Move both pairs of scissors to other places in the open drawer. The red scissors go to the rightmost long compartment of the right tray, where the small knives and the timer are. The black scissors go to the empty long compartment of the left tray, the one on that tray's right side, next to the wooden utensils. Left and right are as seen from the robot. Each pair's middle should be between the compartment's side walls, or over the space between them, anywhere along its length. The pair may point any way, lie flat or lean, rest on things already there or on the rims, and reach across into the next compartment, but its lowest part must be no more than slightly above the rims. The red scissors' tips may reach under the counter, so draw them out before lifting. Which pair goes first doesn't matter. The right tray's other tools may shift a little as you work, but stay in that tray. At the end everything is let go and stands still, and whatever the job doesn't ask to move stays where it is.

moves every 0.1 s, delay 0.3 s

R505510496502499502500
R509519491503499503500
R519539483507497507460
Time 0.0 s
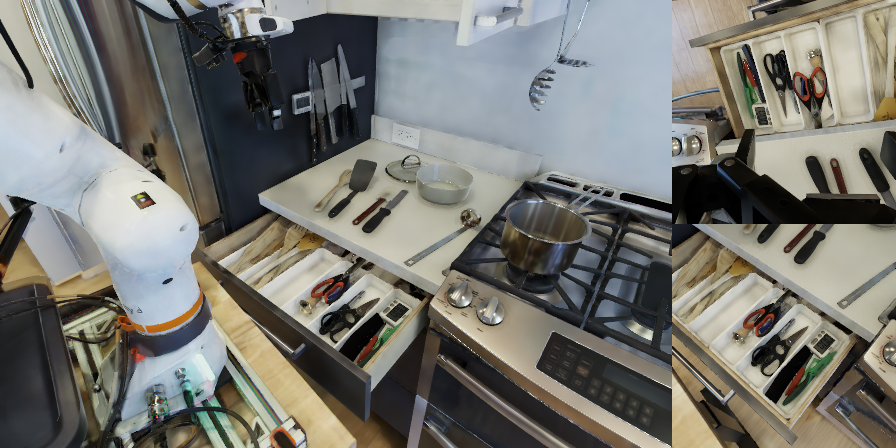C534 R466571440516596477448528581083e406487348

R525554476510495510460
R531567468513494513460
R533574463514494515468
R534577462515494515478
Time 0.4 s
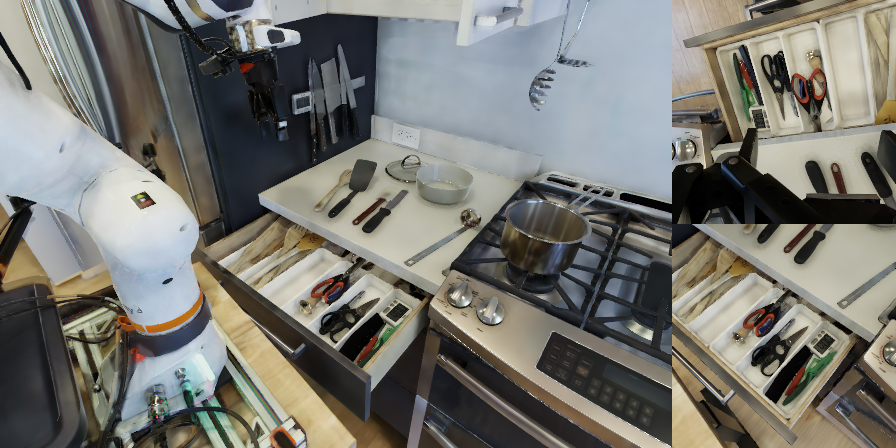C534 R470578438513597479447525581075e407487348

R535579463514494515488
R536580464514495515500
R538581466513495516500
R538583468511496515500
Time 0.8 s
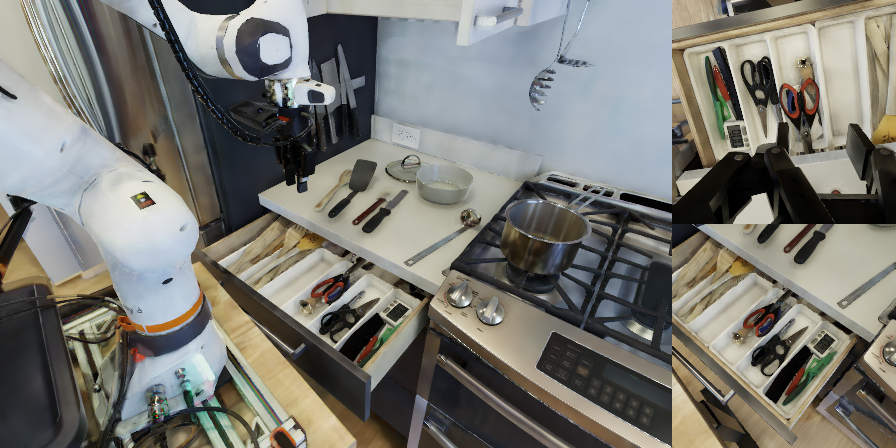C534 R480599427499600492440506580039e412486347

R539586470510497514500
R537590473507497511500
R536592476505497508500
R532590482502497505500
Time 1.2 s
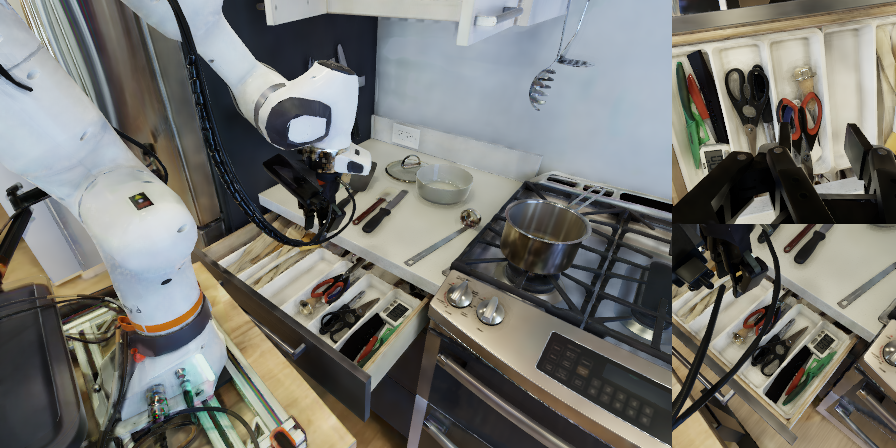C534 R489622416483598506437485576038e429483356

R528587487500498503500
R524577491
R520567495
R517551498
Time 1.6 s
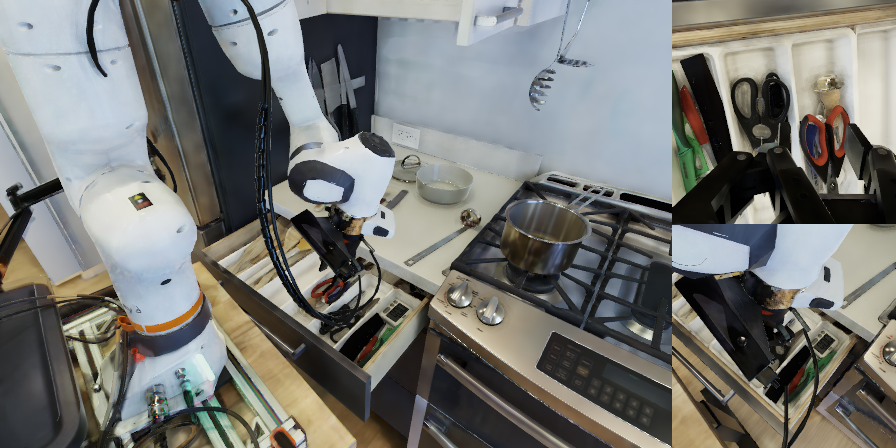C534 R496646408474596512438474574038e453487375

R515538500
R513522501
R512511502
R510504502
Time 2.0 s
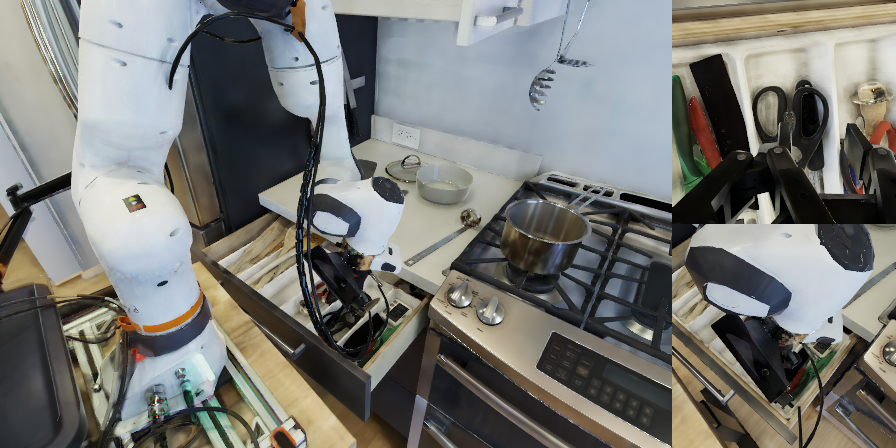C534 R499665405472595510438474574038e470498388

R509501502
R508501502
R507501501
R506501500
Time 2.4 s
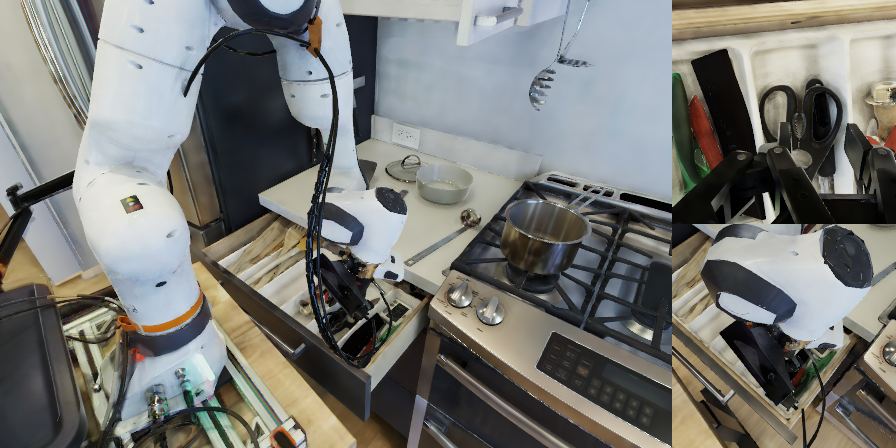C534 R500669405472595510438474574038e474502390

R504501500
R502501500
hold
hold
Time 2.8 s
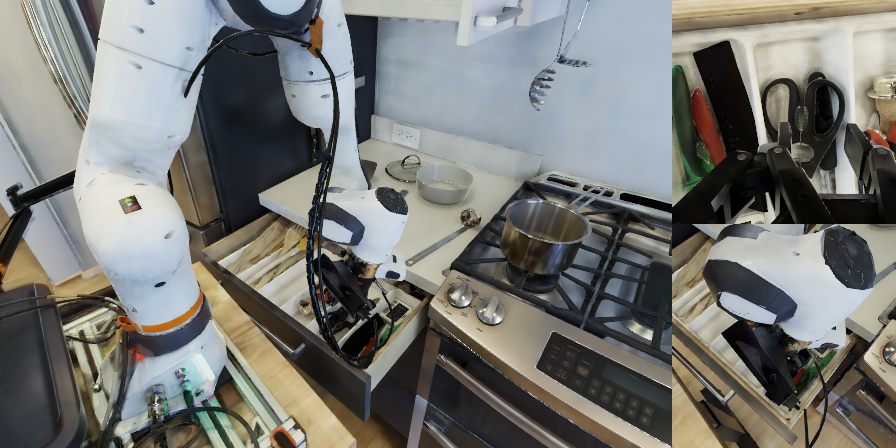C534 R501669406473596511437474574038e475502390

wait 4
R499510501
R498520503
R495533504
R494542504
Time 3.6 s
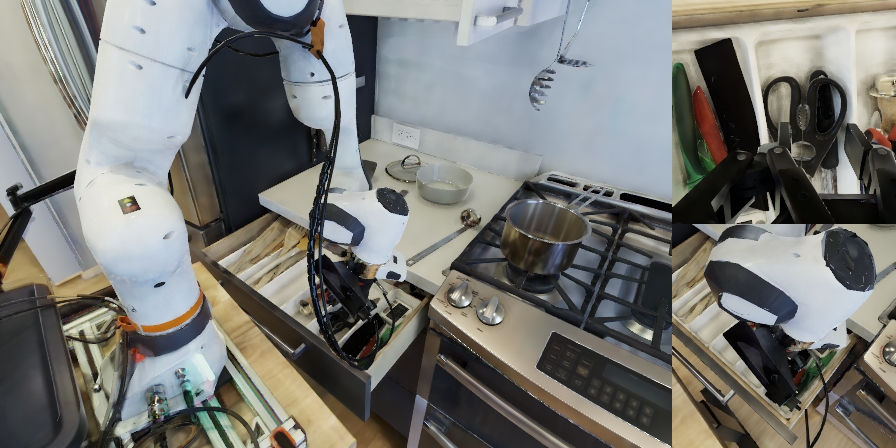C534 R502669406473596511437474573038e476503390

R493541503
R494538503
R497530503
R499523503
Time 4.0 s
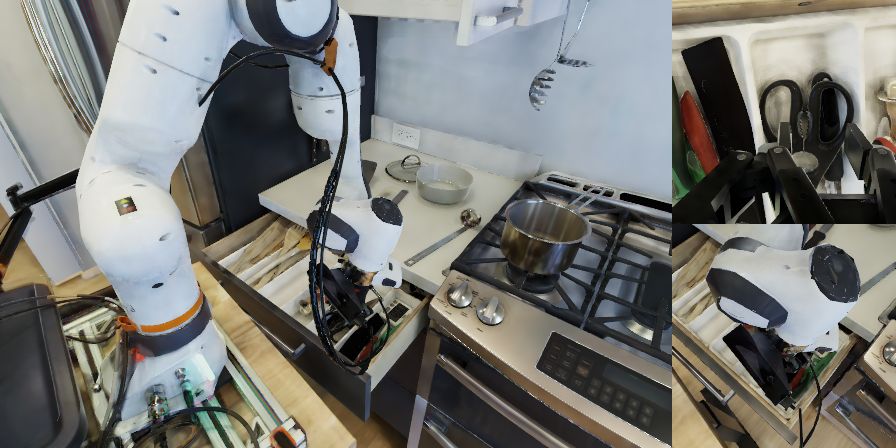C534 R500677407474596511437474574038e480508392

R501514502
R502507501
R503502501
R502499501
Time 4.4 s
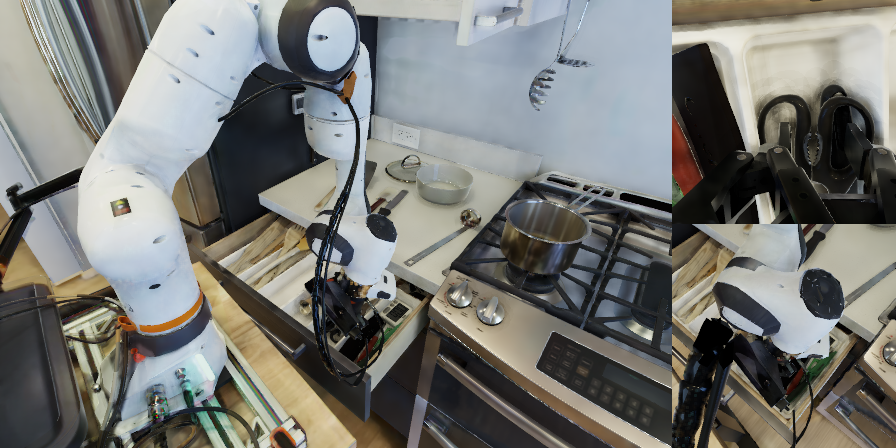C534 R498686408473596511437474574038e487516395

R502499501
R502499500
hold
hold
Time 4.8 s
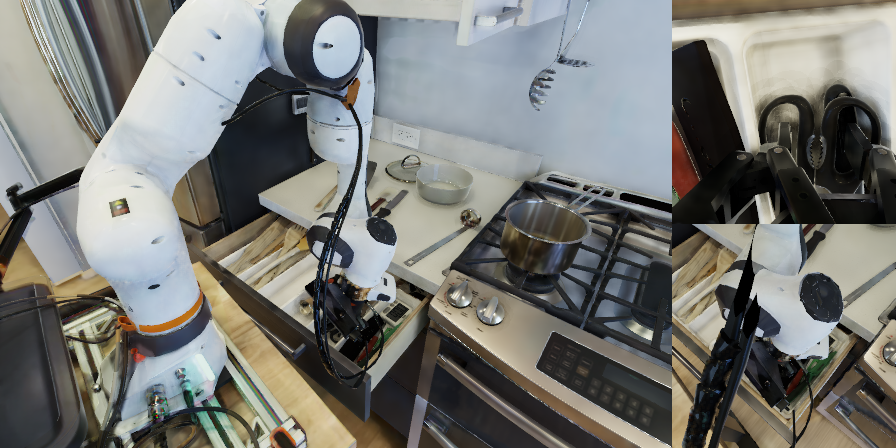C534 R498687408473596511437474574038e488517395

hold
hold
R500499499499500500462
R500499499499500500462
R500499499499500500465
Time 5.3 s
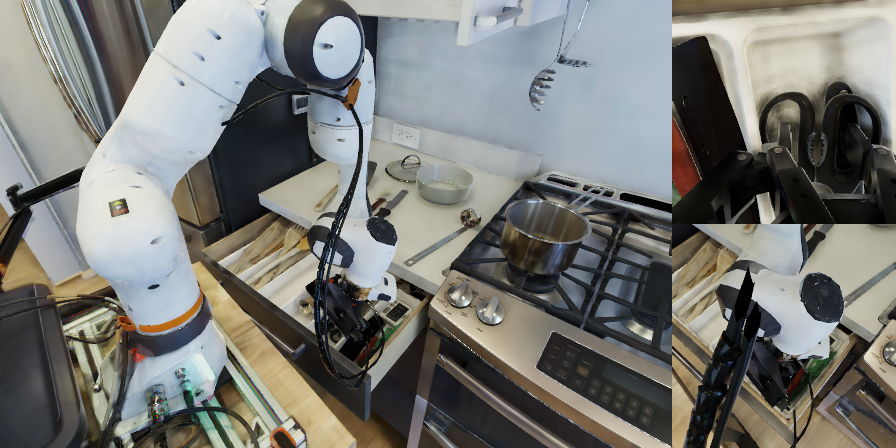C534 R498687408473596511437474574038e488517394

R500499499499500500472
R500499499499500500472
R500498499499500500472
R499488500
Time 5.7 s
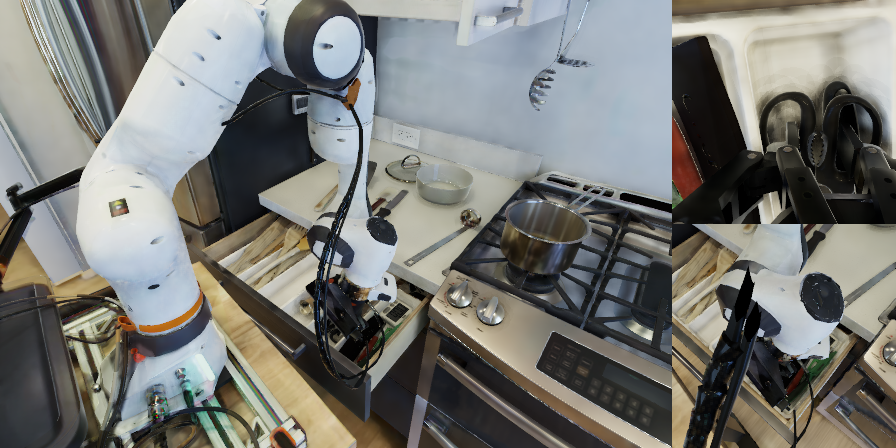C534 R498687408473596511437474574028e488517394

R499477500
R497460501
R495445503
R482439513500499500490
R469438523
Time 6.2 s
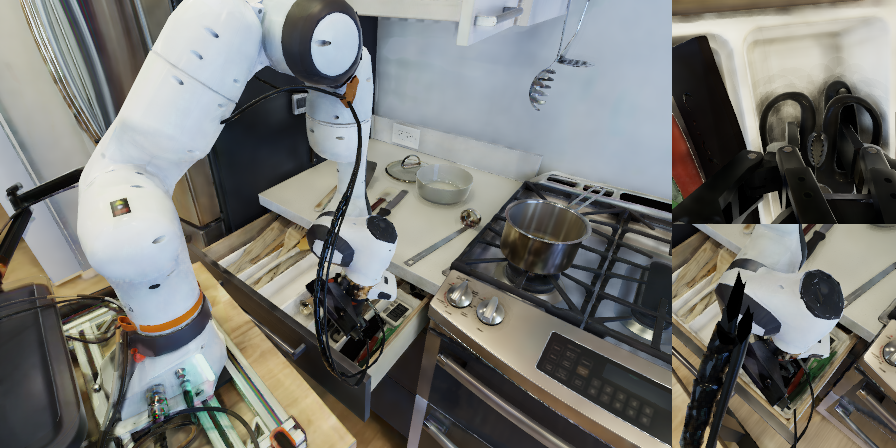C534 R499686408474596510437475574028e486515395

R448454537499497501490
R434469546498495501490
R426483551497494501490
R426491552496494500490
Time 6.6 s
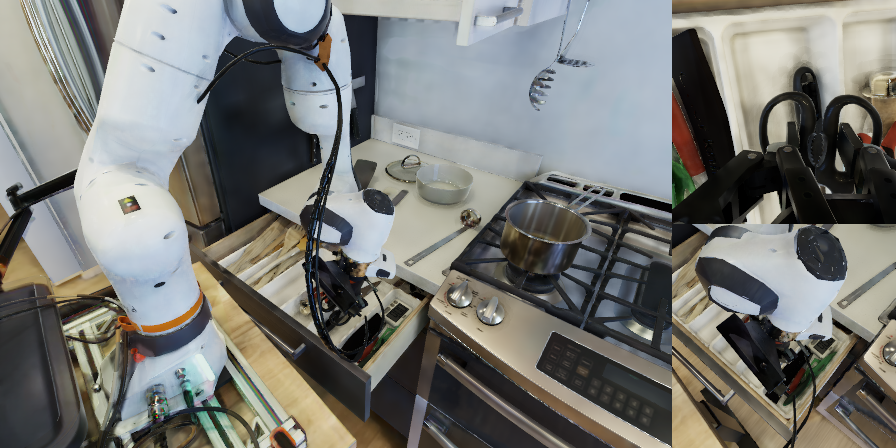C534 R497672413476597510436476573028e475505394

R435496548496496499490
R442498544497497498490
R459510532498498498490
R473522522
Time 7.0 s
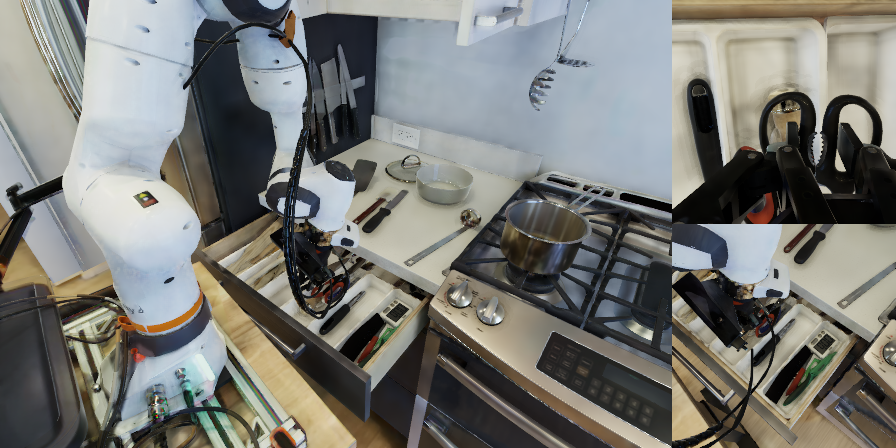C534 R476667429474596506432477569028e463500399

R488532511
R497540504
R501543502
R503543502
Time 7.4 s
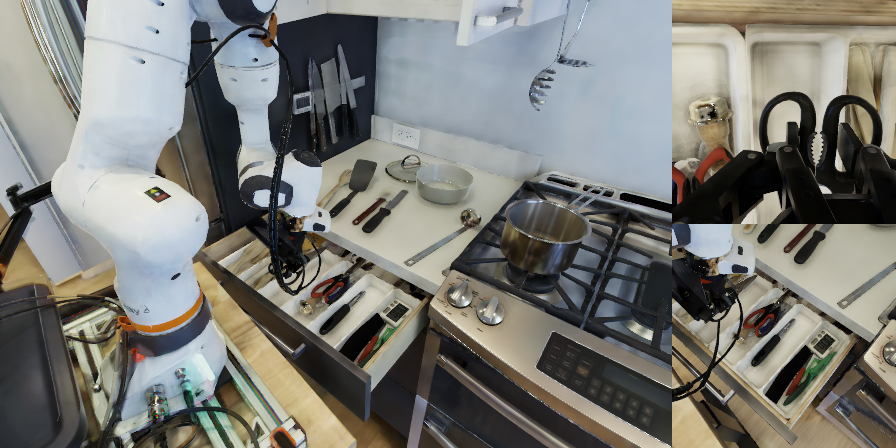C534 R463668439476597503428480567028e457501405

R502538503
R501533504
R499522505
R500514505
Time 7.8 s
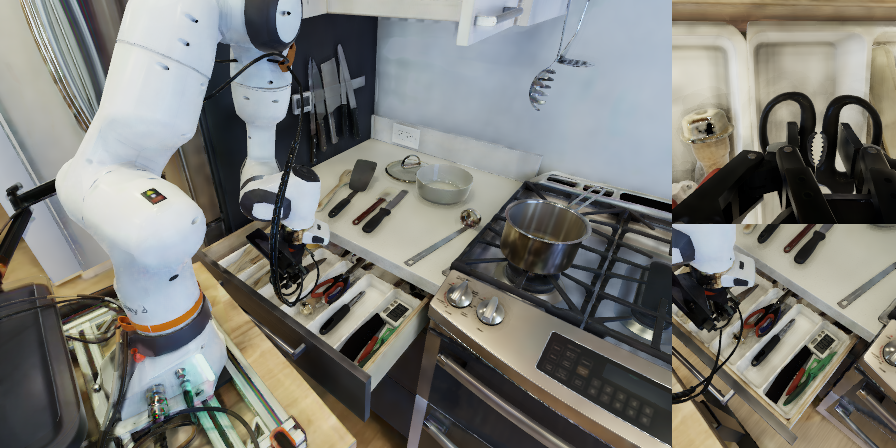C534 R462677438477597502429482568028e463509410

R500507504
R500504504
R499502503
R499502503
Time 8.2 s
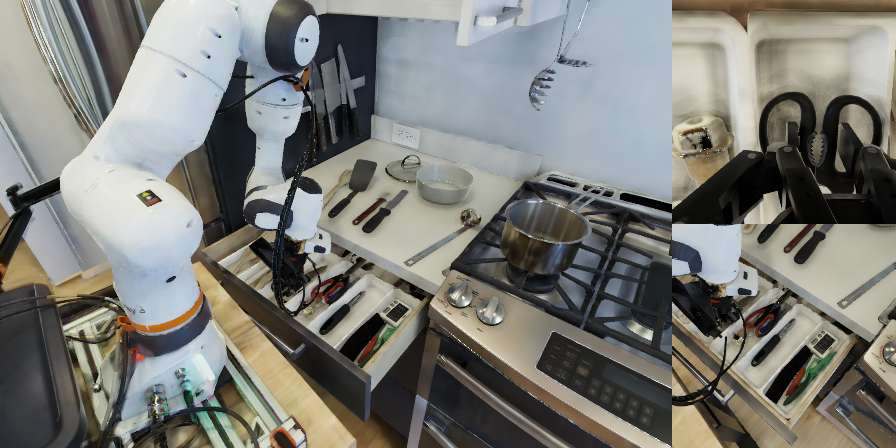C534 R463684438476597502429481568028e470516413

R499502502
R499502501
R499502501
hold
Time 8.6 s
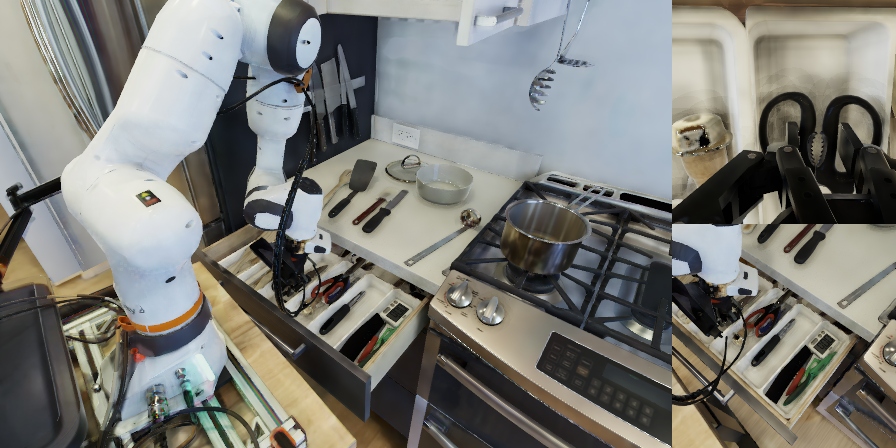C534 R463684439476597502429481568028e470516413

hold
hold
hold
hold
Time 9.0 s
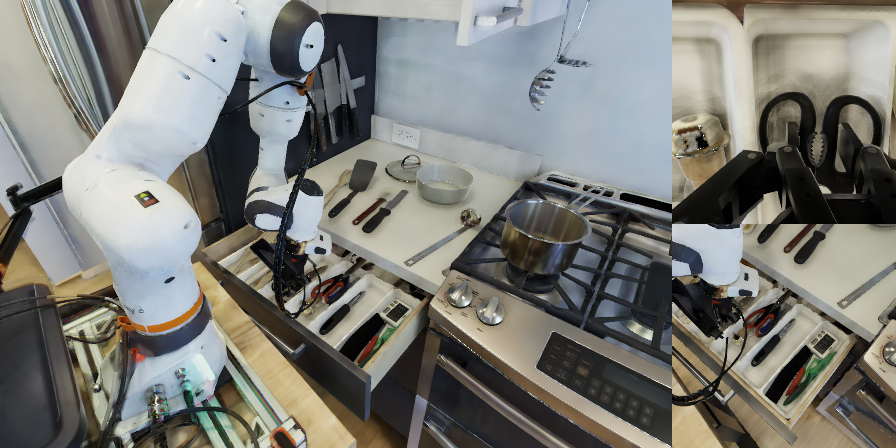C534 R463685439476597503430480568028e471517413

hold
R500499500499499500514
R500499500499499500510
R500499500499499500510
hold
R501487499
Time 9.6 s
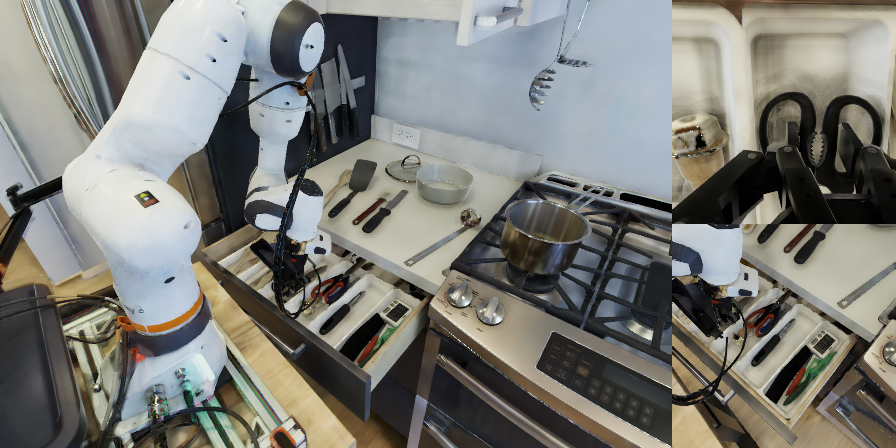C534 R463685439476597503430480568031e471517413

R502476499
R505459499
R506446497499500500500
R522446494496500492500
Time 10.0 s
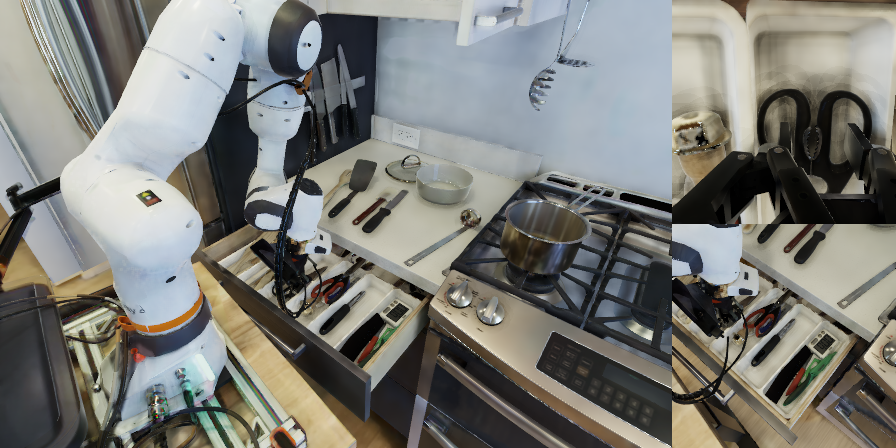C534 R463685440476597502429481567038e469516413

R537452492493499484500
R545466491491499479500
R546480491490499477500
R541491491490500479500
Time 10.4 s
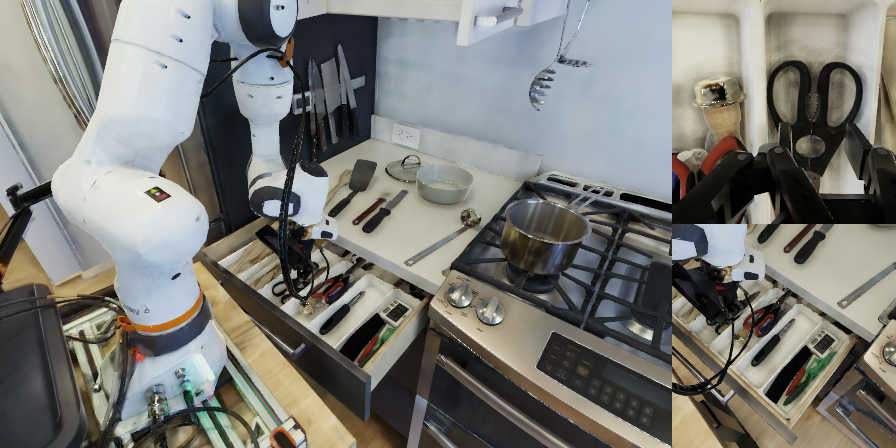C534 R468676441479598502428483567038e462508410

R539497492491500480500
R532502493493500483500
R528505494494500486500
R520506495496500491500
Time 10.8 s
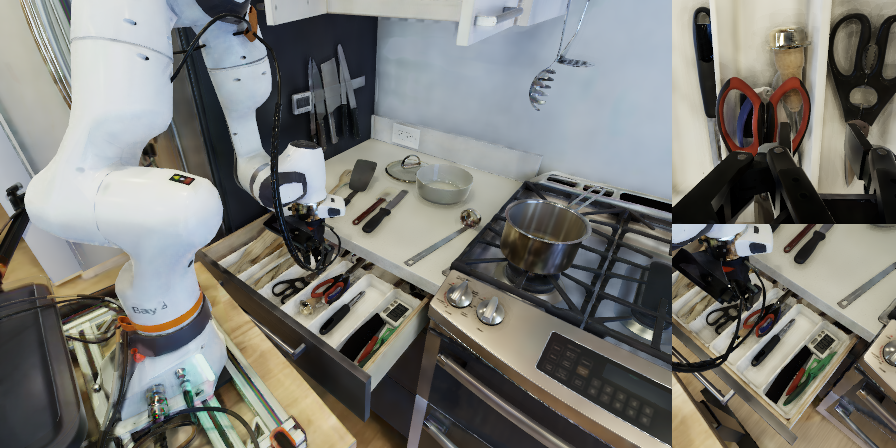C534 R485666440503600493425507566038e445503412

R514506497497500494500
R510505498499501496500
R508504498499501497500
R506504498
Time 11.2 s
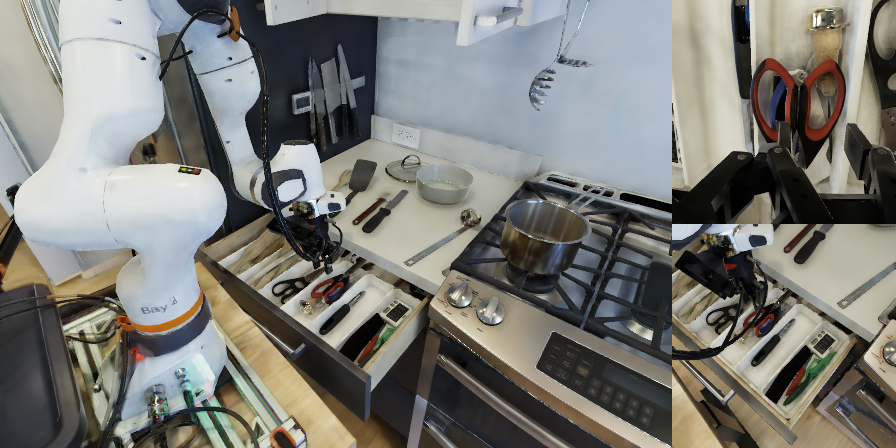C534 R490666439514598488426518565038e437505416

R505504498
R504503498
R502503499
R501502499
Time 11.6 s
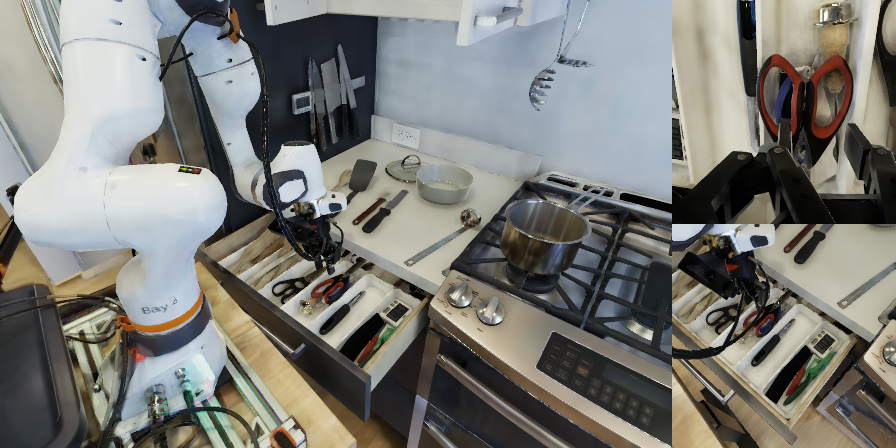C534 R492666439516598487427520565038e436506417

hold
hold
hold
hold
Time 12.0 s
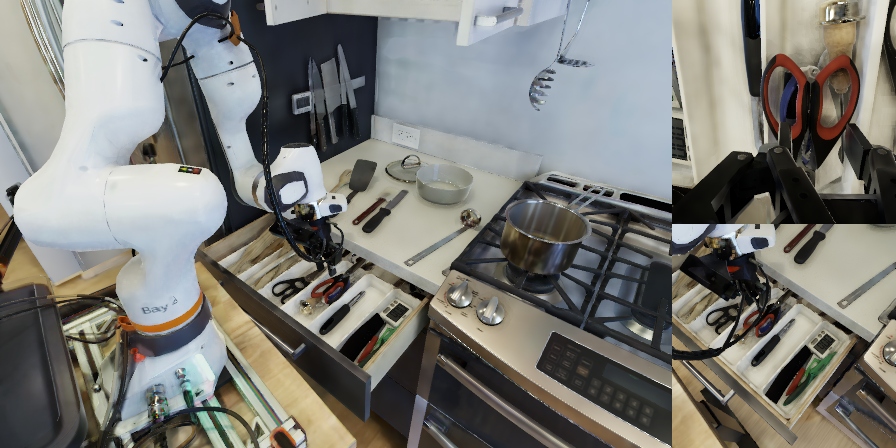C534 R493667438517598486428522565038e436507418

R500508498
R500516496
R501527494
R503535493
R505534494
R506531496
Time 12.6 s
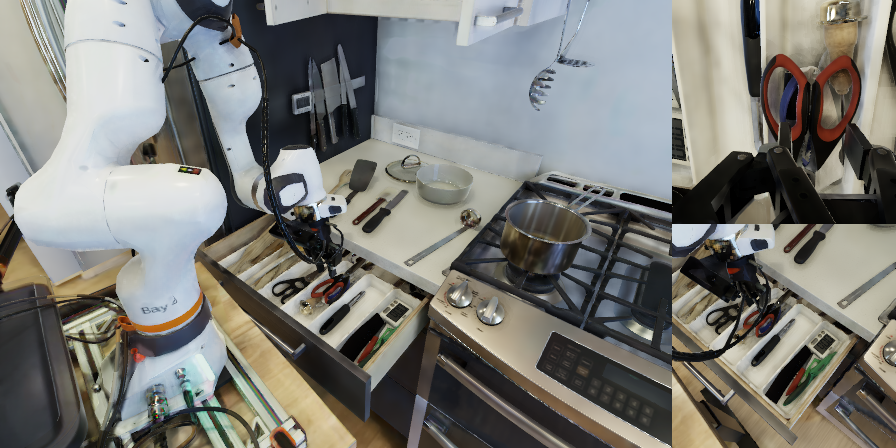C534 R493669438518597487427522565038e437509419

R506525498
R504520500
R503513501
R501508502
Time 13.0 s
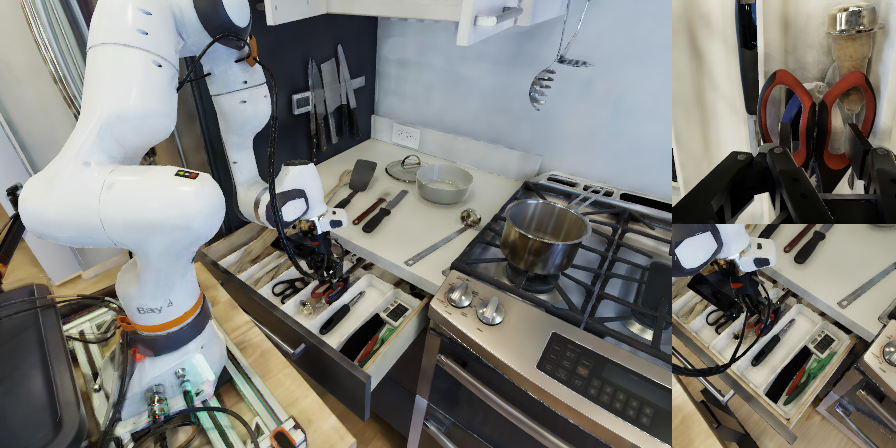C534 R493677436518597486428523565038e441514424

R500504502
R500502502
hold
hold
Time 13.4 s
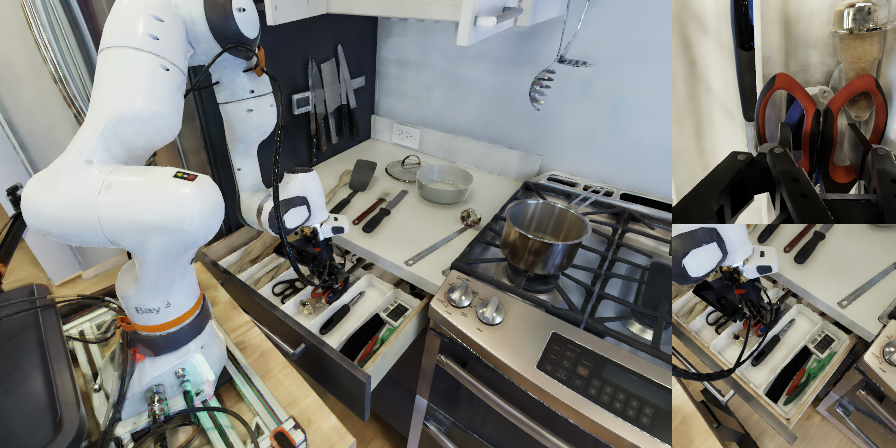C534 R495681435518597486428523565038e444518426

hold
hold
hold
R499499500500499500462
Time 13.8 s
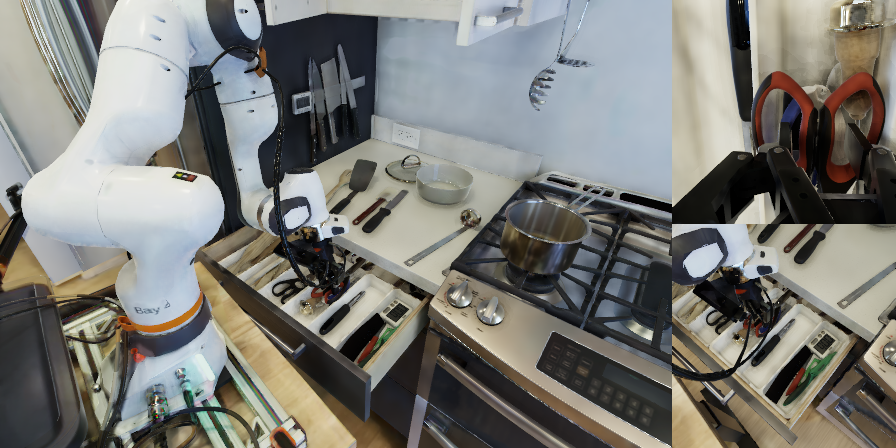C534 R494682436518597486428523566038e445519426

R499499500500500500462
R498499500500500500465
R498499499500500500475
R498499499500500500475
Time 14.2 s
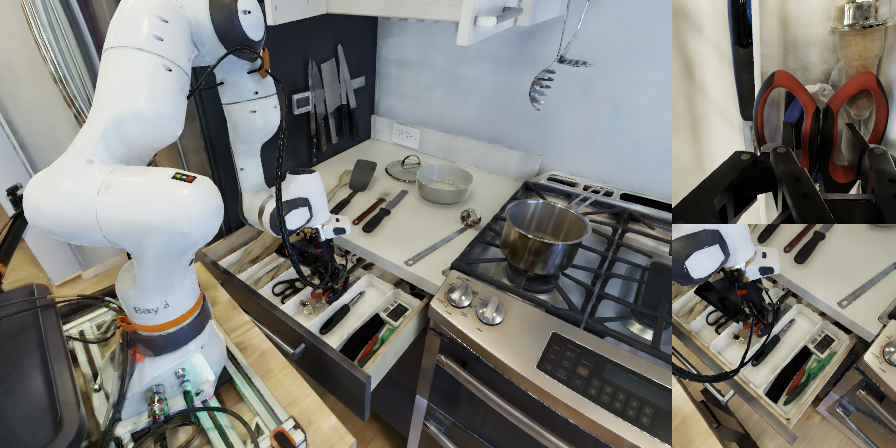C534 R495682436517598487428522565030e446519426

R498499499500500500475
R497491497
R496483496
R488476486501500503490
R482470477502500506490
R475470462503500511490
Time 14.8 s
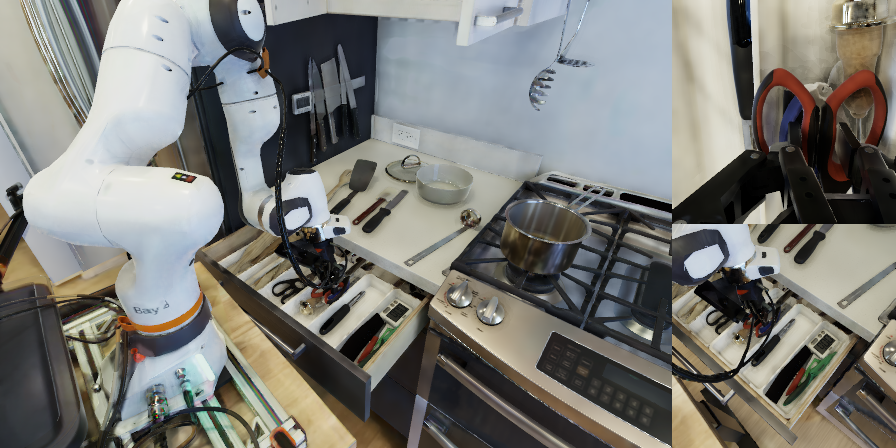C534 R495682436517598487428522565025e446518425

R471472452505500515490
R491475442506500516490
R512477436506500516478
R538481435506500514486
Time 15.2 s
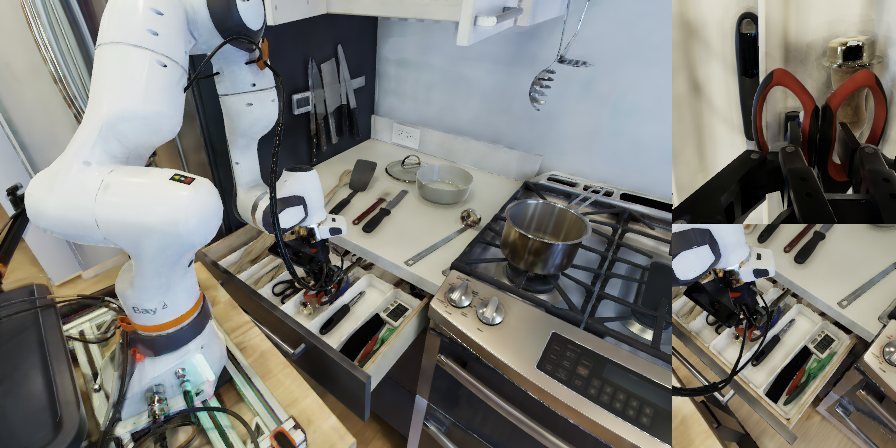C534 R489678429511599487426517565024e450512419

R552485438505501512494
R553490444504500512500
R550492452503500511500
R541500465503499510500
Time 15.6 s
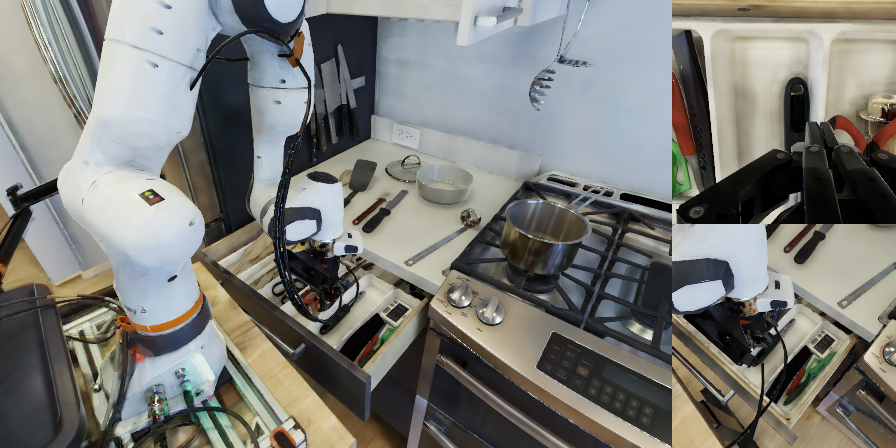C534 R494673411496600493425502566000e469505400

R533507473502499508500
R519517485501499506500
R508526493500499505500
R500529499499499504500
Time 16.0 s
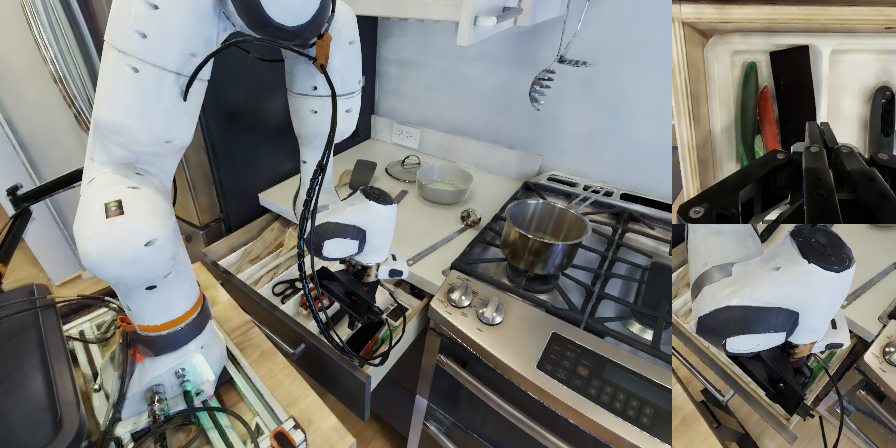C534 R510671395488599497426493567000e480503384

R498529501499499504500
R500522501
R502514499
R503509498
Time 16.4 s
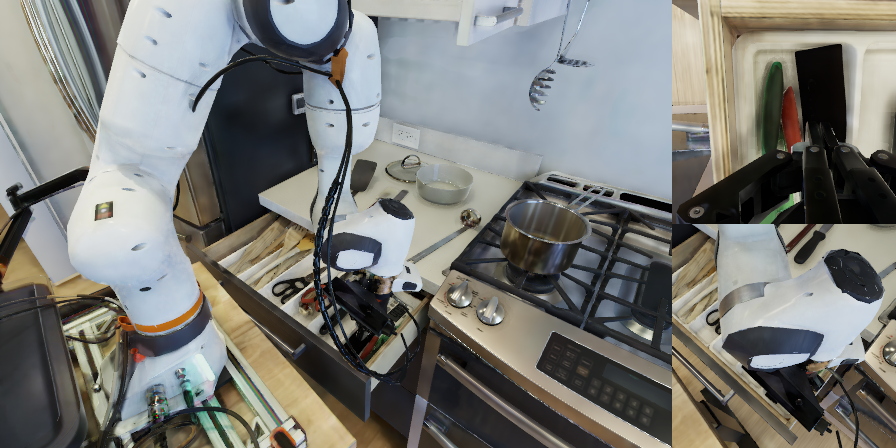C534 R513676392484599498427490567000e485507381

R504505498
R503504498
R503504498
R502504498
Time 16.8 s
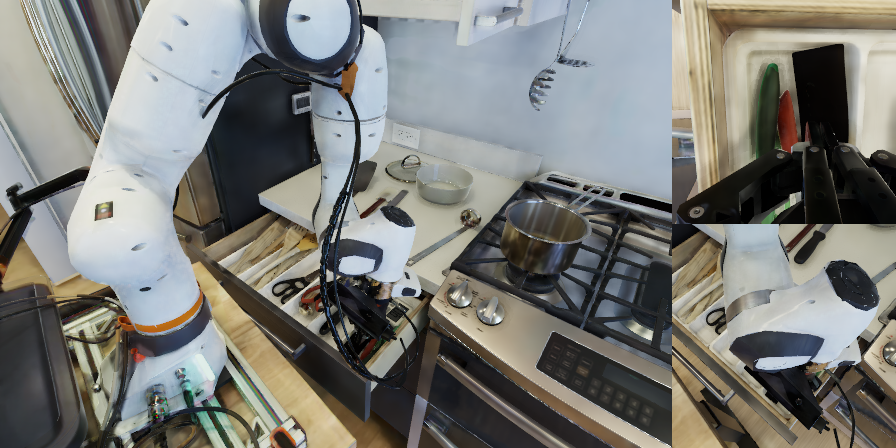C534 R512679393482598497427489567000e488510382

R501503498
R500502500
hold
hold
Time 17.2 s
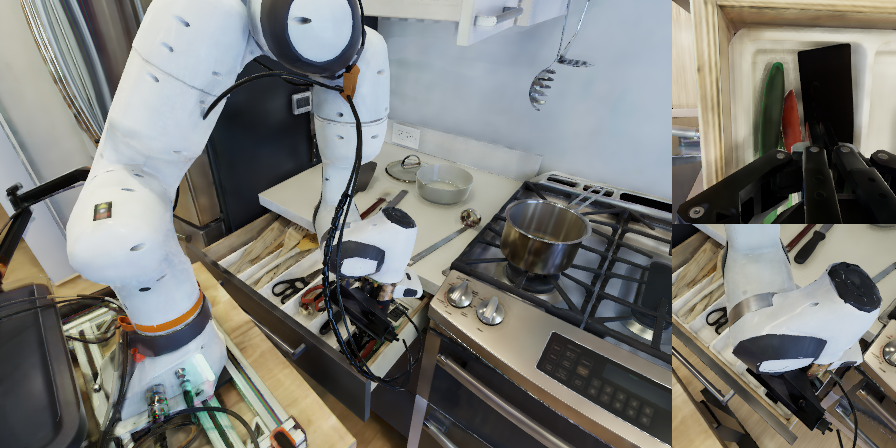C534 R513680392482598497426489566000e489511382

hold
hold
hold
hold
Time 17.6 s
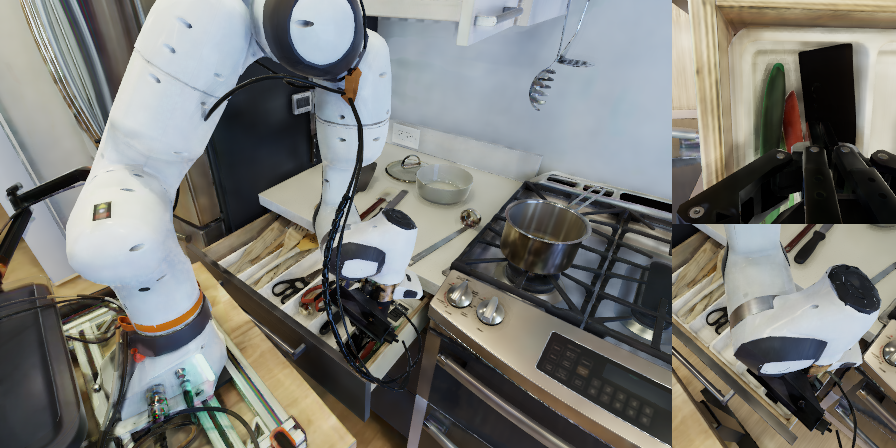C534 R513680392482598497426489567000e489511381

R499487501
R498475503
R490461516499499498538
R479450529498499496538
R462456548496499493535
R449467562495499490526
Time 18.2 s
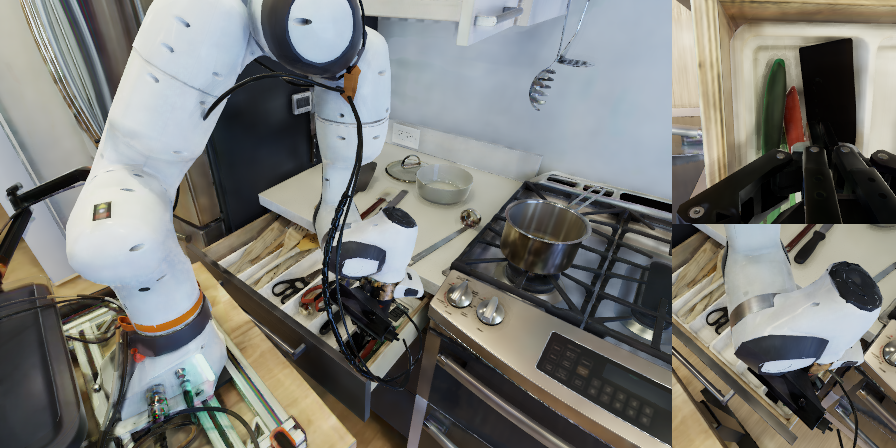C534 R514679393484599497427489567002e487510382

R444479565494499488516
R447488562495500487507
R457493550495500488500
R468494540496501490500
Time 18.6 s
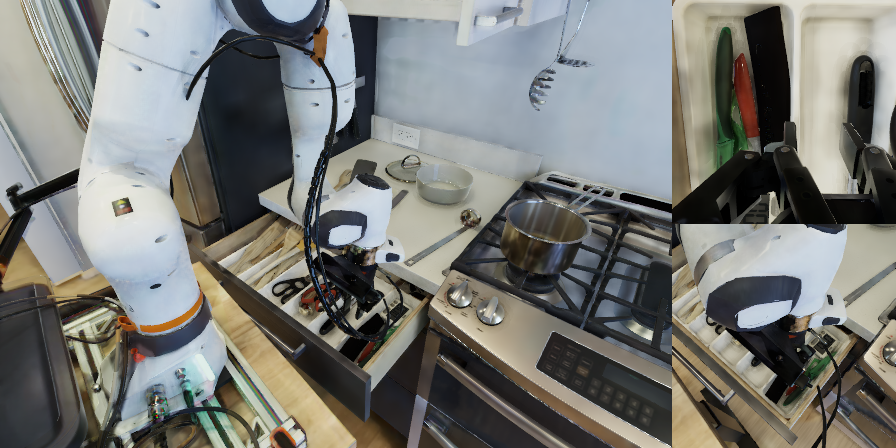C534 R506670409491599495426497567035e475503390

R481495526497501492500
R490497517498501494500
R499498507498501496500
R504500501499501497500
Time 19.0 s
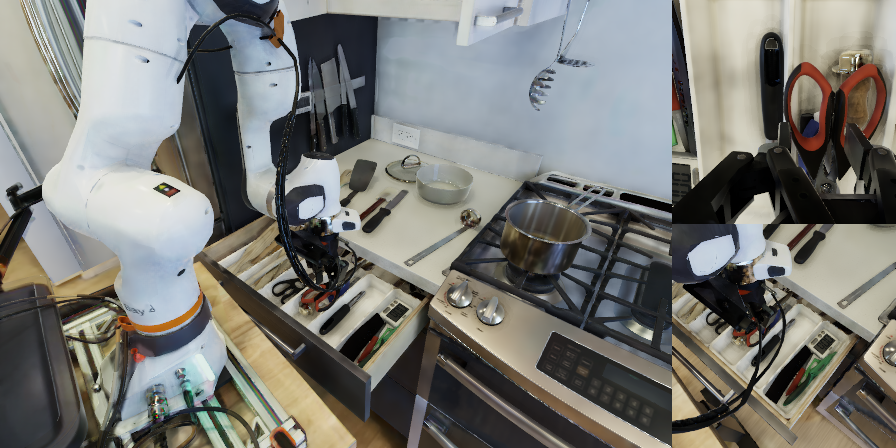C534 R491668427502600490425508566038e457501405

R506500498
R505501497
R504501497
R503501498
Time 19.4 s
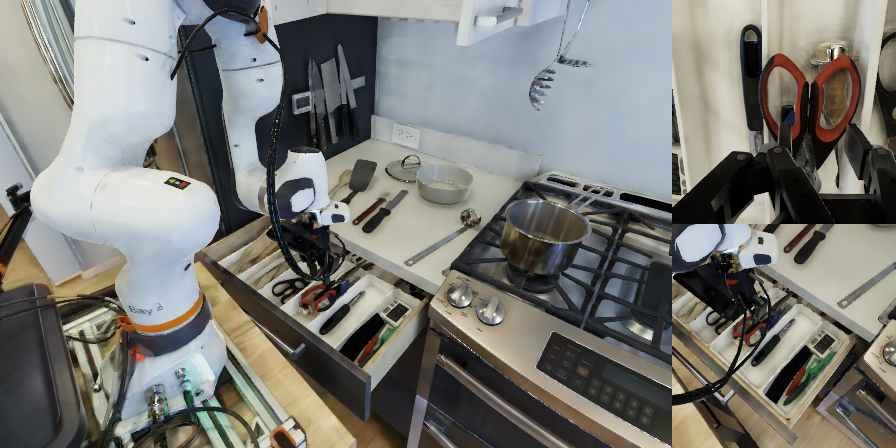C534 R488667431506599490426511566038e451501408

R502500499
hold
hold
hold
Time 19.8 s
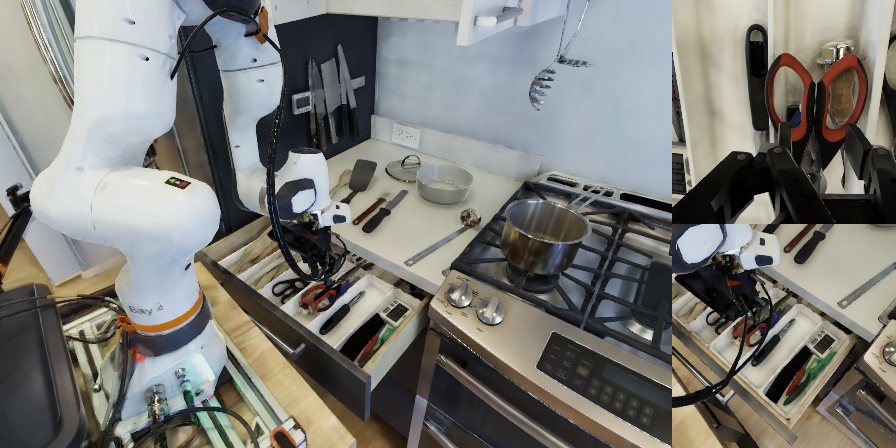C534 R490667430507599489426512567038e451502408

hold
hold
R497509499501501502500
R494517498502501504500
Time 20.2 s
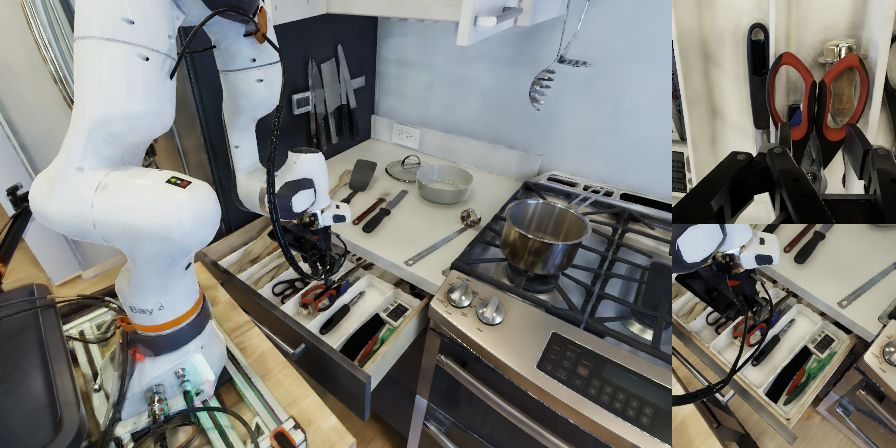C534 R490667430507599489426513566038e451502409

R495527497502500504500
R498533496502499504500
R502532497501499503500
R502529498
R502524501
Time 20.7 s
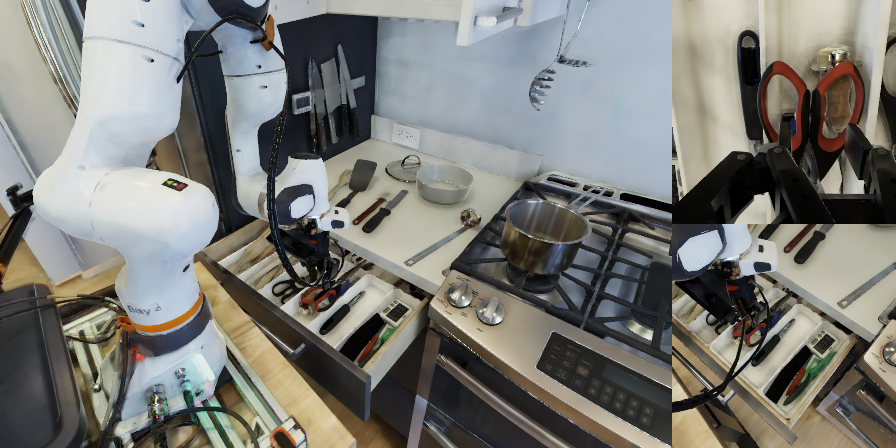C534 R488671429505599490427511568038e454504410

R501519502
R500512503502498501500
R500506503502498501500
R500502502
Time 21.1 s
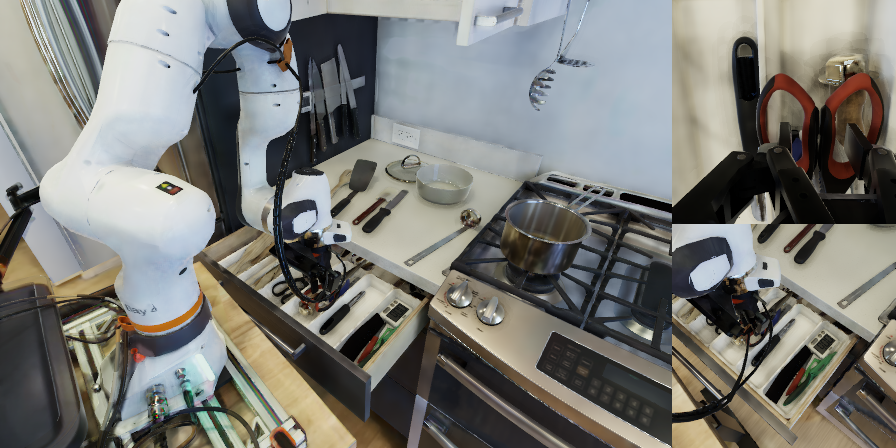C534 R488679428504599489428510568038e460511414

R500500502
R500499502
hold
hold
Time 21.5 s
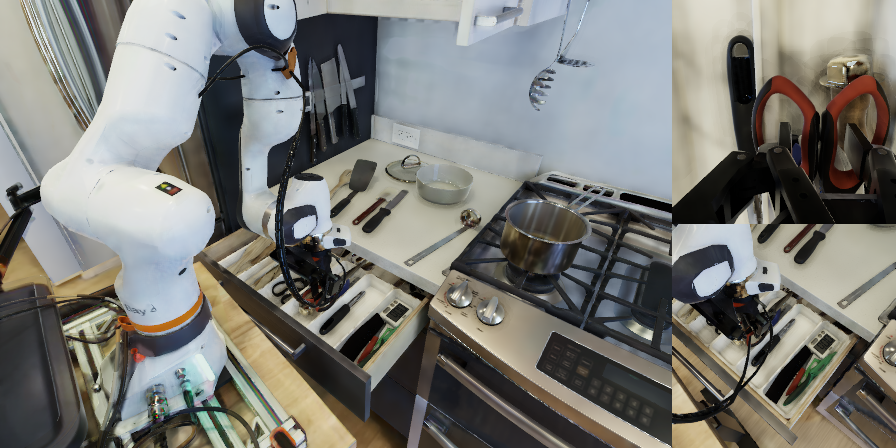C534 R489682428505599490427510568038e461514416

hold
hold
hold
hold
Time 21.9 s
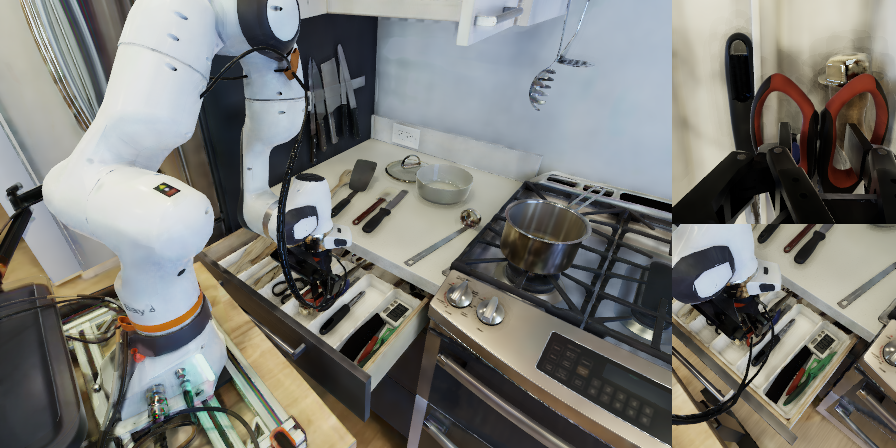C534 R489682428504600491427509567038e463514416

hold
hold
hold
hold
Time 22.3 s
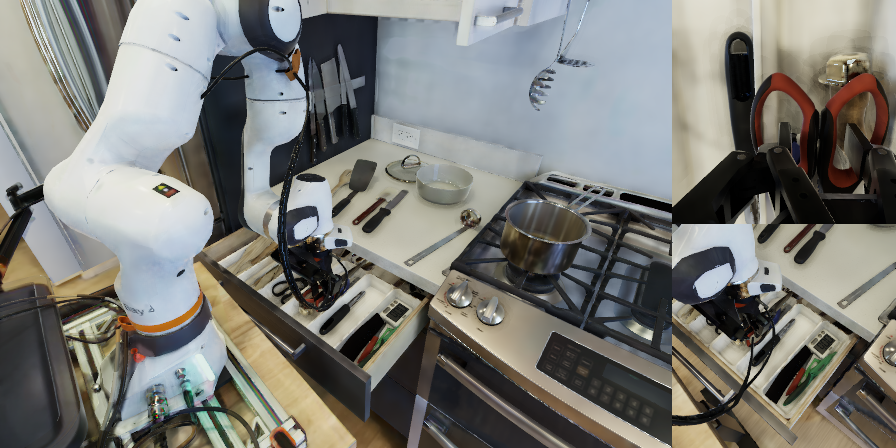C534 R489682429503600491426508567038e463514415

R500499500500500500462
R500499500500500500462
R500499500499500500465
R500499499499500500475
R500499499499500500475
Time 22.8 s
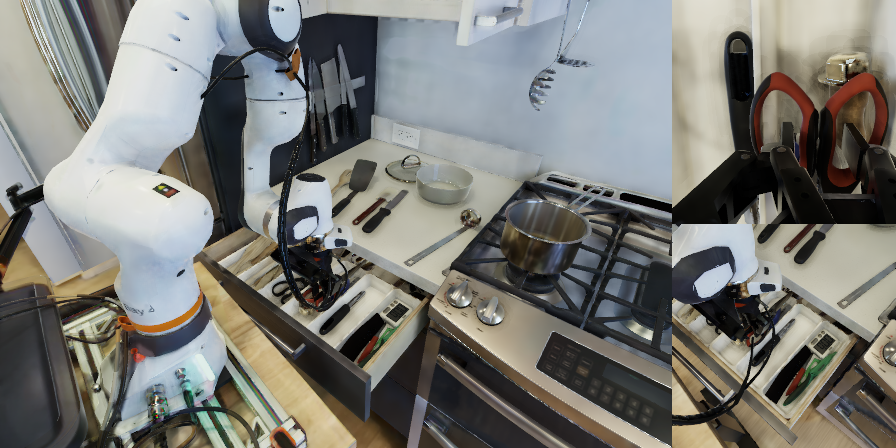C534 R489682429503600491426508567030e463514415

R500498499499500500475
R498489497
R495480494500500501490
R488474482501500505490
R482472470502500509490
R481475467502500510490
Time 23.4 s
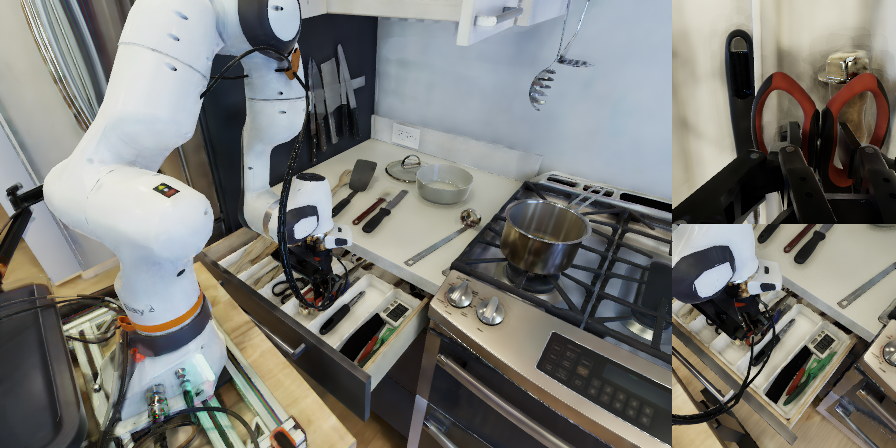C534 R489681429504600492426508567025e463513414

R484479469502500510490
R489485479501499507490
R492490489501499504490
R493494496
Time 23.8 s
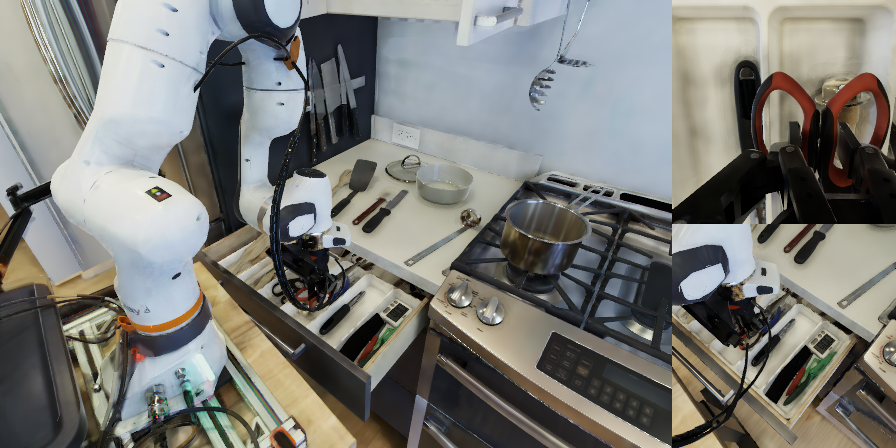C534 R485675423498600493426503568025e465507407

R493497499
R494498500
R496499499
R498499499
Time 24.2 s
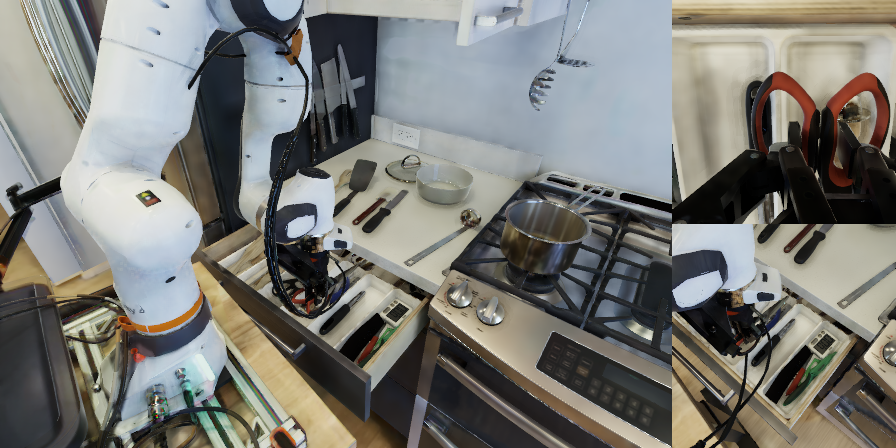C534 R484673419495600494427500568025e467504401

R499499498
hold
hold
hold
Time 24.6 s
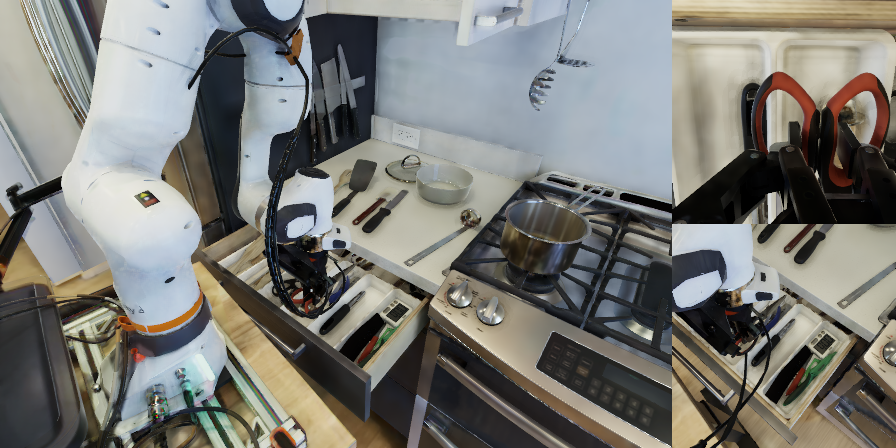C534 R483673419494600494425499567025e467503400

R499500502
hold
hold
hold
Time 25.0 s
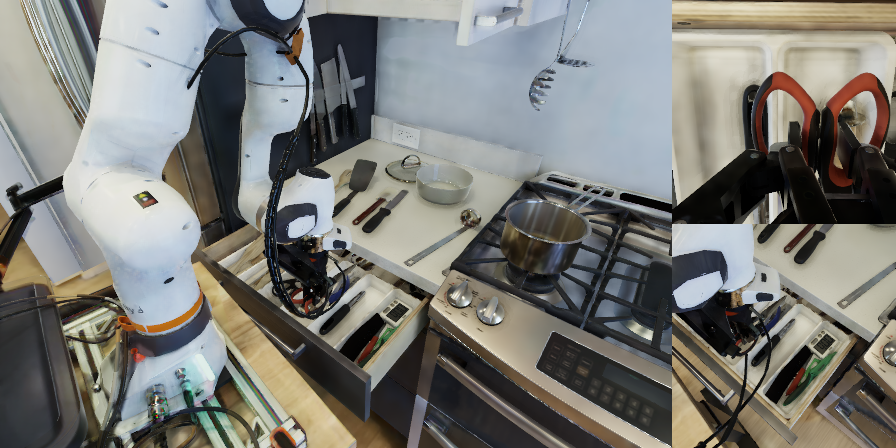C534 R483672419493600494426499567025e468503400

hold
R509500492500500501490
R518500484
R537499468501500503490
R553499455502499505490
R564499447503498506490
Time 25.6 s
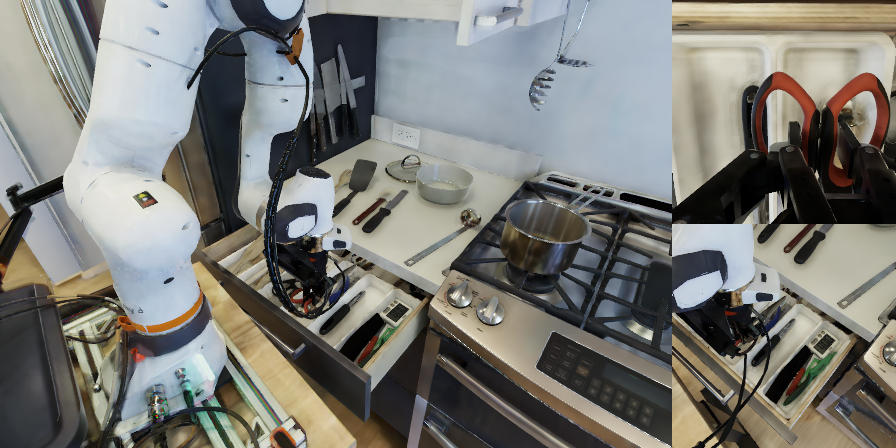C534 R483672418493600494426499568025e469503398

R569499444504498506490
R561503452504498505490
R552508461503497504490
R533518480502497503490
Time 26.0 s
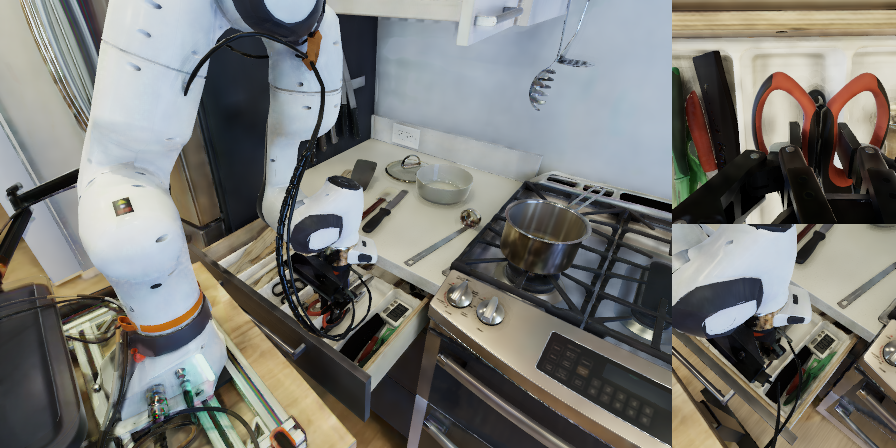C534 R497672405488599495428495569025e477502387

R518529494502497503490
R506535503502496502490
R502537506501496502490
R503530505502497501490
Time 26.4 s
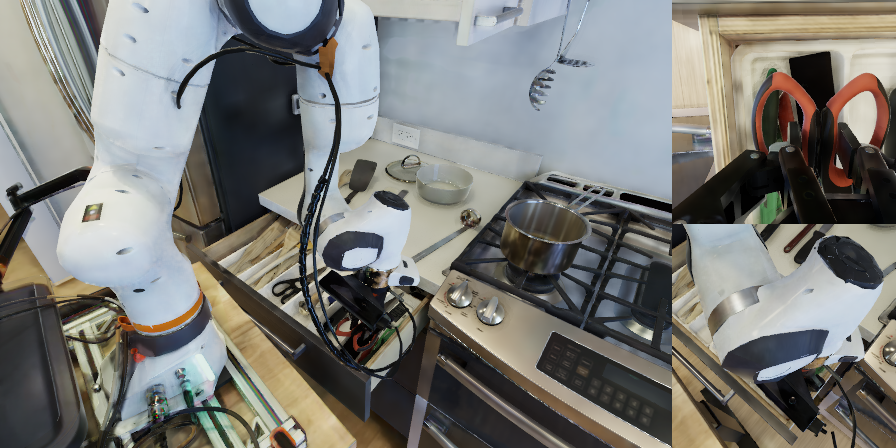C534 R512671391485599497428492569025e483503375

R505522505502497499490
R506515504502498498490
R506511504502498498490
R506510503502498498490
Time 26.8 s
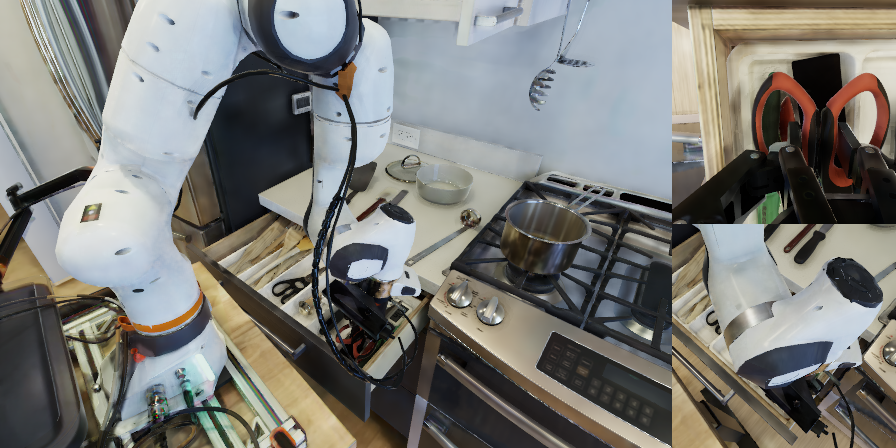C534 R512677391482598497428489569025e489508375

R506510503502498498490
R504509503501498498490
R503508502
R501505501
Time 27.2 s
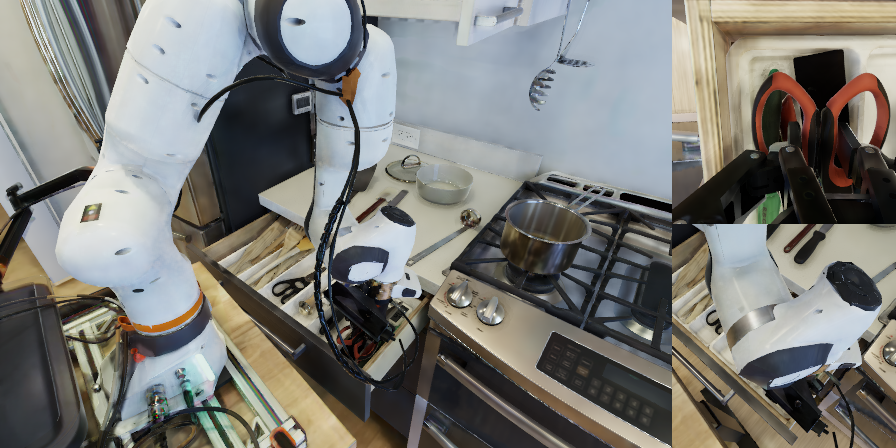C534 R512679392482598497428489568025e490510376

R501502500
hold
R501498499
R500498499
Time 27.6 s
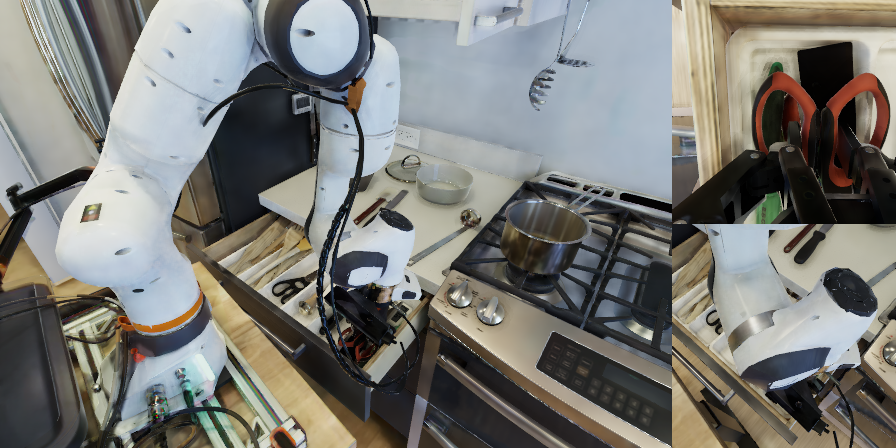C534 R513681392483599498427489567025e492512376

R500498499
R499498499
R499498499
R499498499
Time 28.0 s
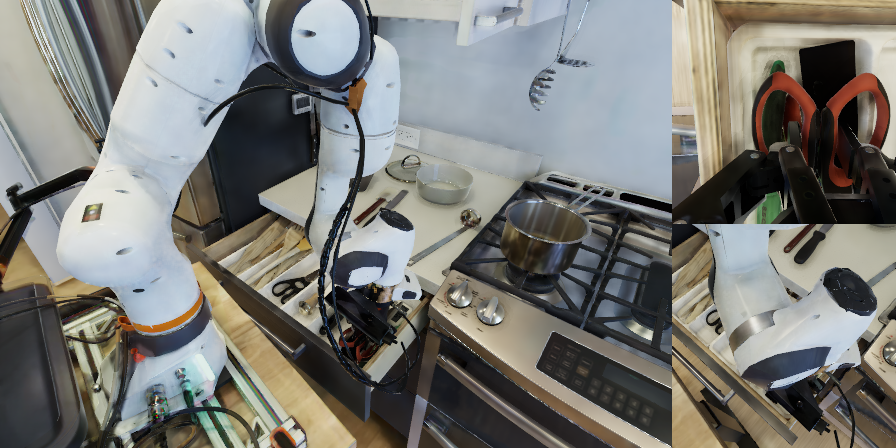C534 R513681392484599498426489567025e492512377

R499498499
R499498500
R499498500500500501514
R499498500500500501510
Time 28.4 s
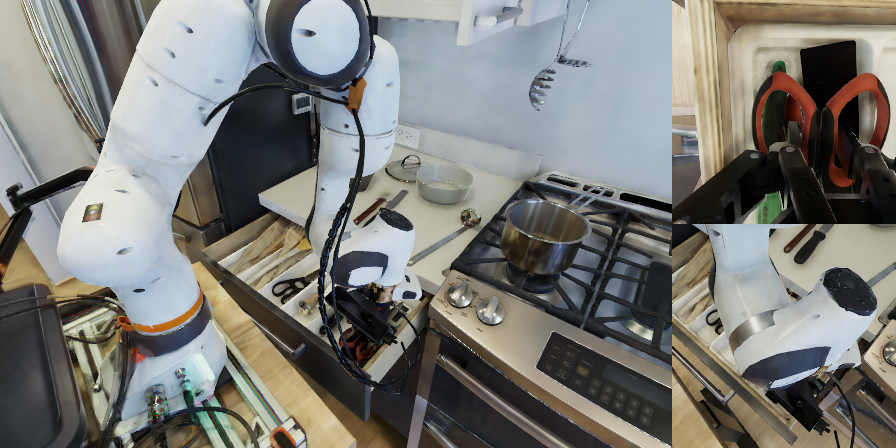C534 R513681392484599498426490567025e492512377

R499498500500500501510
R499498500
R499486499
R498475499
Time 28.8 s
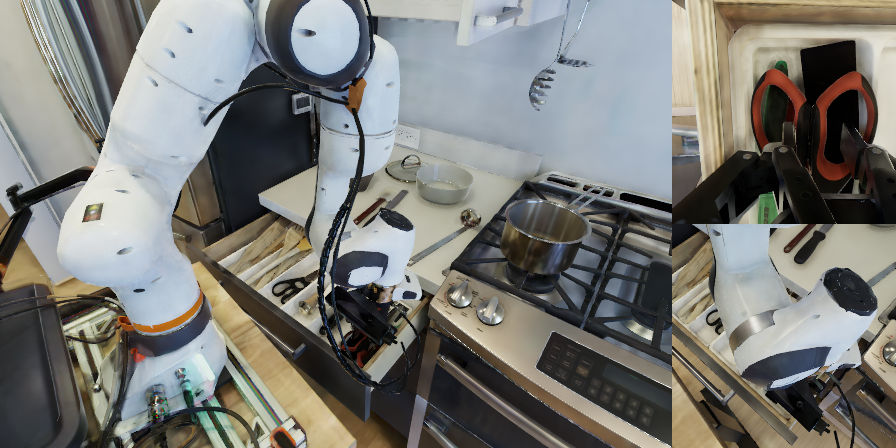C534 R513681392484599498427490567034e491512377

R497455499
R496438499
R495433498501500501540
R495434496501500500540
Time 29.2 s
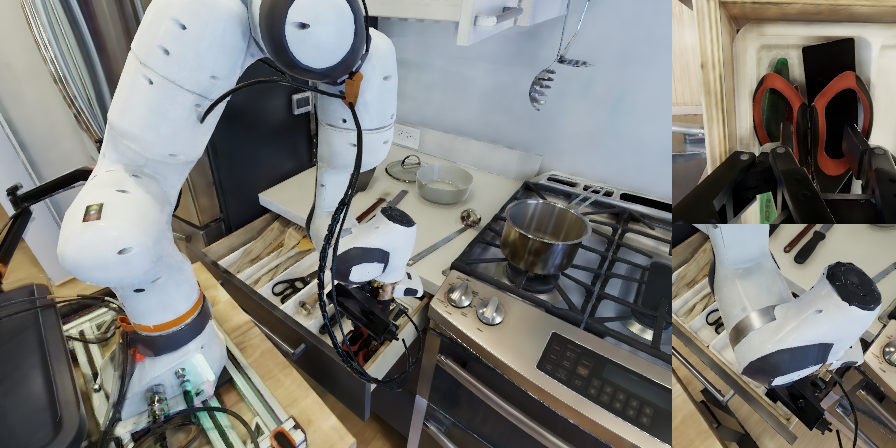C534 R514678392484599498427490567035e489509376

R494447494500499500540
R493460494500499501535
R493477496500499501526
R494489497500500501517
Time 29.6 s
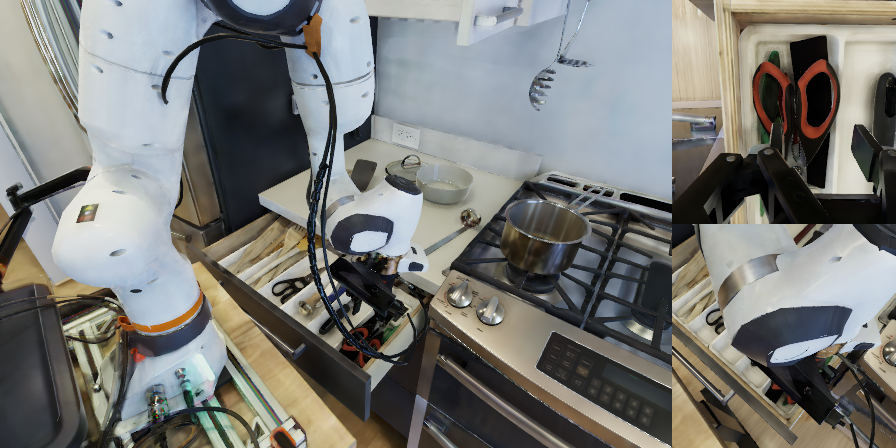C534 R515661393484599498427489567052e477497372

R495497497500500501508
R496500497
R497500498
R498500498
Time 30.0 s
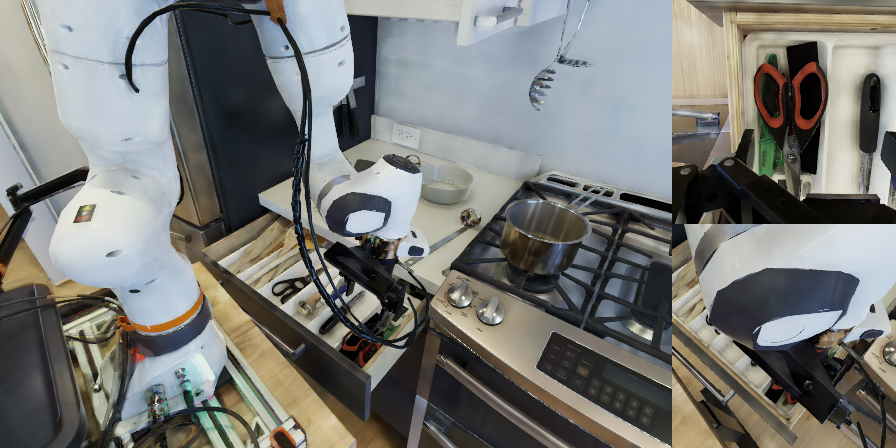C534 R514653393485599498426490567084e468492370

hold
hold
hold
hold
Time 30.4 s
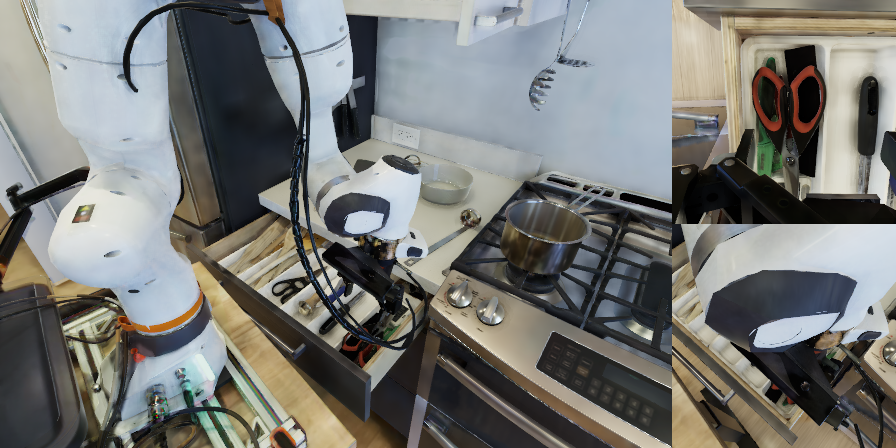C534 R513653392484599498427490567083e467492370

hold
hold
hold
hold
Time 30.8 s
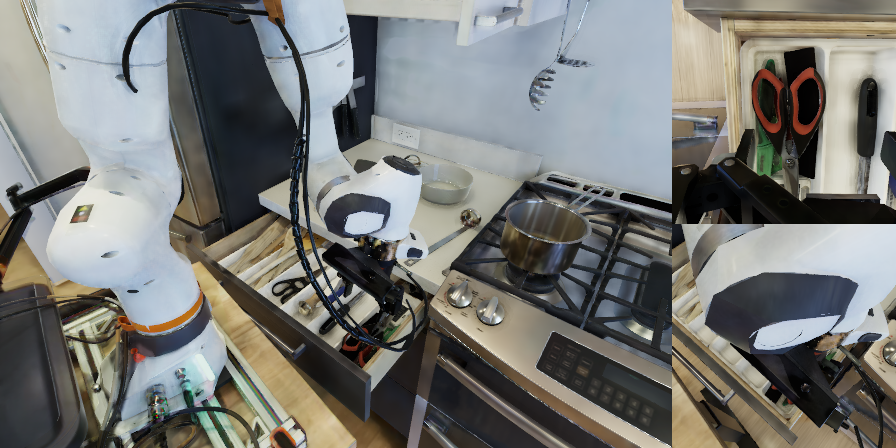C534 R513653392484599498427489567083e468492369

hold
hold
hold
hold
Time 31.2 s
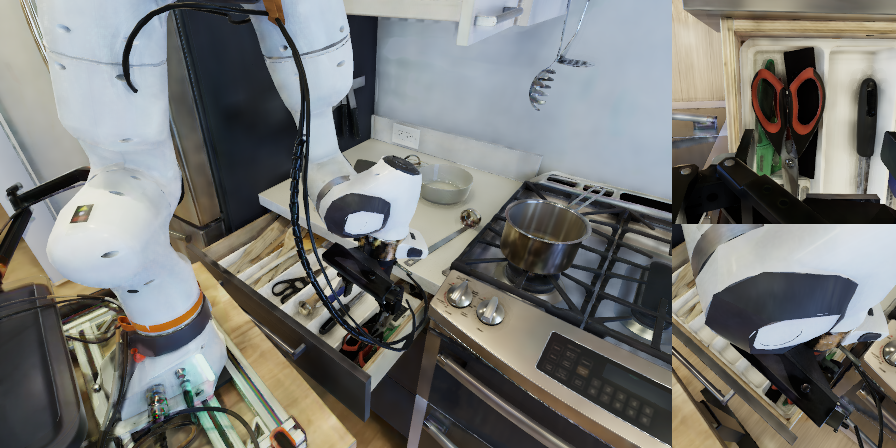C534 R513653392484599498427489567083e468492369

hold
hold
hold
hold
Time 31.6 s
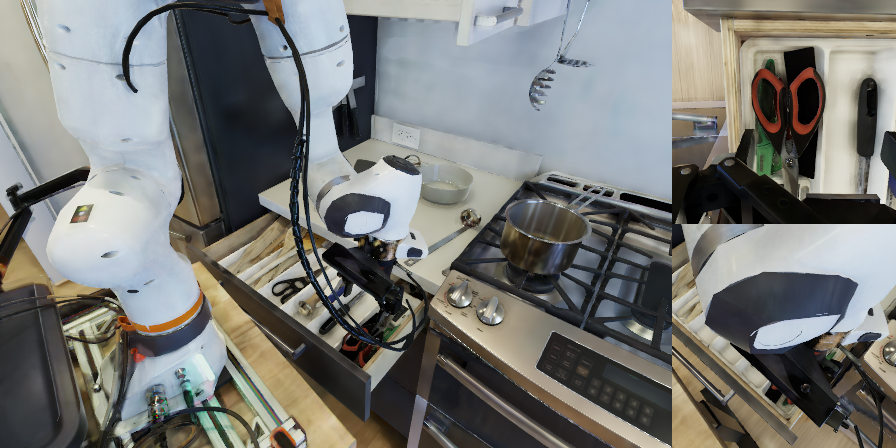C534 R513653392484599498427489567083e468492369

done
